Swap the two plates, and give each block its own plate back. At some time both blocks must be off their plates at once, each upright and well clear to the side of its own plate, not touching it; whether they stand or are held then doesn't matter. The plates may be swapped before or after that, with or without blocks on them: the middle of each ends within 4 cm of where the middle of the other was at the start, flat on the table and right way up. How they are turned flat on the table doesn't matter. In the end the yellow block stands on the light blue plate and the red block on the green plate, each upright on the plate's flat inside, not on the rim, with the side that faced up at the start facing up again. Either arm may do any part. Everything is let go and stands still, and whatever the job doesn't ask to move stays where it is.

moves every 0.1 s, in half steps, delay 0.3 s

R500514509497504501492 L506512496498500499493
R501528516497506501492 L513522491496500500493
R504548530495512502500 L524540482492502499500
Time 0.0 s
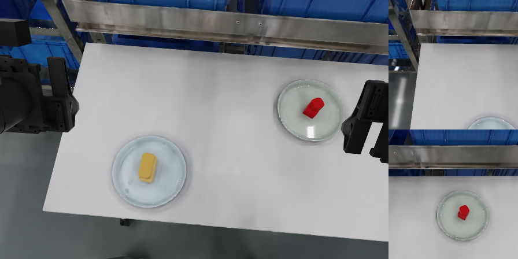C568 R566606291507567574600500491074 L443607304509569572600495492074

R504570539490516502500 L532562473487502499500
R504598544485518504500 L536586464483500499500
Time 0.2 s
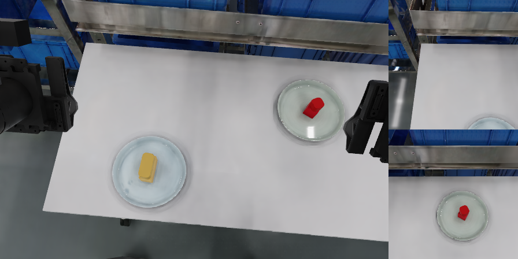C568 R566605292507566574600500491066 L443607304509569572600495492067

R506616545480522504500 L538598460478498499500
R508620541480524506500 L538598460481498498500
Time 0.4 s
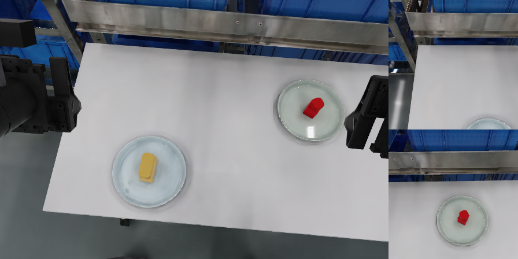C568 R566605294508565576599500489067 L446607303510569572599495490067

R507618543482524505500 L536592464481498498500
R508614541484524506500 L536590464483496499500
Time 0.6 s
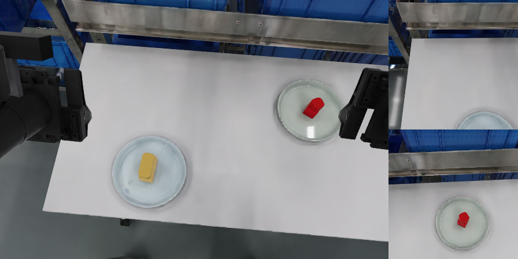C568 R566610298510566574599501486066 L449613301512571569599495489067

R509614539485524504500 L538588465483496499500
R509614539484524506500 L541594464483496499500
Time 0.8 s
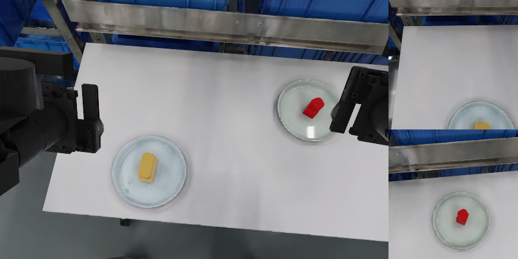C568 R567615301512568572598501482066 L452618298512574566599494488067

R509616537484524506500 L539598463480496500500
R509614537484524506500 L537602462480496500500
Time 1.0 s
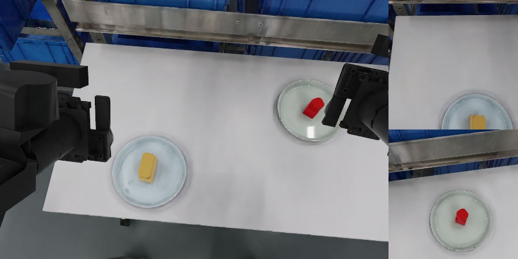C568 R568623306515571569597502476066 L456624295513577563599493487067

R511606538487524505500 L537606462478496501500
R511598543489524504500 L537608462478498501500
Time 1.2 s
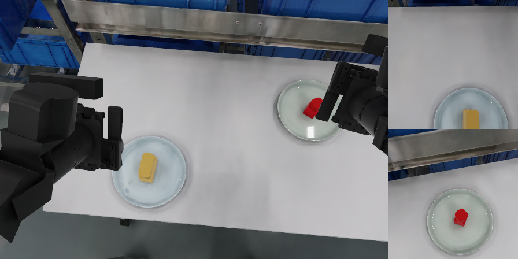C568 R568629310517573566596503471066 L460629293515578561599492487067

R515588549491524505500 L537608462477498503500
R517580549496522505500 L534602465479498502500
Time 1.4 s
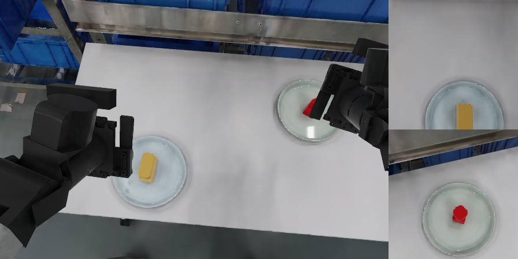C568 R569638312519576562594503467066 L463635290516580558599491486067

R516574542496522505500 L527594469481496502500
R515568531494518504500 L519584473484496501500
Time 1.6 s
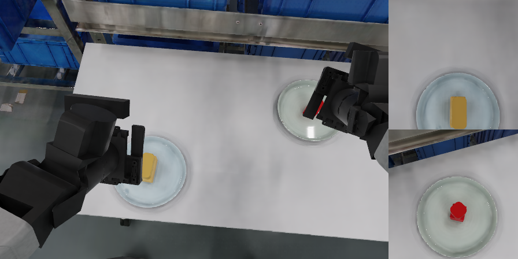C568 R569644314521578559593503463066 L466640289516582556598490486067

R511550518495514502500 L507564479488496503500
R514546513495514502500 L502558481488496503500
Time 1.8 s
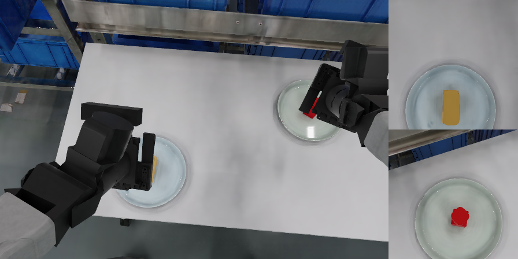C568 R570650320523579557591504459066 L470647286517584551598490485067

R516544509495514502500 L501556483488498503500
R517548512493514501500 L500560480487498505500
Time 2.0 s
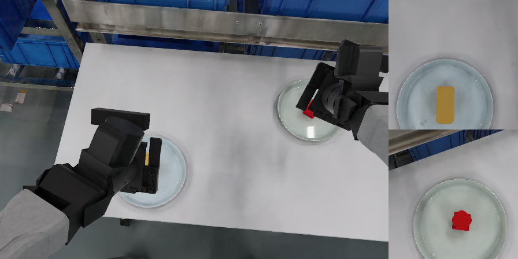C568 R570653322523580556590504456066 L472651285517585549598489485067

R517552506491512500500 L498562475484500506500
R517550501491512500500 L497558472484500506500
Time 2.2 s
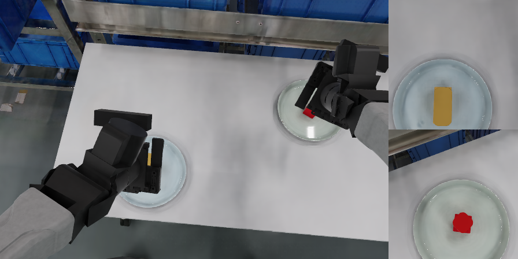C568 R570654324524580555589505455066 L473652286518585550598488486067

R518548499491510500500 L495556473484500506500
R518542499493510501500 L495550473485500504500
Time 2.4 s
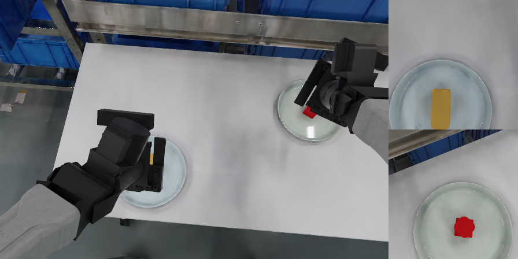C568 R570656325524580555588506453066 L474654286518585549598488486067

R517542501493510501500 L493550473487500505500
R516542499493510501500 L492548474487500505500
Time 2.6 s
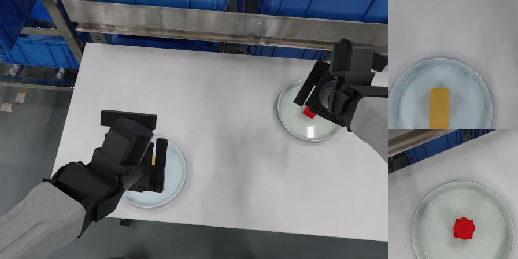C568 R571657326525580554588505452066 L475656287517586548598488486067

R514540498491508500500 L491546472487500505500
R511538494491508500500 L489544471484500506500
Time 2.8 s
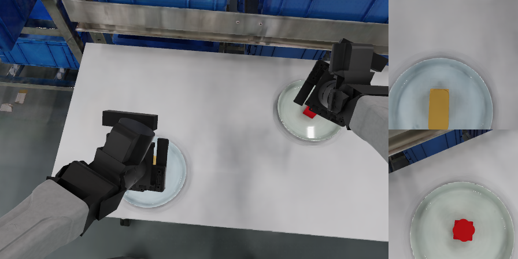C568 R571658327525581554587506451066 L475657287517586548598488486067

R512536492491508500500 L489540471487500505500
R512534488491506500500 L489540471487500505500
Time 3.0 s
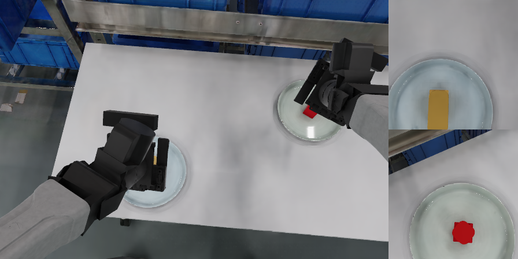C568 R572659327525581554587506450066 L475657287517586548598488486067

R510536487491506500500 L489540471487500505500
R511536485491506500500 L491534472487500505500
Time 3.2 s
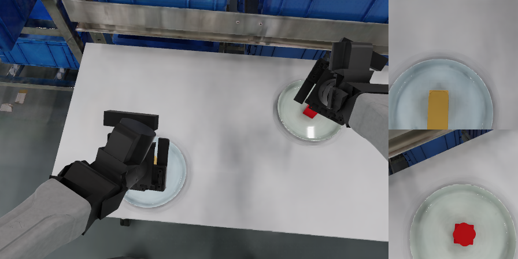C568 R572659328525580554586506450066 L475658287517586548598488486067

R510532487492506499500 L496520480490500502500
R507522490494504499500 L500506491
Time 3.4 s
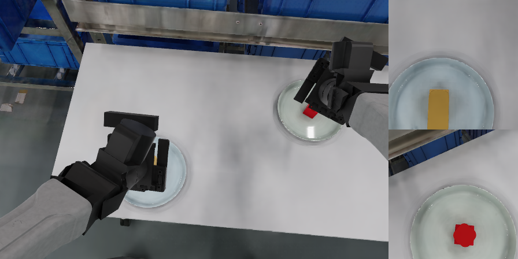C568 R572659328525580554586506450066 L475659286517587547598489486067

R503510493 L501502494
R500504496 L501502494
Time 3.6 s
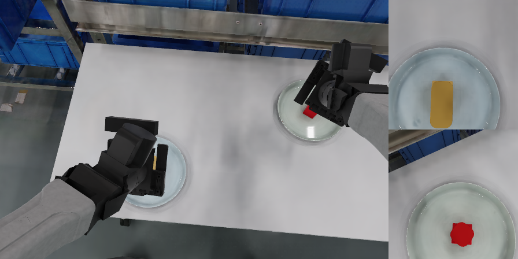C568 R572662327526581552586506449066 L474662284515588544599490487067

R500502496 L498502495
R500502496 L498502495
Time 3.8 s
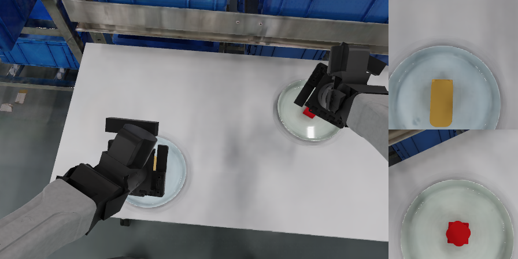C568 R573663327527582551585505448066 L474662284515589544599490487067

R500502496 L498502495
R500502496 L497502497
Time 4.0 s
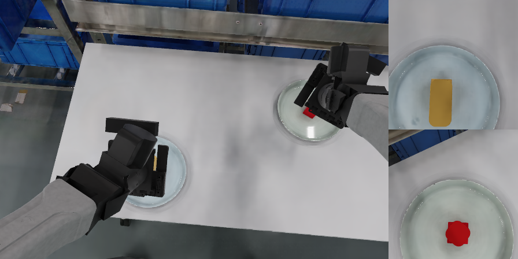C568 R573663327527582550585505447066 L474662284515589544599489487067

R500502496 L497502497
R500502496 L497502497
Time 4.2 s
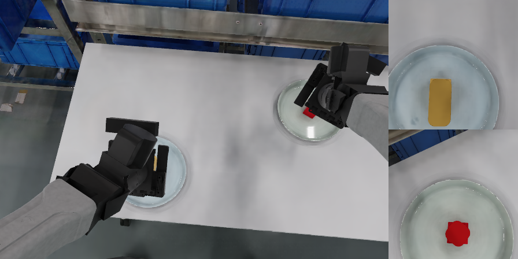C568 R573663327527582550585505447066 L474662284516589543599489487067

R500502496
R500502496
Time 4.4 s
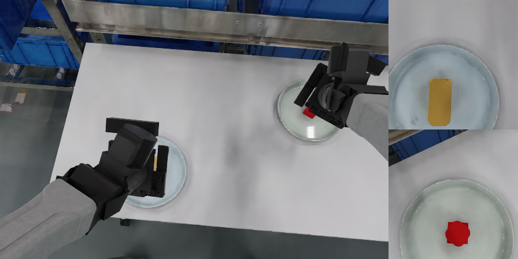C568 R573663327527582550585505447066 L474662284516589543599489487067

R500502496
R497502497
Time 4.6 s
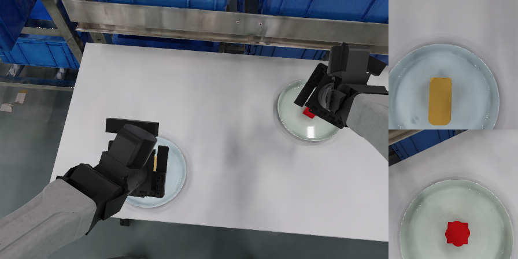C568 R573663327527582550585505447066 L474662284516589543599489487067

R502508501 L493506506501502503500
R506512505496500500500 L488510512502506505500
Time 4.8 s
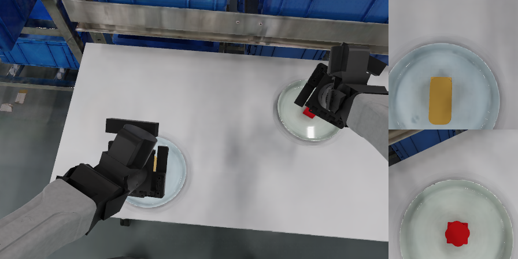C568 R573663327527582550585505447066 L474663283515589543599489487067

R515530516493502501500 L484528526500510509500
R523544528490504502500 L483540538500512511500
R525552536493504501500 L491548553498510510500
R524554535493502501500 L504544568499506508500
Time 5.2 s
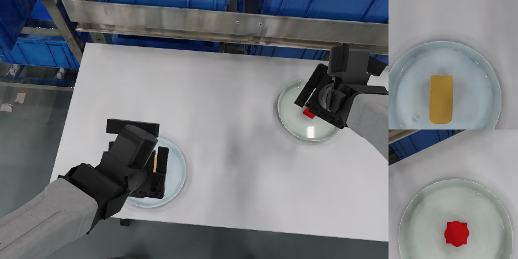C568 R574664327527582550585504447066 L473664283514590541599490486067

R520550533495502502500 L522536582503504503500
R518546539 L528530592504502500500
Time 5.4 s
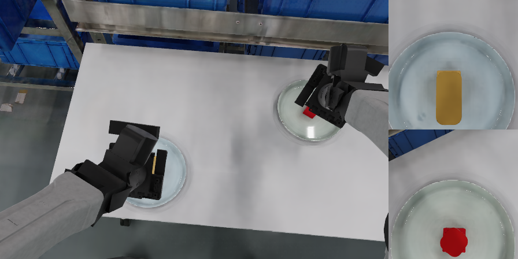C568 R576669329528584547584503445066 L470670282510593535599495485067

R514534533497500501500 L524520581508500497500
R510524526 L517512569508500497500
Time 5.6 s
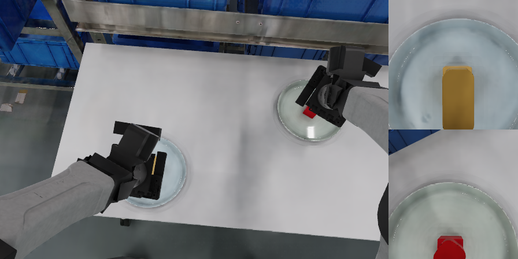C568 R578674331528585545583502444066 L469676283506595529599498484067

R502508519 L513498554511502496500
R499500513 L513490548513502495500
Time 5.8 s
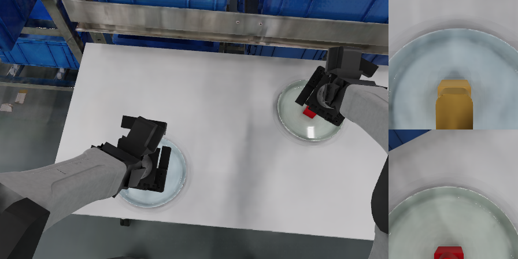C568 R580679334529585543582501443066 L471680287505596527599499485067

R498496510 L513484543513502495500
R496496509 L513484543513502495500
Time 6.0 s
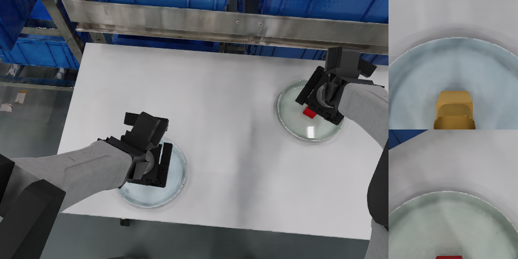C568 R581681335529586543582501443066 L471682289504597526599500485067

R497496507 L513484543513502495500
R497498507 L513484543513502495500
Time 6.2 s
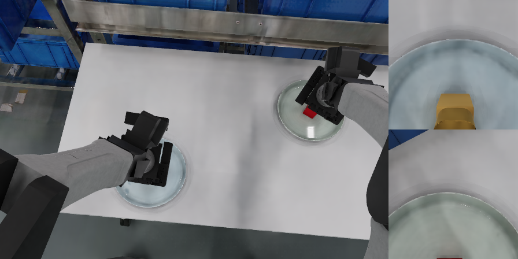C568 R581681335529586543582501443066 L471683289504597525599500485067

R497498507499498502460 L511486538513502495460
R497502503499498502460 L508492526508502497460
R496504498497498501460 L503496512504502500460
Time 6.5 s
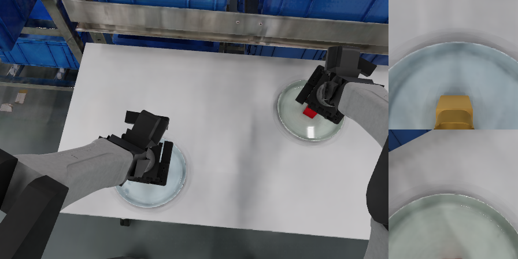C568 R581681336529585543582501443066 L471682291505596527599499485067

R495504496497498501470 L500498504500500500469
R497504497499498502474 L500500500500500500473
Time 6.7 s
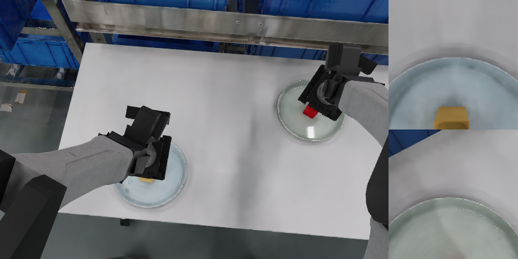C568 R581680337529585544582502443052 L472681293506595529599499485053

R497504497499498502474 L499502497500500500473
R497504497499498502474 L499502497500500500473
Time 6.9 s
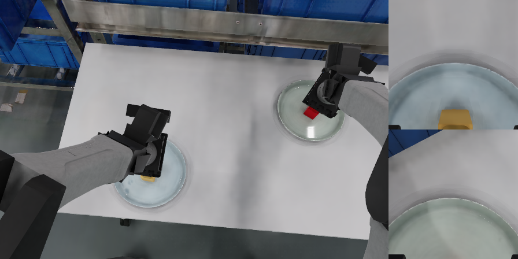C568 R581680337529585544582502443027 L473681295507595531599498484028

R497492497 L499490497
R497480497 L497478497
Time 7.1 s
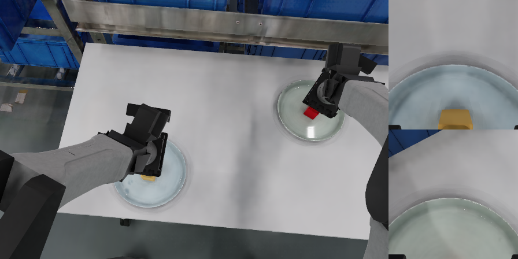C568 R581680337529585544582501443027 L473680295507595531599498484028

R498452495 L498450495
R498424495 L498422495
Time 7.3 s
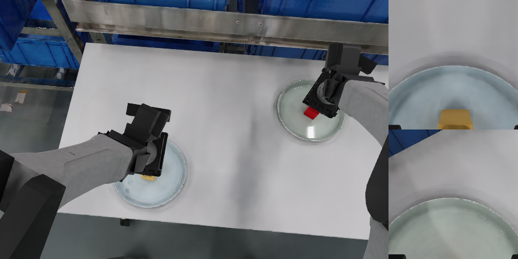C568 R581680337529585544582501443027 L473680295507595531599498484028

R507406484 L515404500
R517386477504502500490 L531398505503502499490
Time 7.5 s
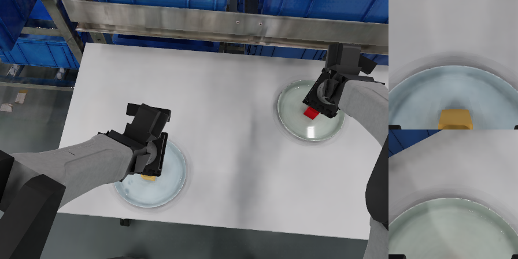C568 R581680337529585543582501443027 L473680295507595531599498484028

R532392464512502499490 L555426505500504500490
R546410448512504497490 L569454494495504502490
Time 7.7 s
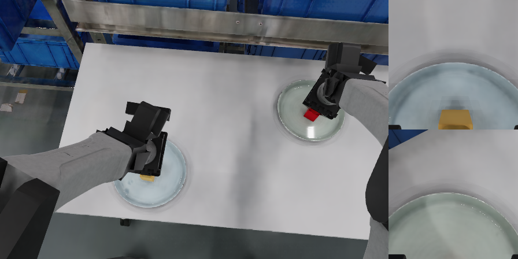C568 R581680334528587540582499443027 L473677295506595530599499484028

R549446430510504498490 L578478487494504504490
R550470433510502498490 L577498489491502505490
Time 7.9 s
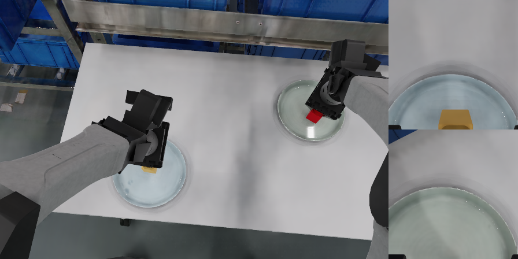C568 R582675332528588539582499443027 L476670299508594533599497483027

R550474439512500497490 L572512487490500508490
R549466450517500497490 L568510491490498508490
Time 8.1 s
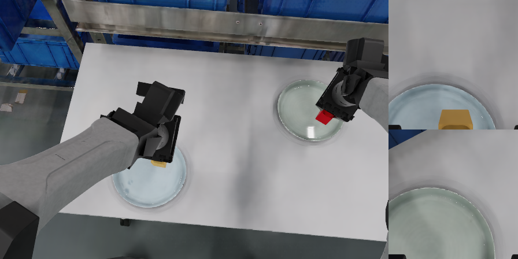C568 R585669327529588538581499442027 L483665301511593535598496480027

R550454461524500496490 L571504495492498507490
R552448467527500495490 L571500499495498506490
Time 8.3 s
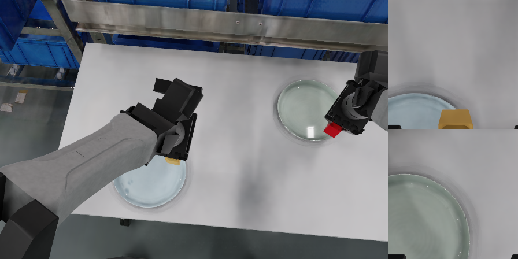C568 R588670320529589535580497441027 L489664301513593534597495477027

R552450469525498494490 L567500498497498507490
R546456472523498493490 L558502493494498508490
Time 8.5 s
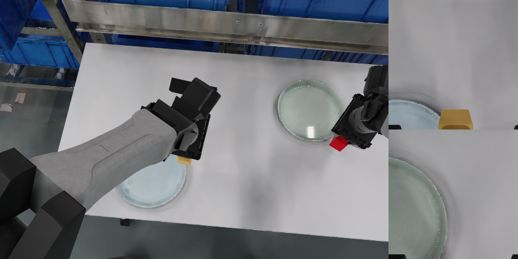C568 R593673310528591531580496440027 L498665302513594532597495475027

R536460483521498492490 L540504490493498510490
R529462489520496494490 L529506489493498510490
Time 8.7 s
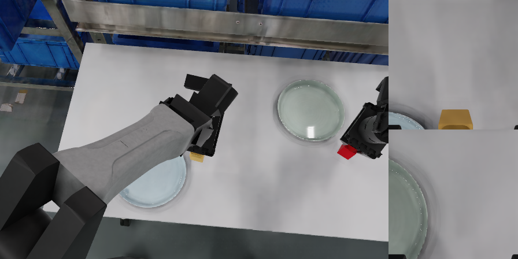C568 R595672306528590532579497439027 L504665303514594532596494474027

R524462496520496494490 L519506487495496511490
R523462497520498494490 L517506486495496511490
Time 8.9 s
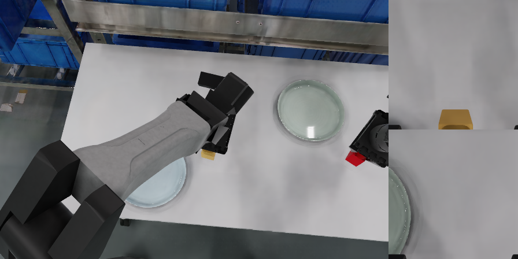C568 R599671302528590533579498439027 L510665305515593532596494472027

R522462501519498491490 L514506484495496511490
R519464506519498493490 L509506484496496509490
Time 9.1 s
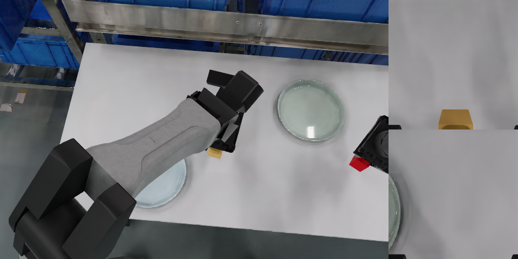C568 R601671298528590533579498439027 L515664306516593532596494471027

R516464507519498493490 L507506485496496509490
R516464507519500493490 L504506486496496509490
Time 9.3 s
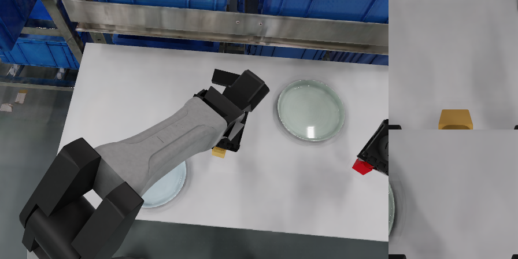C568 R603671296528590534579498439027 L517664306515594532596494471027

R515464505519500493490 L508506488496496509490
R517464506517500492490 L508506486496498509490
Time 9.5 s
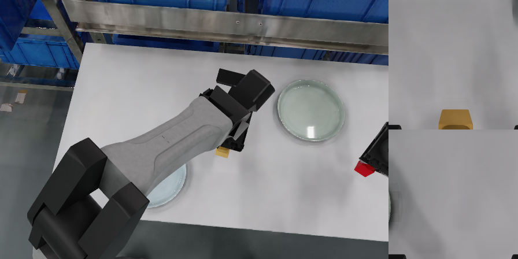C568 R603671295528590534579498439027 L519664306516594531595494471027

R516464509517500492490 L505506485496498509490
R512466512517500492490 L499506484496496509490
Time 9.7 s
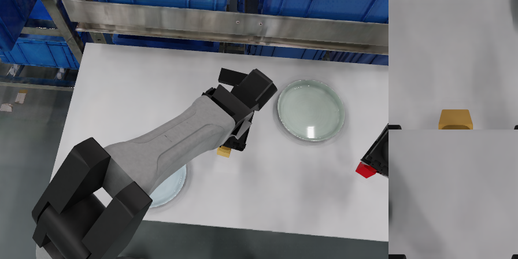C568 R604671294528590534579499439027 L520664307515594531595494471027

R509466515517500492490 L493508481496496509490
R509466515517500492490 L492508483496496509490
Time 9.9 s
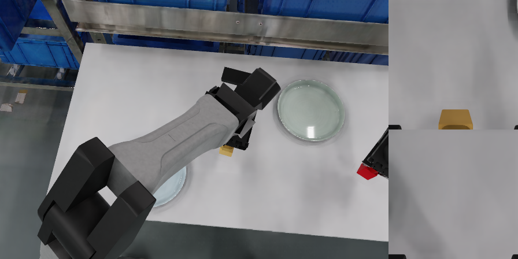C568 R605670293528590534579499439027 L521664307515594531595494470027

R508466517519500493490 L491508485496496509490
R508466517519500493490 L494508484497496507490
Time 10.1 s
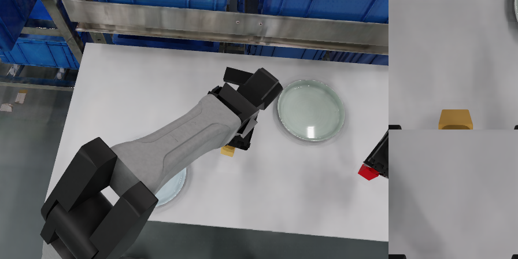C568 R605670293528590534579499439027 L522664307515594531595494470027

R510468518516500494490 L493506486497496507490
R510476516511500494490 L495504491
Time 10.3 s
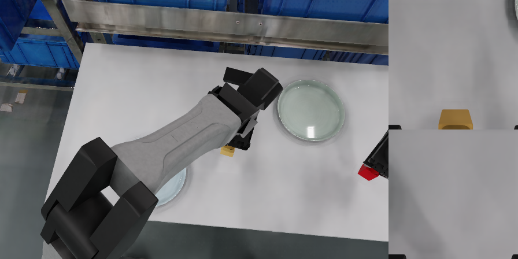C568 R605670293528590535579499439027 L522664307515594531595495470027

R507490510506500496490 L495502496
hold
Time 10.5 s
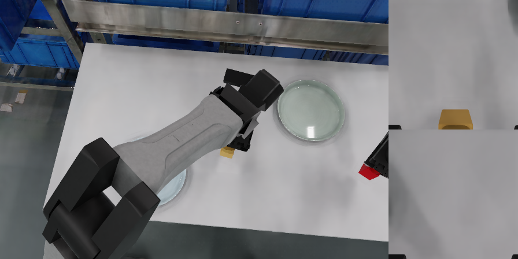C568 R605668293529588538579500439027 L521665306513594530596496471027

R498504495
R496506494 L501498503
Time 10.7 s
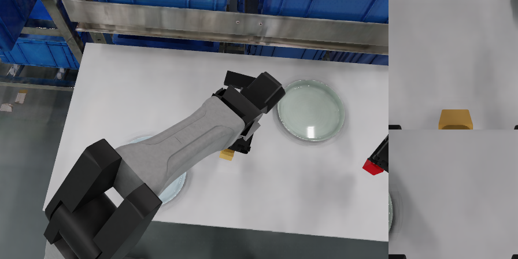C568 R606666295531586541579501439027 L521665305511595529596497472027

R496504494 L503498503
R497502497 L503498503
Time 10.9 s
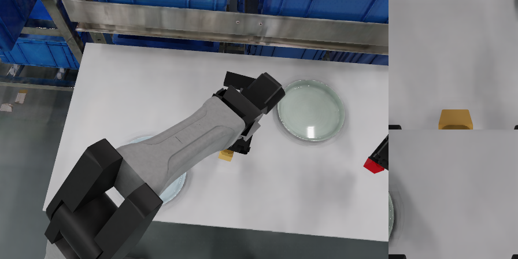C568 R606666296531585542579501439027 L521666304510595529596498472027

L503498503
hold
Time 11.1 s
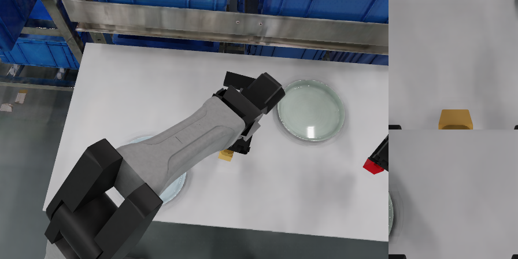C568 R606666295531585542579501439027 L521666304510595529596498472027

hold
hold
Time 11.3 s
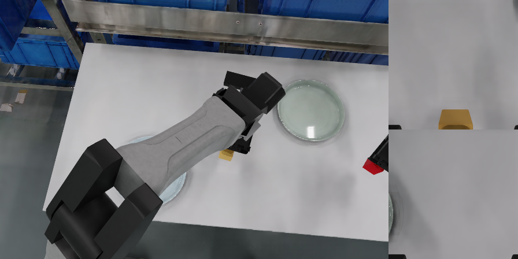C568 R606666295531585542579501439027 L521665305511595529596498472027

R491502511 L484502497501504498490
R482500525 L468502494500508500490
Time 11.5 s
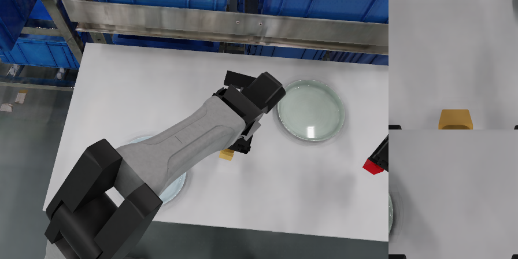C568 R606666295531585542579501439027 L521665305511595529596498472027

R471500544499502502490 L448504485500514500490
R462500564 L432490485503520499490
R460500578499506502490 L426466493508524493490
R458510578495510502490 L433450502511526485490
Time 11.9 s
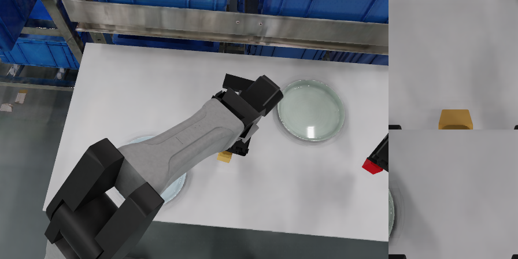C568 R606666295531585542580501440027 L520667304510595529596499472027

R458518569490514502490 L438450505515530482490
R456522563488514501490 L438460500513532482490
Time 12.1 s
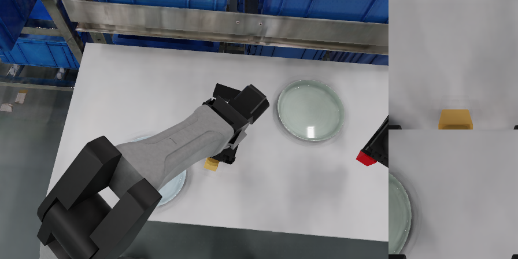C568 R602664302529584545581503442027 L511672299505597524595503468027

R457522562488514501490 L434470494511532485490
R457520562488514501490 L432474491508534486490
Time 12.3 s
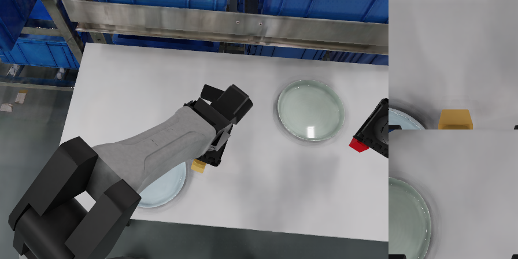C568 R598663309529583547582504442027 L504670299506597524593503464027

R457520562488514501490 L432474491510534487490
R457520560488514501490 L432472491510534487490
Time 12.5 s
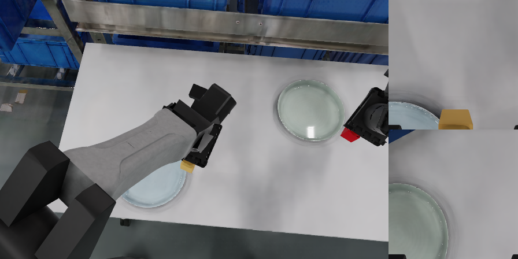C568 R594663316529584547581504442027 L497669298509597524591502459027

R459532556488514501490 L435482493510534487490
R458542553488512501490 L437492493510534487490
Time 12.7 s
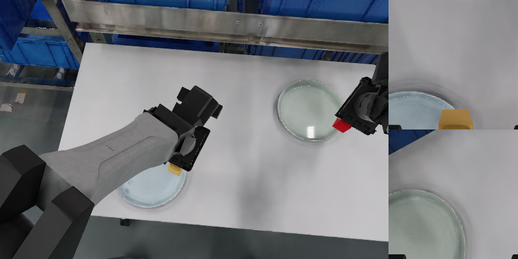C568 R590663322529584547581505441027 L490670296510597523589501454027

R468572536487512500490 L454520495509530489490
R477594522486512498490 L469542497509526489490
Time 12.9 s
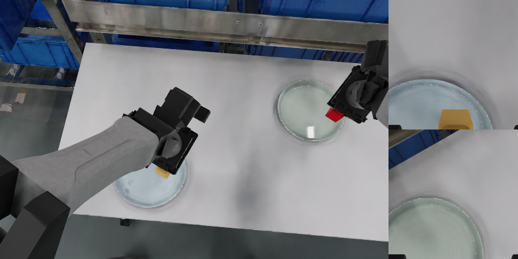C568 R587662327529583547580505441027 L485669295512597522587501450027

R489602506486510498490 L490548502511520490490
R497598501490510498490 L501552507511516490490
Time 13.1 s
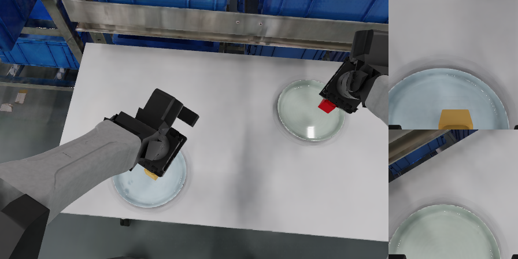C568 R583663335529583547580506440027 L477670293514597521583500445027

R501572507496508498490 L507546508509512491490
R504550515502508496490 L505540504506508492490
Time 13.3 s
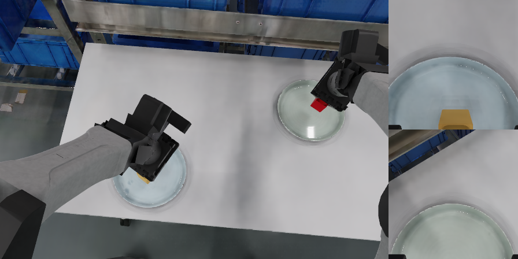C568 R581669336529585544579505439027 L474674292516597520581499441027

R504536515502506496490 L504522502506506492490
R504534511502506496490 L504510502503506493490
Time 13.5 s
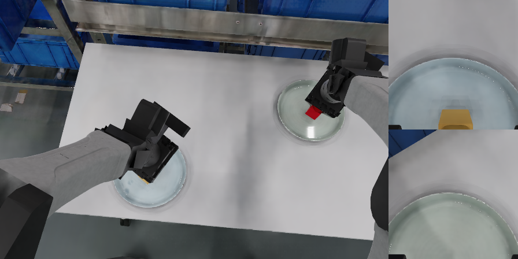C568 R580675334529587541579502439027 L474676293517596522579500439027

R503534508500506496490 L501506498503506493490
R503532508499506497490 L500506496501506494490
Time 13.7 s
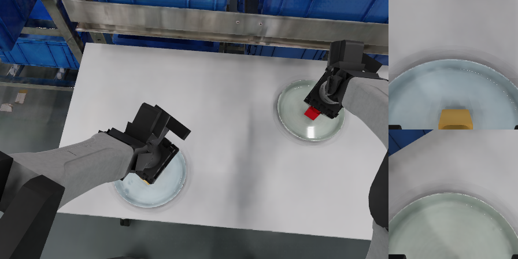C568 R580677335529586541579503438027 L474680293518596522579500438027

R502534505497506497490 L501506494501504494490
R501534503497506497490 L500506491500504496490
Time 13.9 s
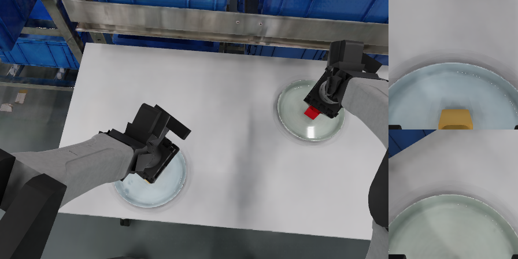C568 R580677336529586542579503438027 L474681294518595523578500438027

R501526503499506497490 L500506491
R500508509 L499504493
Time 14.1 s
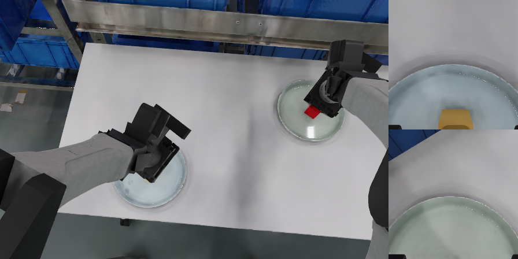C568 R581677336530586542578503438027 L474681294519595524578500438027

R501508507500502500537 L499504493499502497536
R500508504500500500537 L499504493499502497536
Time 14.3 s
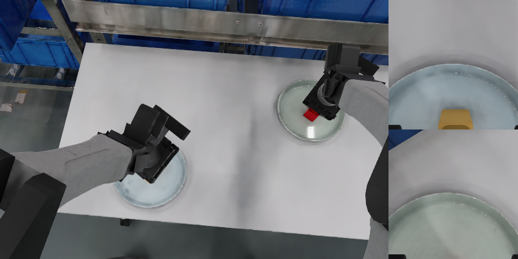C568 R581680335531586540578502437027 L474681294520595524578499437027

R498506499497500501535 L498502495501502498534
R497500497499500502514 L499500497500502500513
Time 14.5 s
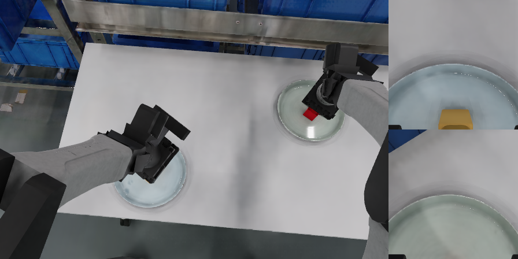C568 R581680336532586541577502436027 L474681294520595524578499437028

R498490499 L501496503
R498488499 L503496503
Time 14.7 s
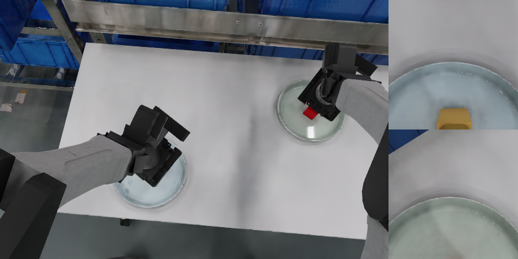C568 R581681337532585541577502436049 L474681293521595523578498437049

R498490499 L503496503
R498490499 L501496503
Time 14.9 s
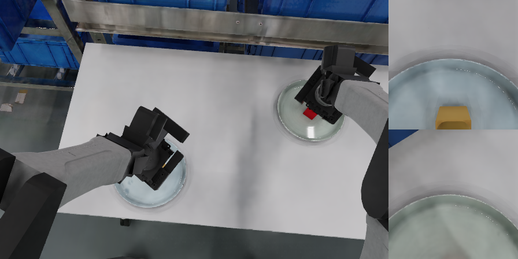C568 R581683336532586540576501436063 L474682293521595523577498436063

R498484499 L503490503503500499500
R498480499 L503486503505500498500
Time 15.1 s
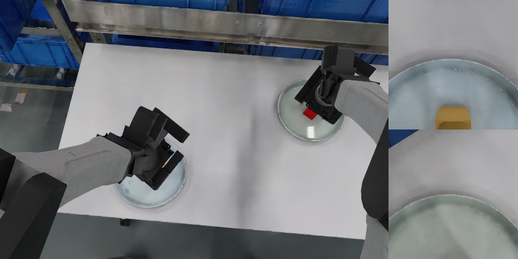C568 R581683336532586540576501436063 L474682293521595523577498436063

R498458499507498499500 L503462503511500494500
R498434499510498498500 L503440503518500490500
R498406499514498498500 L504412506525500487500
R500384504521498498500 L507396514531500485500
R508388488524496500500 L491406520530502478500
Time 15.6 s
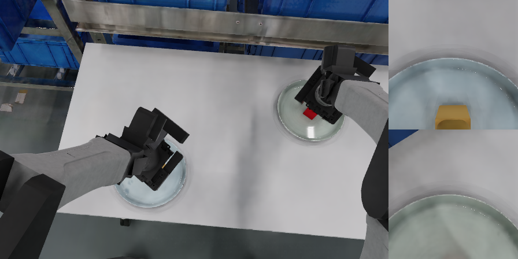C568 R581682336532586540576501436063 L474681292522595524577498436063

R513404471524494504500 L473422521526504472500
R524446447524492511477 L446464526512508468478
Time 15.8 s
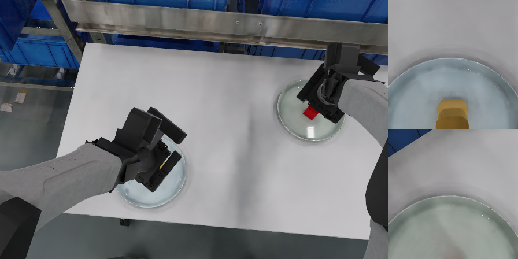C568 R581677336532585542576503436063 L474674292525592529577500436063

R536478440524488515477 L438492531505514465478
R547500436525486518490 L440510534501522463490
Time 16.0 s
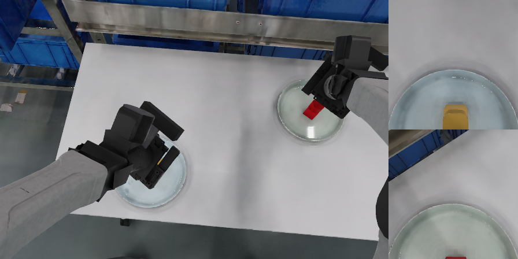C568 R581668336533582547576507436063 L474667294530588537577501436063

R545504446526484516510 L451522526499526464509
R526490477525484512500 L477522512495526472500
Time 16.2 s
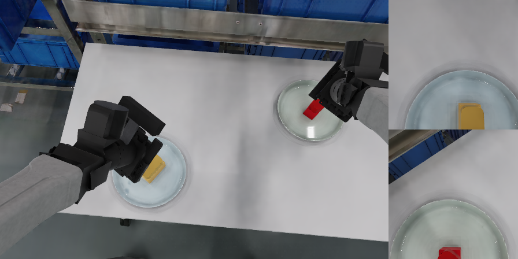C568 R582665330530580551577511437041 L467664297536584540578496437041

R516480494529482509500 L488512517499524473500
R514476502530482507500 L490498526503520475500
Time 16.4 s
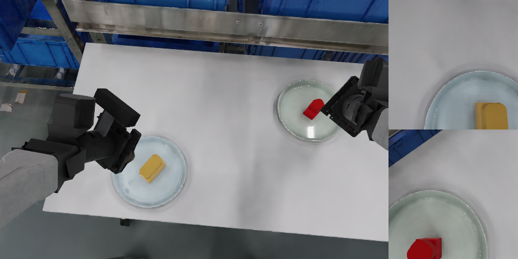C568 R585667324528581552576515437044 L462663300542581541577492437043

R512480492527482508500 L486500526500518476500
R517484488521484507500 L479504517496512480500
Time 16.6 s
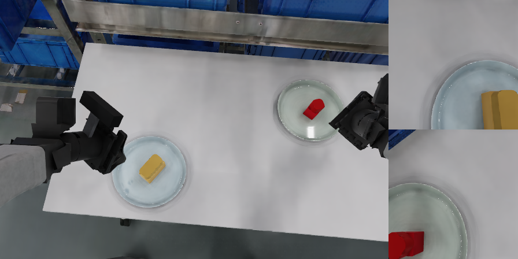C568 R589670318524581553575520437039 L456668300549579537574484435041

R515484491518488504500 L491504505494510484500
R508484501518488504500 L503506499493510486500
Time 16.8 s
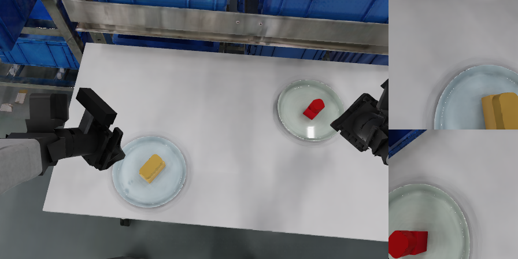C568 R589670318520579558576525440039 L456668302556575535570480431041

R506486507518486504500 L506508501491510485500
R507488508516488503500 L504512506491508485500
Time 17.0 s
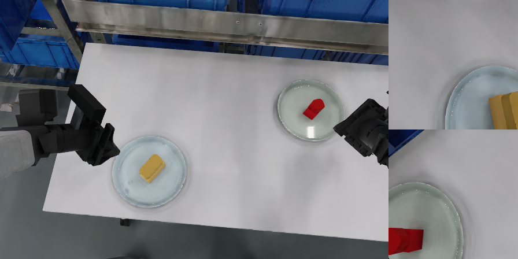C568 R592671315517577561576529442039 L452669305561572534567477430041

R510496502514490504500 L501512507491506487500
R510506498511490505500 L504510506492504488500
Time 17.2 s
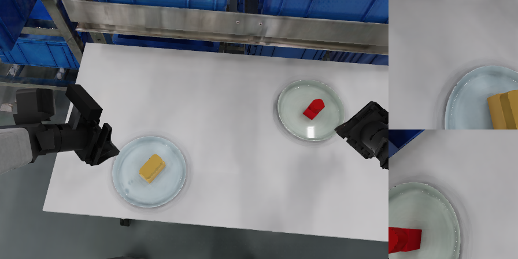C568 R592671315515576563576531443039 L452669305563570533565475429041

R503512493507490503500 L505506504493504490500
R501514492505490502500 L505504502495504491500
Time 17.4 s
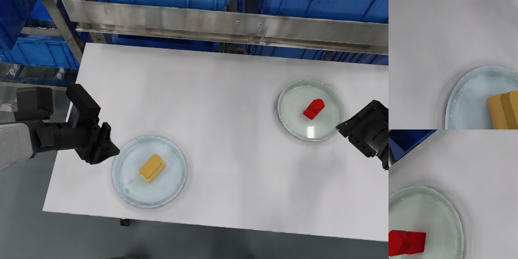C568 R593670316513574566577535446039 L452670306567568531563471428041

R498518490503492503500 L504502502494502493500
R496520489501492503500 L502502501495500496500
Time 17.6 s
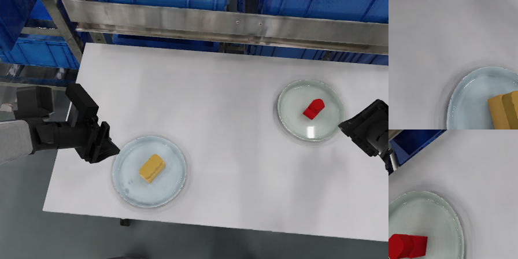C568 R594669317512572569577537448039 L452671306569566529561469427041

R497522488499494502500 L502502501495500498500
R498524486497494501500 L502502501495500498500
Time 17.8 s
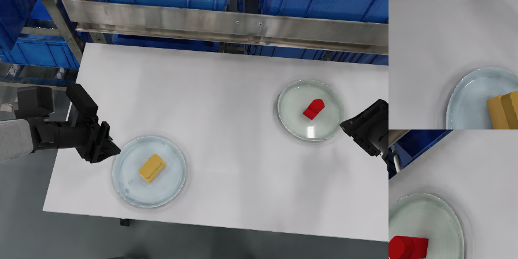C568 R594669317511571570577538449039 L453672306570566529560468427041

R498522486497496503500
R500514491
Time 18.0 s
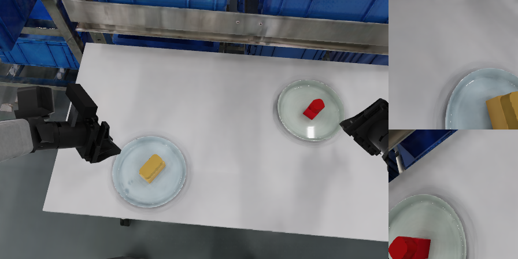C568 R594668318511570571578539450039 L453672306571565529560467427041

hold
R499496502
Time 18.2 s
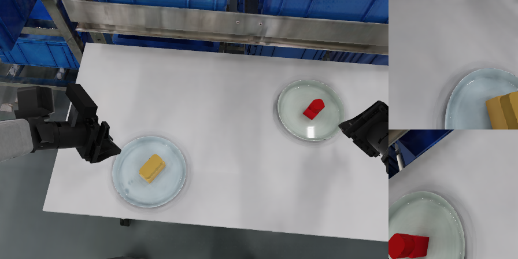C568 R594670316509570571578539451039 L453672306571564528560467427041

R498496504
hold
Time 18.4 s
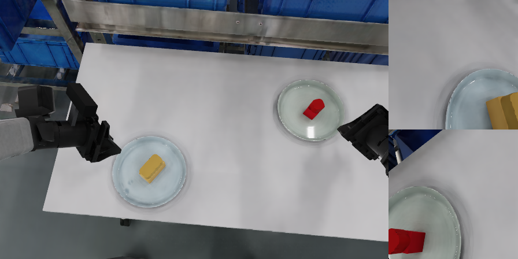C568 R594671315508571570578539451039 L453672307571564528559466427041

hold
hold
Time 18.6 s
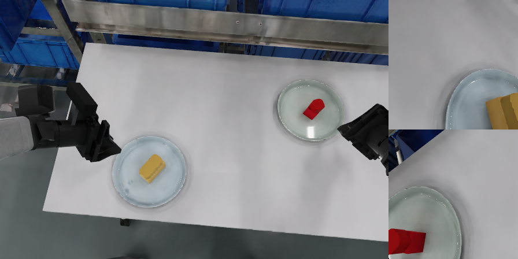C568 R594671316508571570578539452039 L453672307571564528559466427041

hold
hold
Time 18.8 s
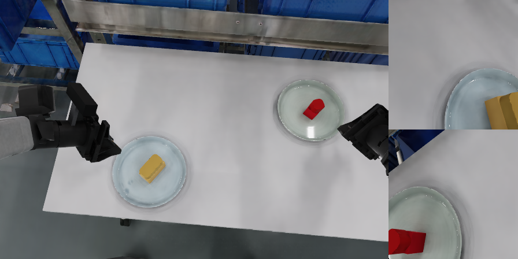C568 R594671316508571570578539452039 L453672306571565527559465427041

R498504505500502500500 L502506505
R498512510497506501500 L505512509498502499500
R503528523497506501500 L519526517496506498500
R510540531495508502500 L528532520496508498500
R512532536497508501500 L531526514498508499500
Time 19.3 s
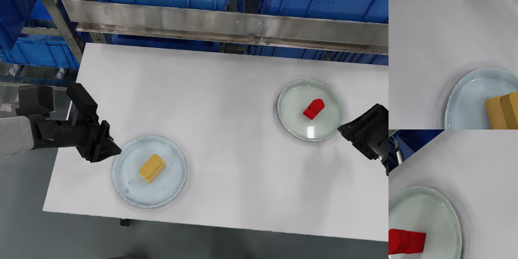C568 R594671316508571570578539452039 L453672307571565527559465428041

R518514543501508498500 L535522509498510499500
R520502544504508495500 L531516514501510498500
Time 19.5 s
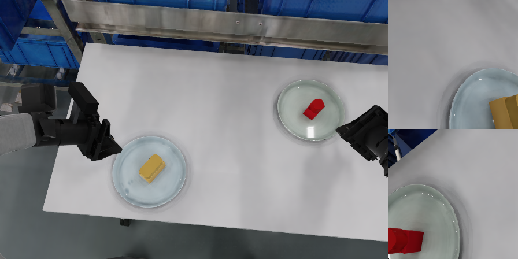C568 R594673315508571570578539451039 L453674308572565526559464428041

R521502545504506495500 L527514519503508499500
R518504537502506496500 L525512513503506499500
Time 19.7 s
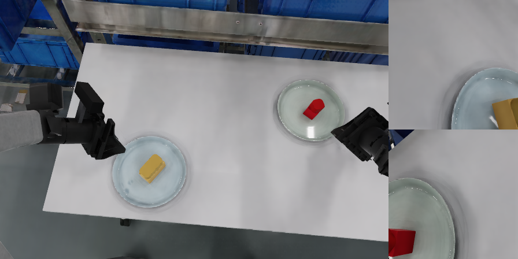C568 R593679316506574567577539450039 L455678308573565523557462427041

R516506532502506496500 L524512506502506501500
R514502526502506496500 L521510507
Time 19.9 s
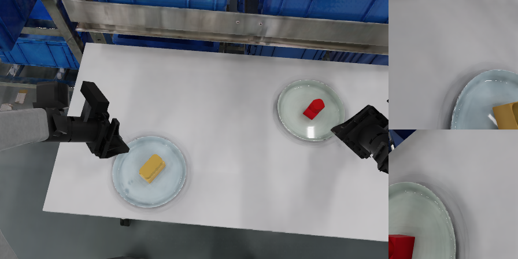C568 R594680319506574568577540450039 L457679310573565521555461426041

R514502526502506496500 L519508511503506499500
R515502529502506496500 L520508514503506499500
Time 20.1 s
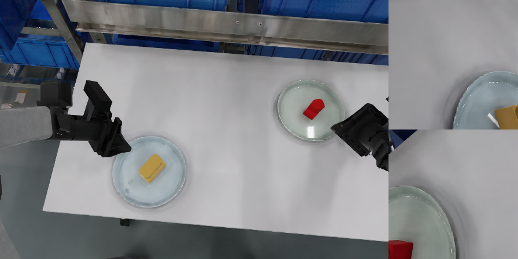C568 R595681320506573568577540450039 L458680310573565520555461426041

R516502532502506496500 L520510514503506499500
R514502526502506496490 L519506506502504501488
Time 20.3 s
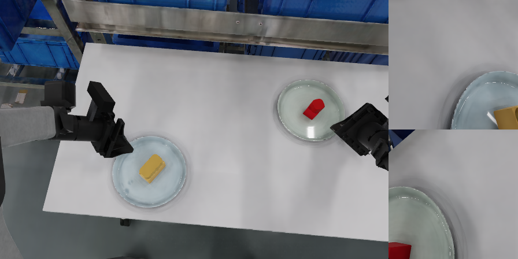C568 R595682321506574567577540450039 L459681310574565518554460426041

R511502520502506496490 L515504500502504501488
R510502516502506496500 L511502500
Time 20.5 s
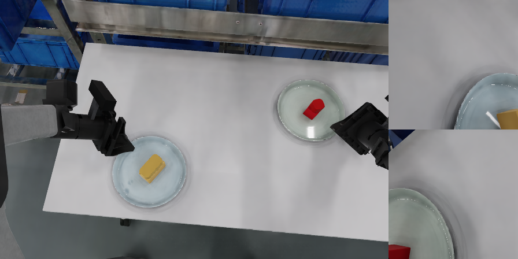C568 R595683322506574567577540450039 L460682311574565518553460425041

R510496516502506496505 L508502501
R513498515501506494500 L508502501
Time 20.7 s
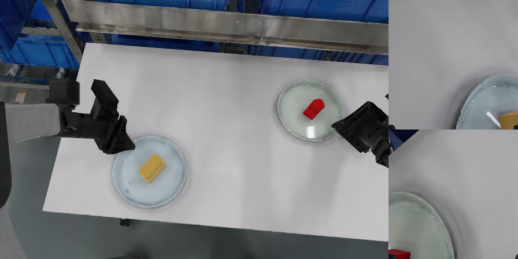C568 R596683322506573568577540450029 L461682312574565517552460425029

R513498515501506494500 L508502501
R514498513501506494500 L508502501
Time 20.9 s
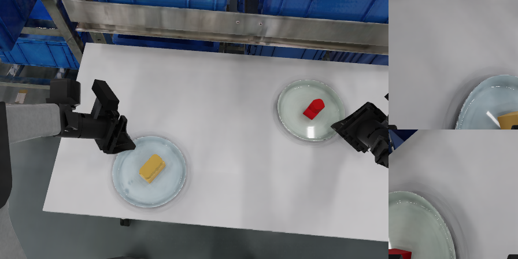C568 R595683323505573568576541450029 L461682312574565517552460425030

R513498515501506494500 L505502502
R513498515501506494500
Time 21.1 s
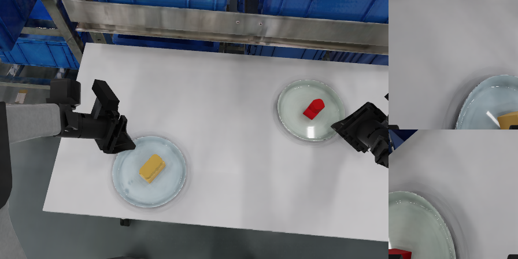C568 R595683323505573568576541450029 L461682312574565517552460425029

R513498515501506494500
R513498515501506494500
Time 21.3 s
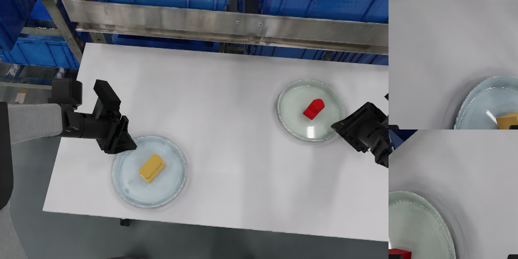C568 R595683323505573568576541450029 L462682311574565517551460424029

R513498515501506494500
R513498515501506494500
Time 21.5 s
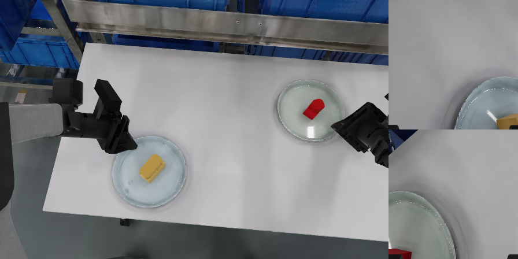C568 R595683323505573568576541450029 L462682312574565517551461423029

R513498515501506494500 L499502497
R513498515501506494500 L499502497
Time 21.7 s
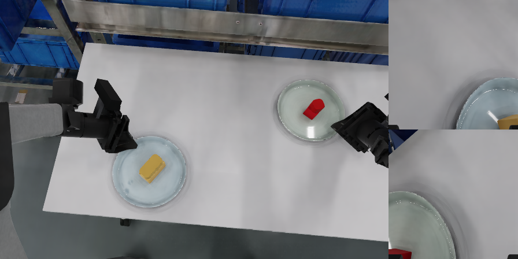C568 R595683323505573568576541450029 L462682312574564517551461423029

R513498515501506494500 L499502497
R514498513501506494500 L499502497
R513498515501506494500
R513498515501506494500
R513498515501506494500
R513498515501506494500
R513498515501506494471 L499502497500500500471
R513498515501506494471 L499502497500500500471
R513498515500506496484 L499502497500500500485
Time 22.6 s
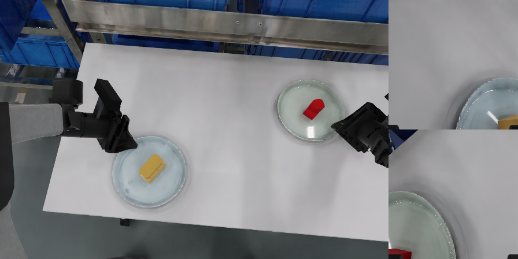C568 R595683323505573568576541450029 L462682312574564517551461423029

R510500511500504496500
R507498508
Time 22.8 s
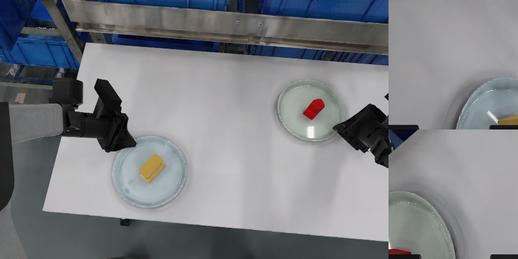C568 R595683323506573568576541450016 L462682312574564517551461423015

R503498503
R502486501 L499488497
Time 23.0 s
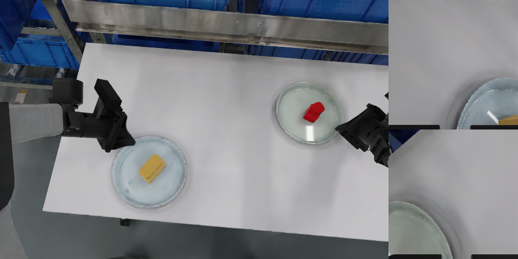C568 R596683323507573568576540449001 L462682312574565517551461423001

R502474501 L499476497
R500452500 L499454497
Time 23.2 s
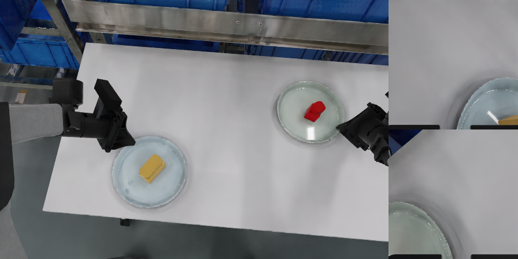C568 R597683324509573568576539448001 L462682312574565517551461423001

R498428499 L500430496
R498426499 L500428496
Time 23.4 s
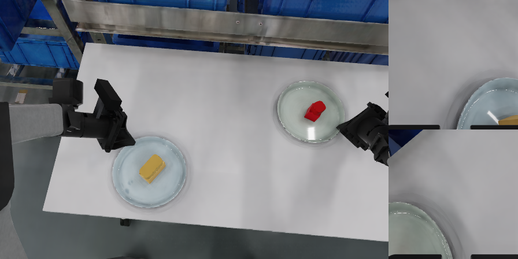C568 R597683324509573568576539448001 L462682312574565517551461423001

R499426502 L501428503
R499436506 L501442507
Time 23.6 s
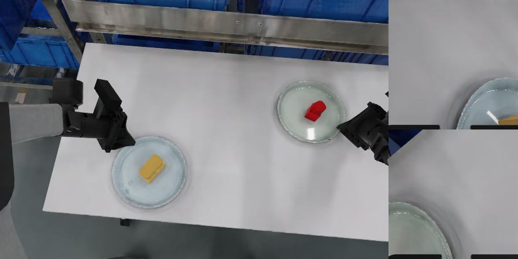C568 R597683324509574567576538448001 L462682312574565517551461424001

R498448505 L500454504
R497454503 L502458505
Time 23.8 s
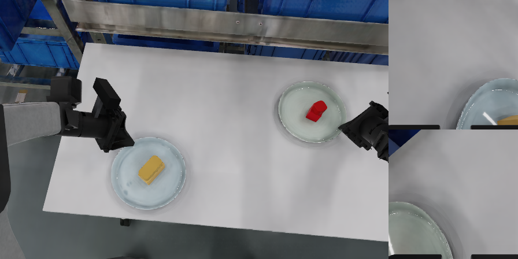C568 R597681323510575566576537446001 L462679311574565516552460424001

R498454505 L500458509
R497452507506498501500 L501458512
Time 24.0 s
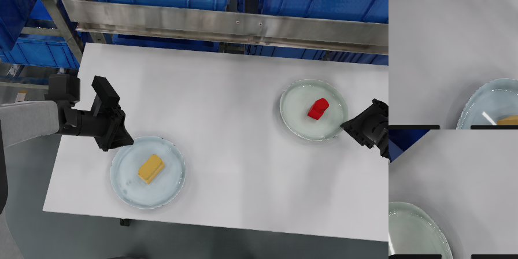C568 R598679324510575566576537446001 L462678311574565516552460424001

R499452508506498501500 L501458512
R500454511507498499500 L500462513507500499499
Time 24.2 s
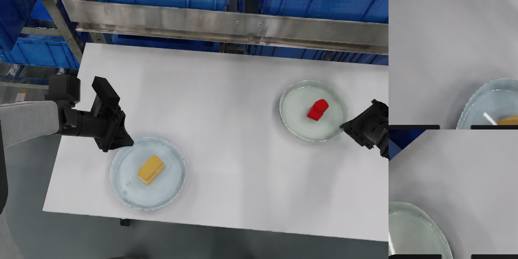C568 R597679323510575565576537446001 L462678310574565516552459425001

R498464510506498501500 L500472513
R498482505 L500484509
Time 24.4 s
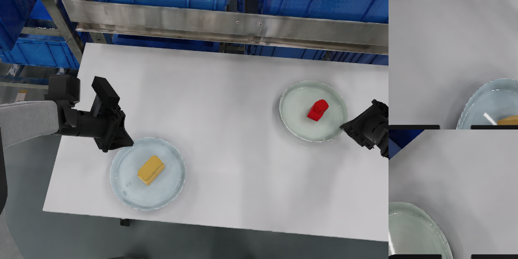C568 R597679323510576565576537446001 L462677310574565515552459425001

R494500499 L502494505
R492510494
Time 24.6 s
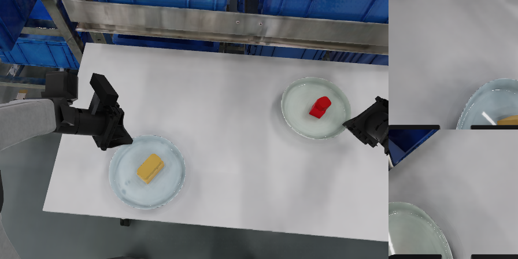C568 R598675324511574566576537447001 L462674311574565517552461424001

R494510495
R495508498 L501498503
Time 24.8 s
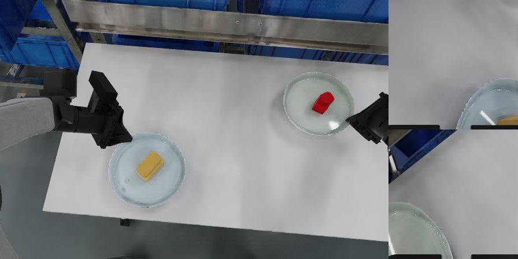C568 R598672325511573568576537447001 L462673311574565517552461424001

R495508498
R496506498
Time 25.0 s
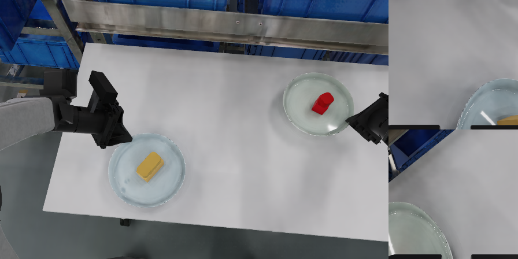C568 R598672325511573567576537447001 L462673311574565517552461424001

R499506497
R499506497
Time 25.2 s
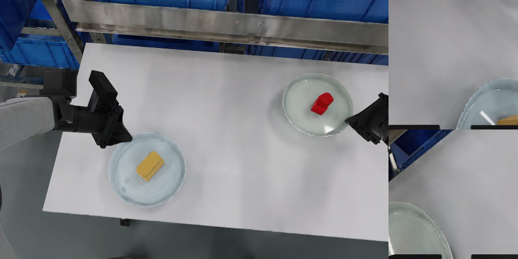C568 R598673325510573567576538448001 L462673311574565517552461424001

R499506497
R501506498
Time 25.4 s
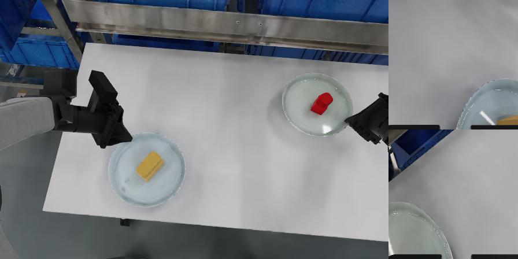C568 R597672325509573567576538448001 L462673311574565517552461424001

R497508468 L525500513501494498499
R495508438500498500500 L548498524501488498499
R493508433 L550500525501488498499
R497496430503494497500 L560502532502484501499
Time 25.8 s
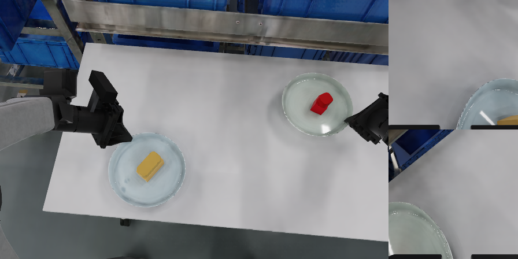C568 R597672325509573568576538448001 L462673311574565517552461424001

R508480440510492492500 L561504539501476503499
R508472438513490491500 L565508545501472503499
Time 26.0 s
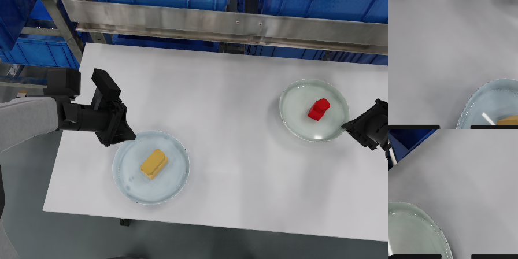C568 R595675319507576565575539447001 L466672313575564518552460425001

R504474434513490491500 L573510547501470503499
R498480431511488490500 L574512549499466502499
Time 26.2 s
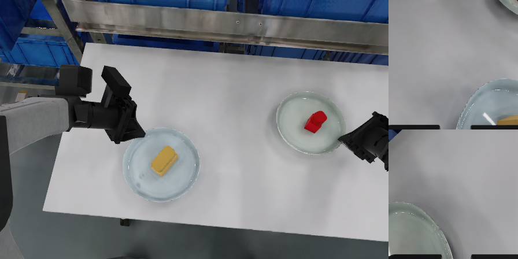C568 R593677312505578563575539446001 L471671315575563520553460426001

R494486427511488490500 L570516554499464502499
R489488427511486490500 L570518558499464502499
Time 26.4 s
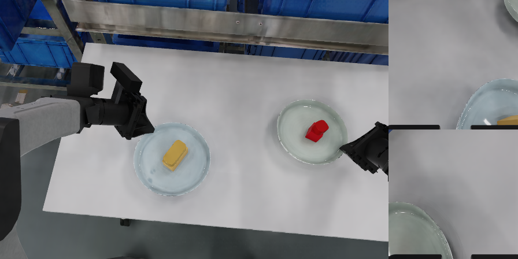C568 R593676306504577563575539447001 L477670317574563523556460428001

R488488429511486490500 L572522564499464502499
R489488433511486490500 L569530560497464503499
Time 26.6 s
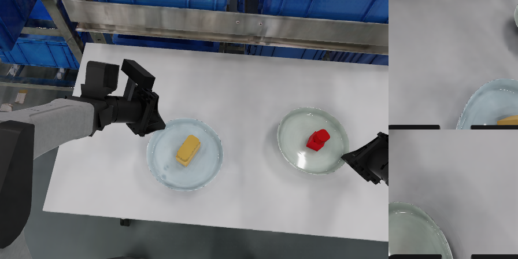C568 R592675299503577564576539448001 L484669319573563527560460431001

R487488441511488490500 L569534556497462503499
R486488450509488489500 L569536556497462503499
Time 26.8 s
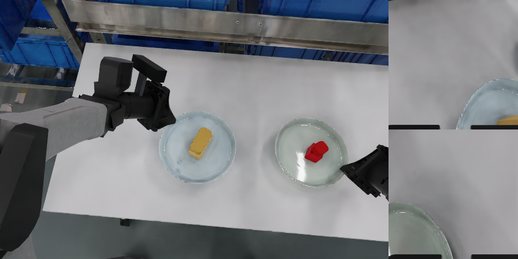C568 R590675294502577564577540450001 L489668322572562530563460433001

R486490454509488489500 L567536555497462503499
R486492463509490491500 L568536559497462503499
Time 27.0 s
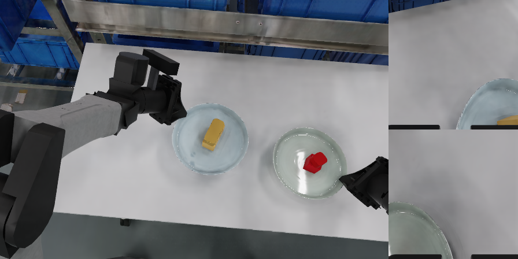C568 R588675286501577564578540452001 L497667327570562536568460438001

R489494466509490491500 L566534558497462503499
R489496471508492493500 L564536558497464503499
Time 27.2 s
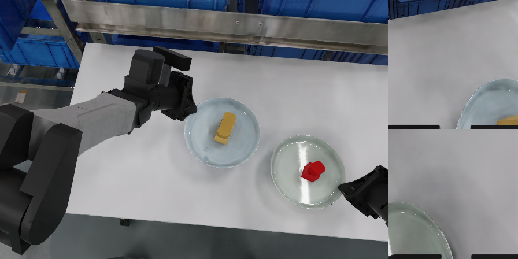C568 R586675282500576565579540453001 L502667329568562539570460441001

R489496475508492493500 L564540547494462504499
R490496478506494492500 L566548534491462505499
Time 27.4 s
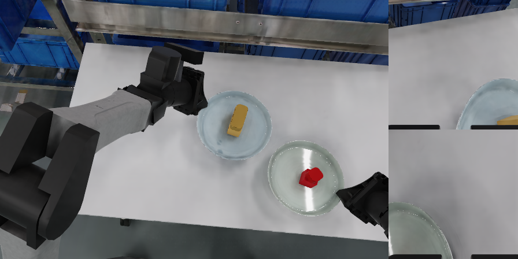C568 R584674278499576565580540455001 L510666334565562545575460447001

R492496479506494492500 L564556523489462506499
R491496481506494492500 L566560510488462508499
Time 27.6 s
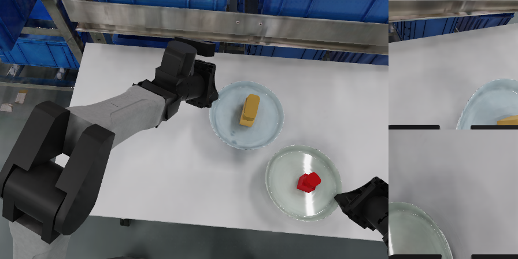C568 R582674275498576565581540457001 L517665339563560550577459451001

R489498482506494492500 L565562501488462508499
R489500482505494494500 L563562498488462508499
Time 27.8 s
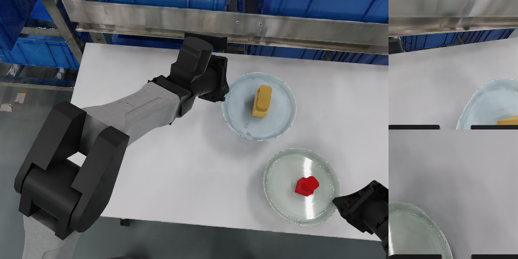C568 R581674274497575566581540457001 L522663342561559553579459455001

R486500483505494494500 L562562493488462508499
R485500484505494494500 L561564491490462508499
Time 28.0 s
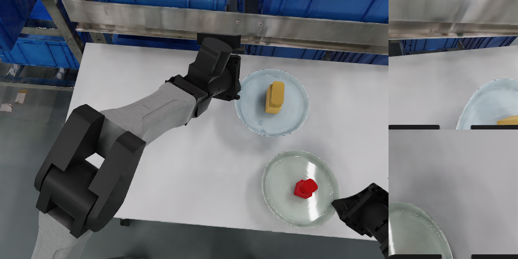C568 R580674272497575566582540458001 L532663343557559557582458461001

R484498486505494494500 L558566489490462508499
R483498488505494494500 L556580488490462508499
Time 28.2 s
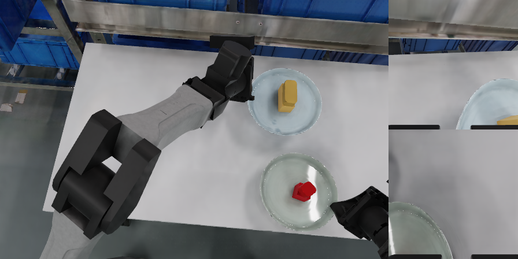C568 R579674271497575566582540458001 L537663343555559559584458465001

R481500489505492494500 L554594487490462508499
R480502486505494494500 L545604488490464508499
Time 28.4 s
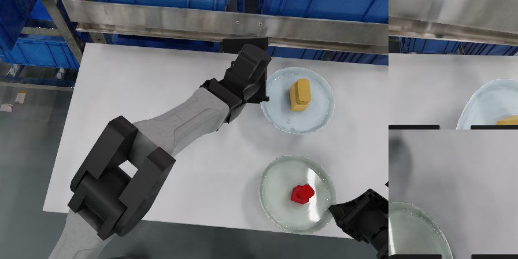C568 R578674270497575566582540458001 L544663342551559562585457471001

R477502487505494494500 L523614488491470511499
R476500489505494494500 L501618492490474513499
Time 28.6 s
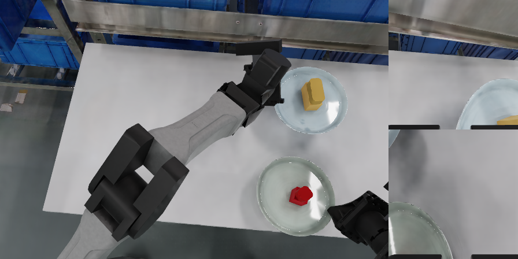C568 R577674269497575566582540459001 L552663341548559565586456476001

R477498492505496494500 L483606499492480512499
R477500492504498495500 L479590503495484511499
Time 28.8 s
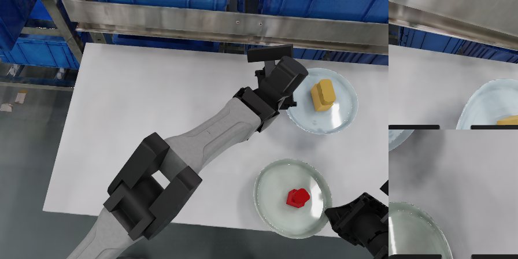C568 R576674268496575566583540460001 L559665340545559567587454482001

R473502492 L477572507498486510499
R470504493502500495500 L481560507499488508499
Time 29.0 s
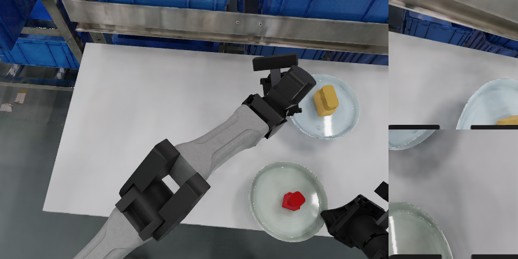C568 R573674266494575566584540463001 L562670338542561567588455485001

R465504495501502494500 L483554508499490506499
R463502499501504492500 L482554505499492506499
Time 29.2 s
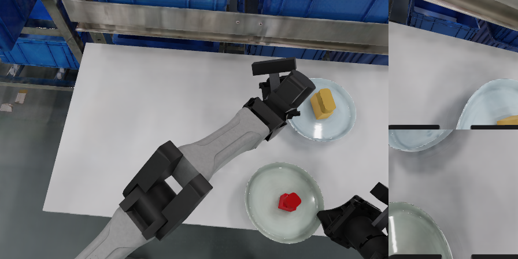C568 R570673266492574567585540465001 L562674338540562567589456488001

R451502506503504493499 L483556503499492508499
R441502513503506493500 L482556505499492508499
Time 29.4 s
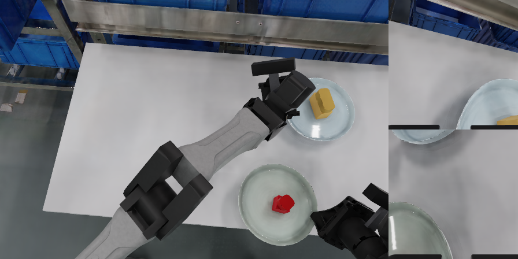C568 R566673265490574567585541467001 L562674338539562568589456489001

R445504515502508495500 L485552504499492506499
R447502520504512495500 L488538501500494504499
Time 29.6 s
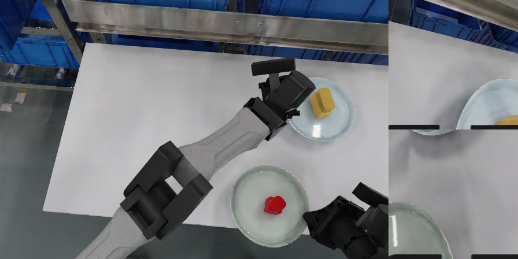C568 R561673265488574566586541470001 L562674338539562568589456490001

R450502523504514495500 L495514502
R442502526504514495500 L498498504503500499533
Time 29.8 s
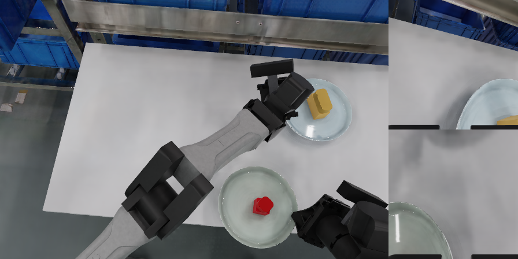C568 R556673265486575565587540472001 L561676338537563568590457491001

R439502532504514495500 L499498502500500500533
R439492547509514495500 L494480499500500500526
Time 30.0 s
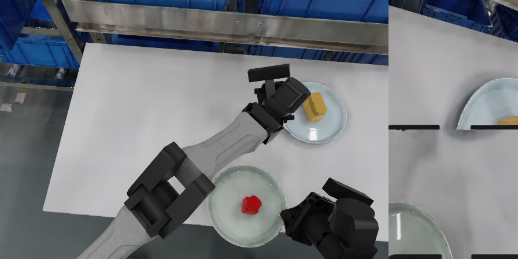C568 R548673266485575565588540474001 L560681338534564568591459493001

R437484561515514496500 L486466498
R435482565516514499500 L479448497500500500500
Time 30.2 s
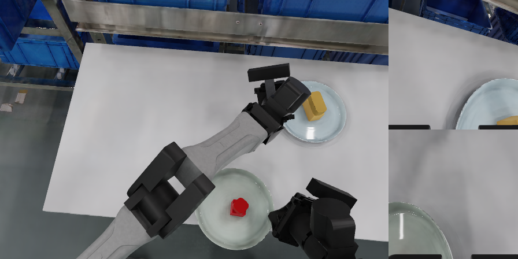C568 R541675265483577562589539475001 L560681339534563569591459493018

R432484562514512498500 L469418497498500499500
R432488557512512499500 L458396496495502498500
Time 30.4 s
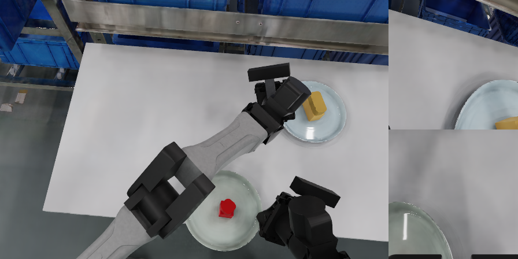C568 R534676266483578561589538476001 L560681339534563569591459493035

R430490556512510499500 L448380498489506495540
R433494551510508498500 L438376496483510494540
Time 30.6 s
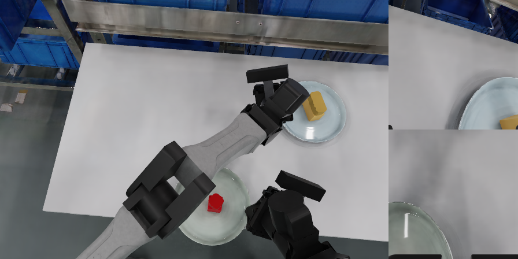C568 R528675269483577562589539477001 L558682338533564569591459494034

R436498548506508496500 L431386486477516498527
R435500547504506495500 L425406472471520500505
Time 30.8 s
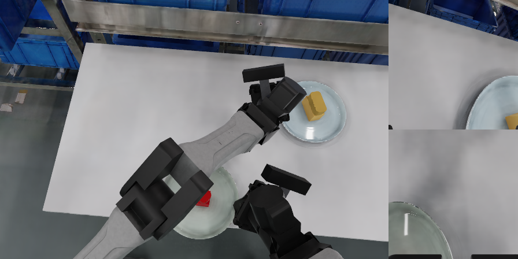C568 R523674271482576562589539478001 L556680337532566568592461495034

R435506545503506493500 L423426456465524504500
R437512542503506493500 L420438444460528506500
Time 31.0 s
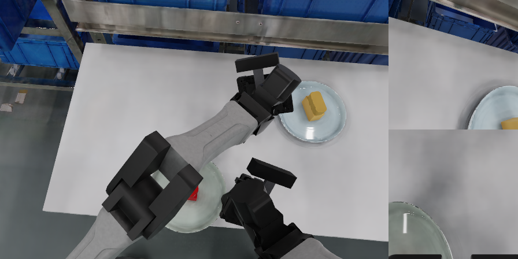C568 R516673275481575564589541479001 L551673339533567567591459496068

R443524538501504492500 L424444439460528506500
R446534537500504491500 L427442438462528507500
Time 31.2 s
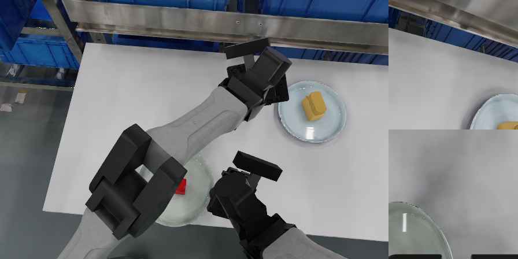C568 R509673278479574564589542481001 L546665341534568564590457498075

R458548534500504491500 L438438443467526505500
R465556528501506492500 L451432449472524503500
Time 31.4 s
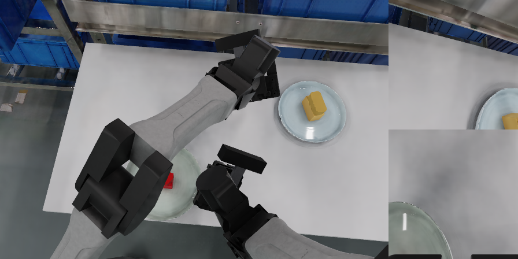C568 R500672282478573565589543483001 L539662339536575556590457498073

R485556518503506493500 L474430460483520499500
R495548515505506494500 L490428469493516497500
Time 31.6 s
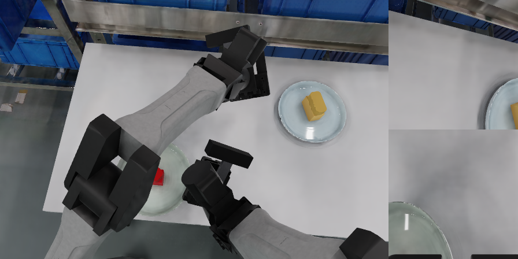C568 R496674284477573564589542483001 L534661338536579550591459499073

R497522521510506498500 L499434473498514495500
R494502528513506501500 L501434478501512494500
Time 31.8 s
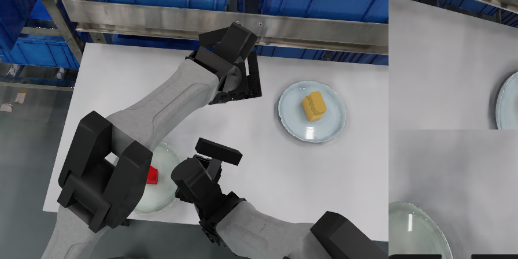C568 R491679286478575562590540483001 L529662335536584540592461500073

R497496527513506500500 L502434481501512494500
R497498525512506499500 L501436483502510495500
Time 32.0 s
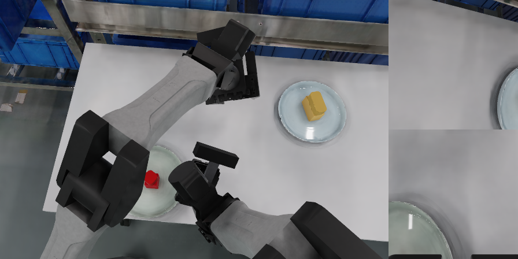C568 R492684284480577560591538482001 L528661334536585538592461500073

R497498525512506499500 L501444487502508495500
R497498525512506499500 L501460492502506496500
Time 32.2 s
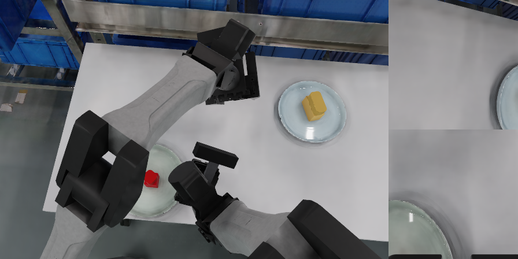C568 R492684285480577561591538482001 L528661334536585537592461499073

R498498519509504500500 L499486493
R499498513506504501500 L498510495
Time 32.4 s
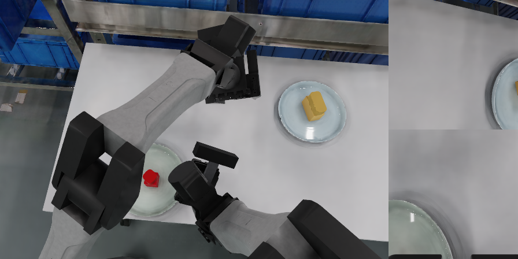C568 R491684285480577561591538482001 L528656332538585537592460497073

R499500506 L496516498
L497514501
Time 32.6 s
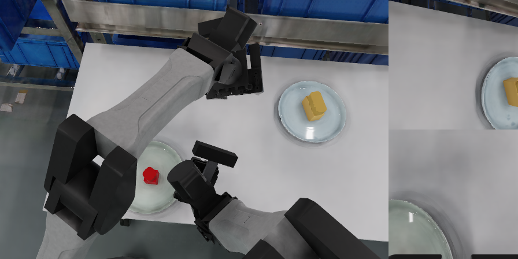C568 R491684287481575563590539482001 L529651332541583537591458494073

R500500500500500500533 L500512504
R501498498500500500533 L500512504
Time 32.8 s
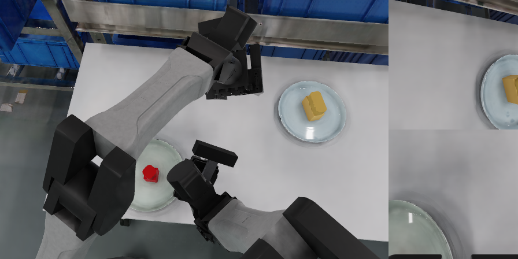C568 R491684288481574564590539482001 L529651331541584537591458494073

R506482496502500501526 L500512504
R512468492503500503505 L500512504
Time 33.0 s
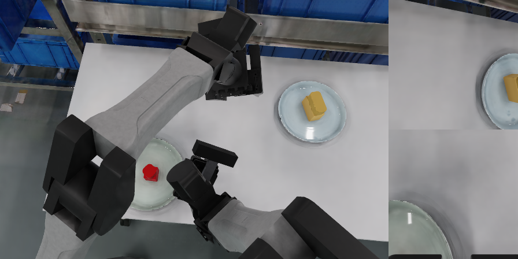C568 R491684288482573565590539481004 L528651331541584536591459494073

R520442489506500507500 L500512504
R528416486508502510500 L500512504
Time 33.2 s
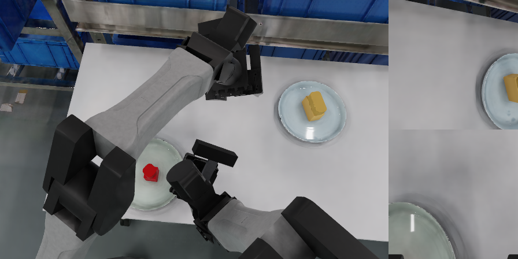C568 R491683289481573566590540481028 L528651331541584536591459494073

R531410475500496511500 L500510504
R529424465487492509500 L500512504
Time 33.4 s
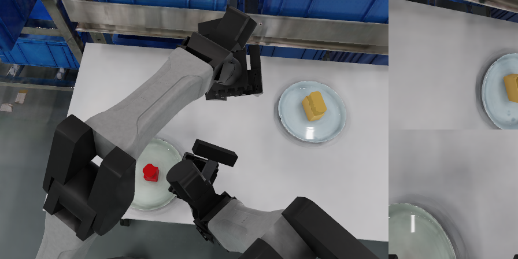C568 R491682289481572567589541482033 L528651331541584536591459494073

R533454456474488504500 L499512502
R538486440464484497540 L499510502
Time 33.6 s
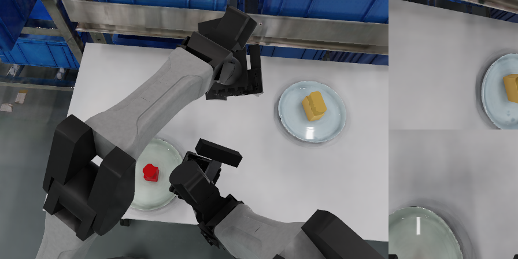C568 R491677289479570568588543483033 L528651331541584536591459494073

R535502432459482493540 L499506502
R528502434463480494528
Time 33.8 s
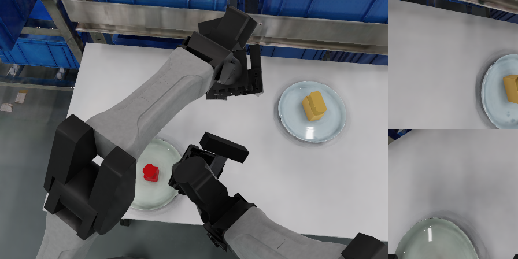C568 R491665291475564572585551485033 L529651331541584536591459494073

R520490446469482497506
R516484455474484499500
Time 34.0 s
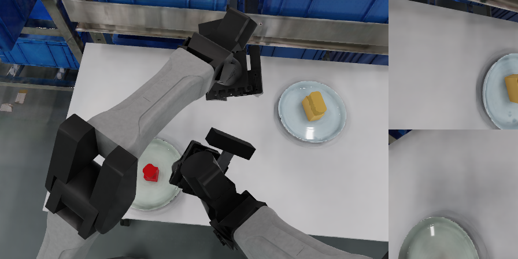C568 R492663289473568568585550484057 L529652331540584536591459494073

R515482458477484498500
R516482459478484499500
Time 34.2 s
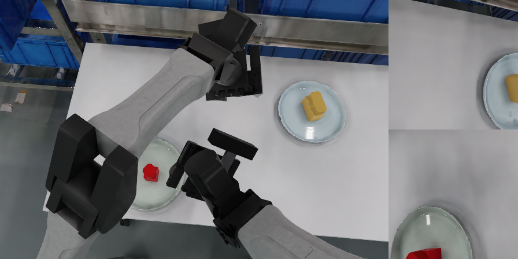C568 R494664286472573563586548482075 L529652331540584536591459494073

R516482459478484499500
R517484462478486499500
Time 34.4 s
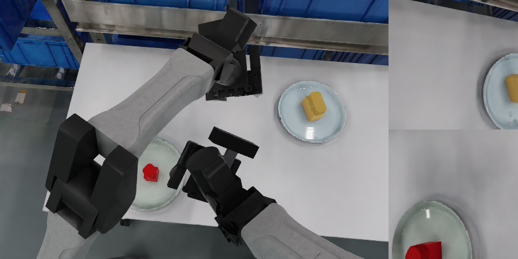C568 R494662285470575560586548482074 L528652331540584536591459494073

R516486465483488499500
R514490469486490498500
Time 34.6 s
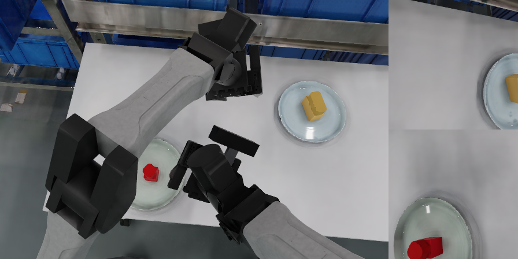C568 R494662284469576557586548482074 L528652331540584536591459494073

R514492469487490499500
R512492473490492498500
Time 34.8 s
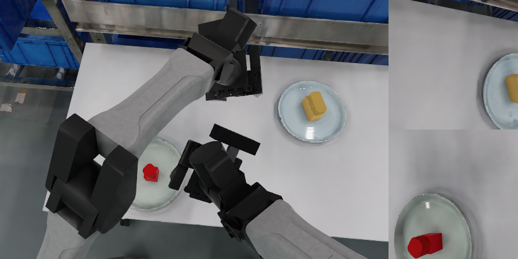C568 R494661283468578554586548482074 L528652331540584536591459494073

R511490476492492499500
R511492481494494499500
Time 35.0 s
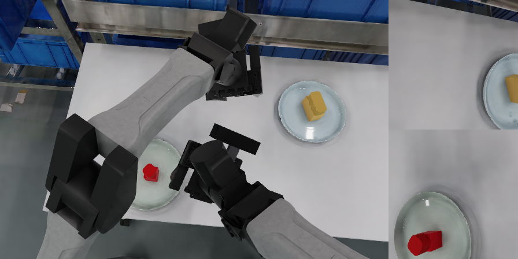C568 R494660282468578553586548482074 L528652331540584536591459494073

R509498484494496499500
R508506488495498498500
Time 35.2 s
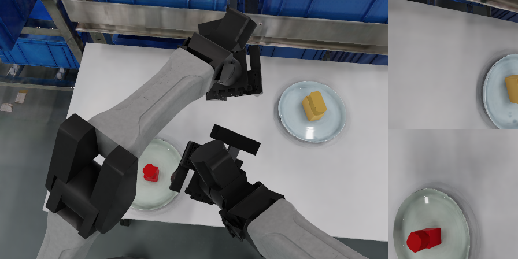C568 R495660281467579552586547482074 L529652331541584536591459494073

R507508490
R502506495
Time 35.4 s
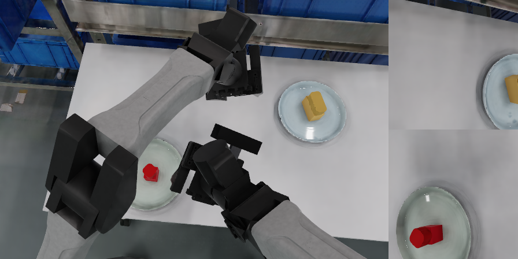C568 R495659281466579551586548483074 L529652332541584536591459494073

R501504498
hold
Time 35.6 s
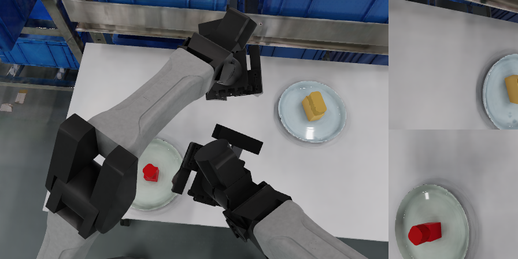C568 R496659279466580549587547483074 L529652332541584536591459494073

hold
hold
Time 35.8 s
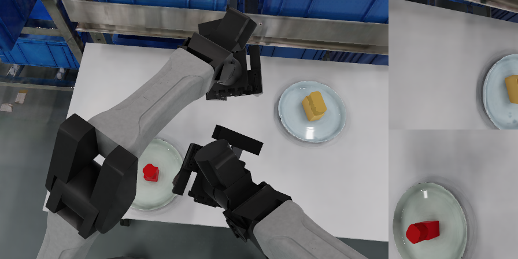C568 R496659279466581549587547483074 L529652332541584536591459494073

hold
hold
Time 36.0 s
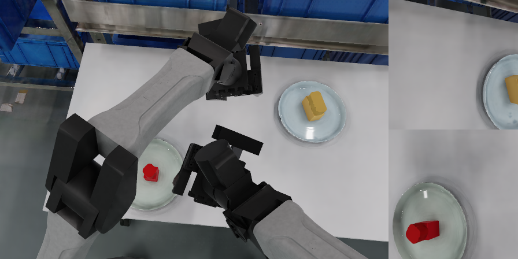C568 R496659279466581548587547483074 L529652332540584536591459494073

hold
hold
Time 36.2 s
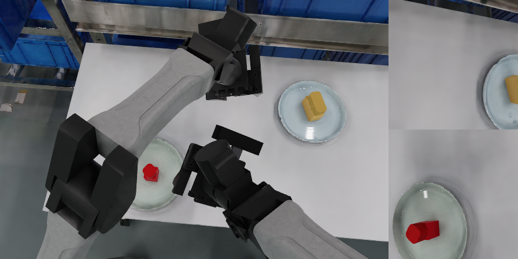C568 R496659279466581548587547483074 L529652332540584536591459494073

hold
hold
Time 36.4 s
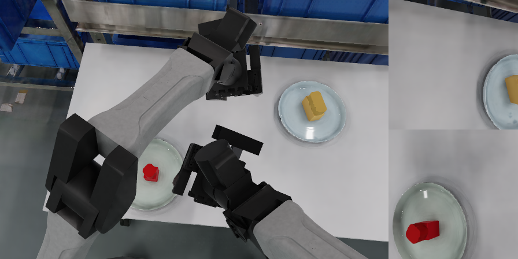C568 R496659279466581548587547483074 L529652332540584536591459494073

hold
hold
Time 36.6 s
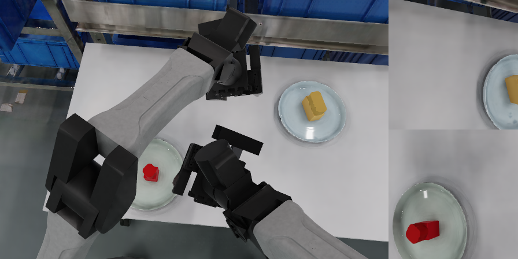C568 R496659279466581548587547483074 L529652332540584536591459494073

hold
hold
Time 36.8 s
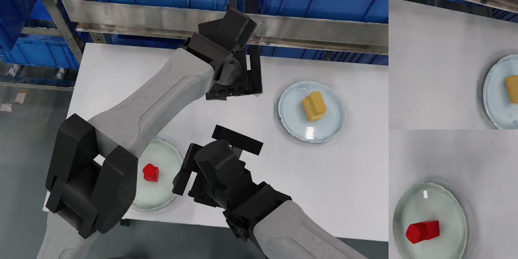C568 R496659279466581548587547483074 L529652332540584536591459494073

done
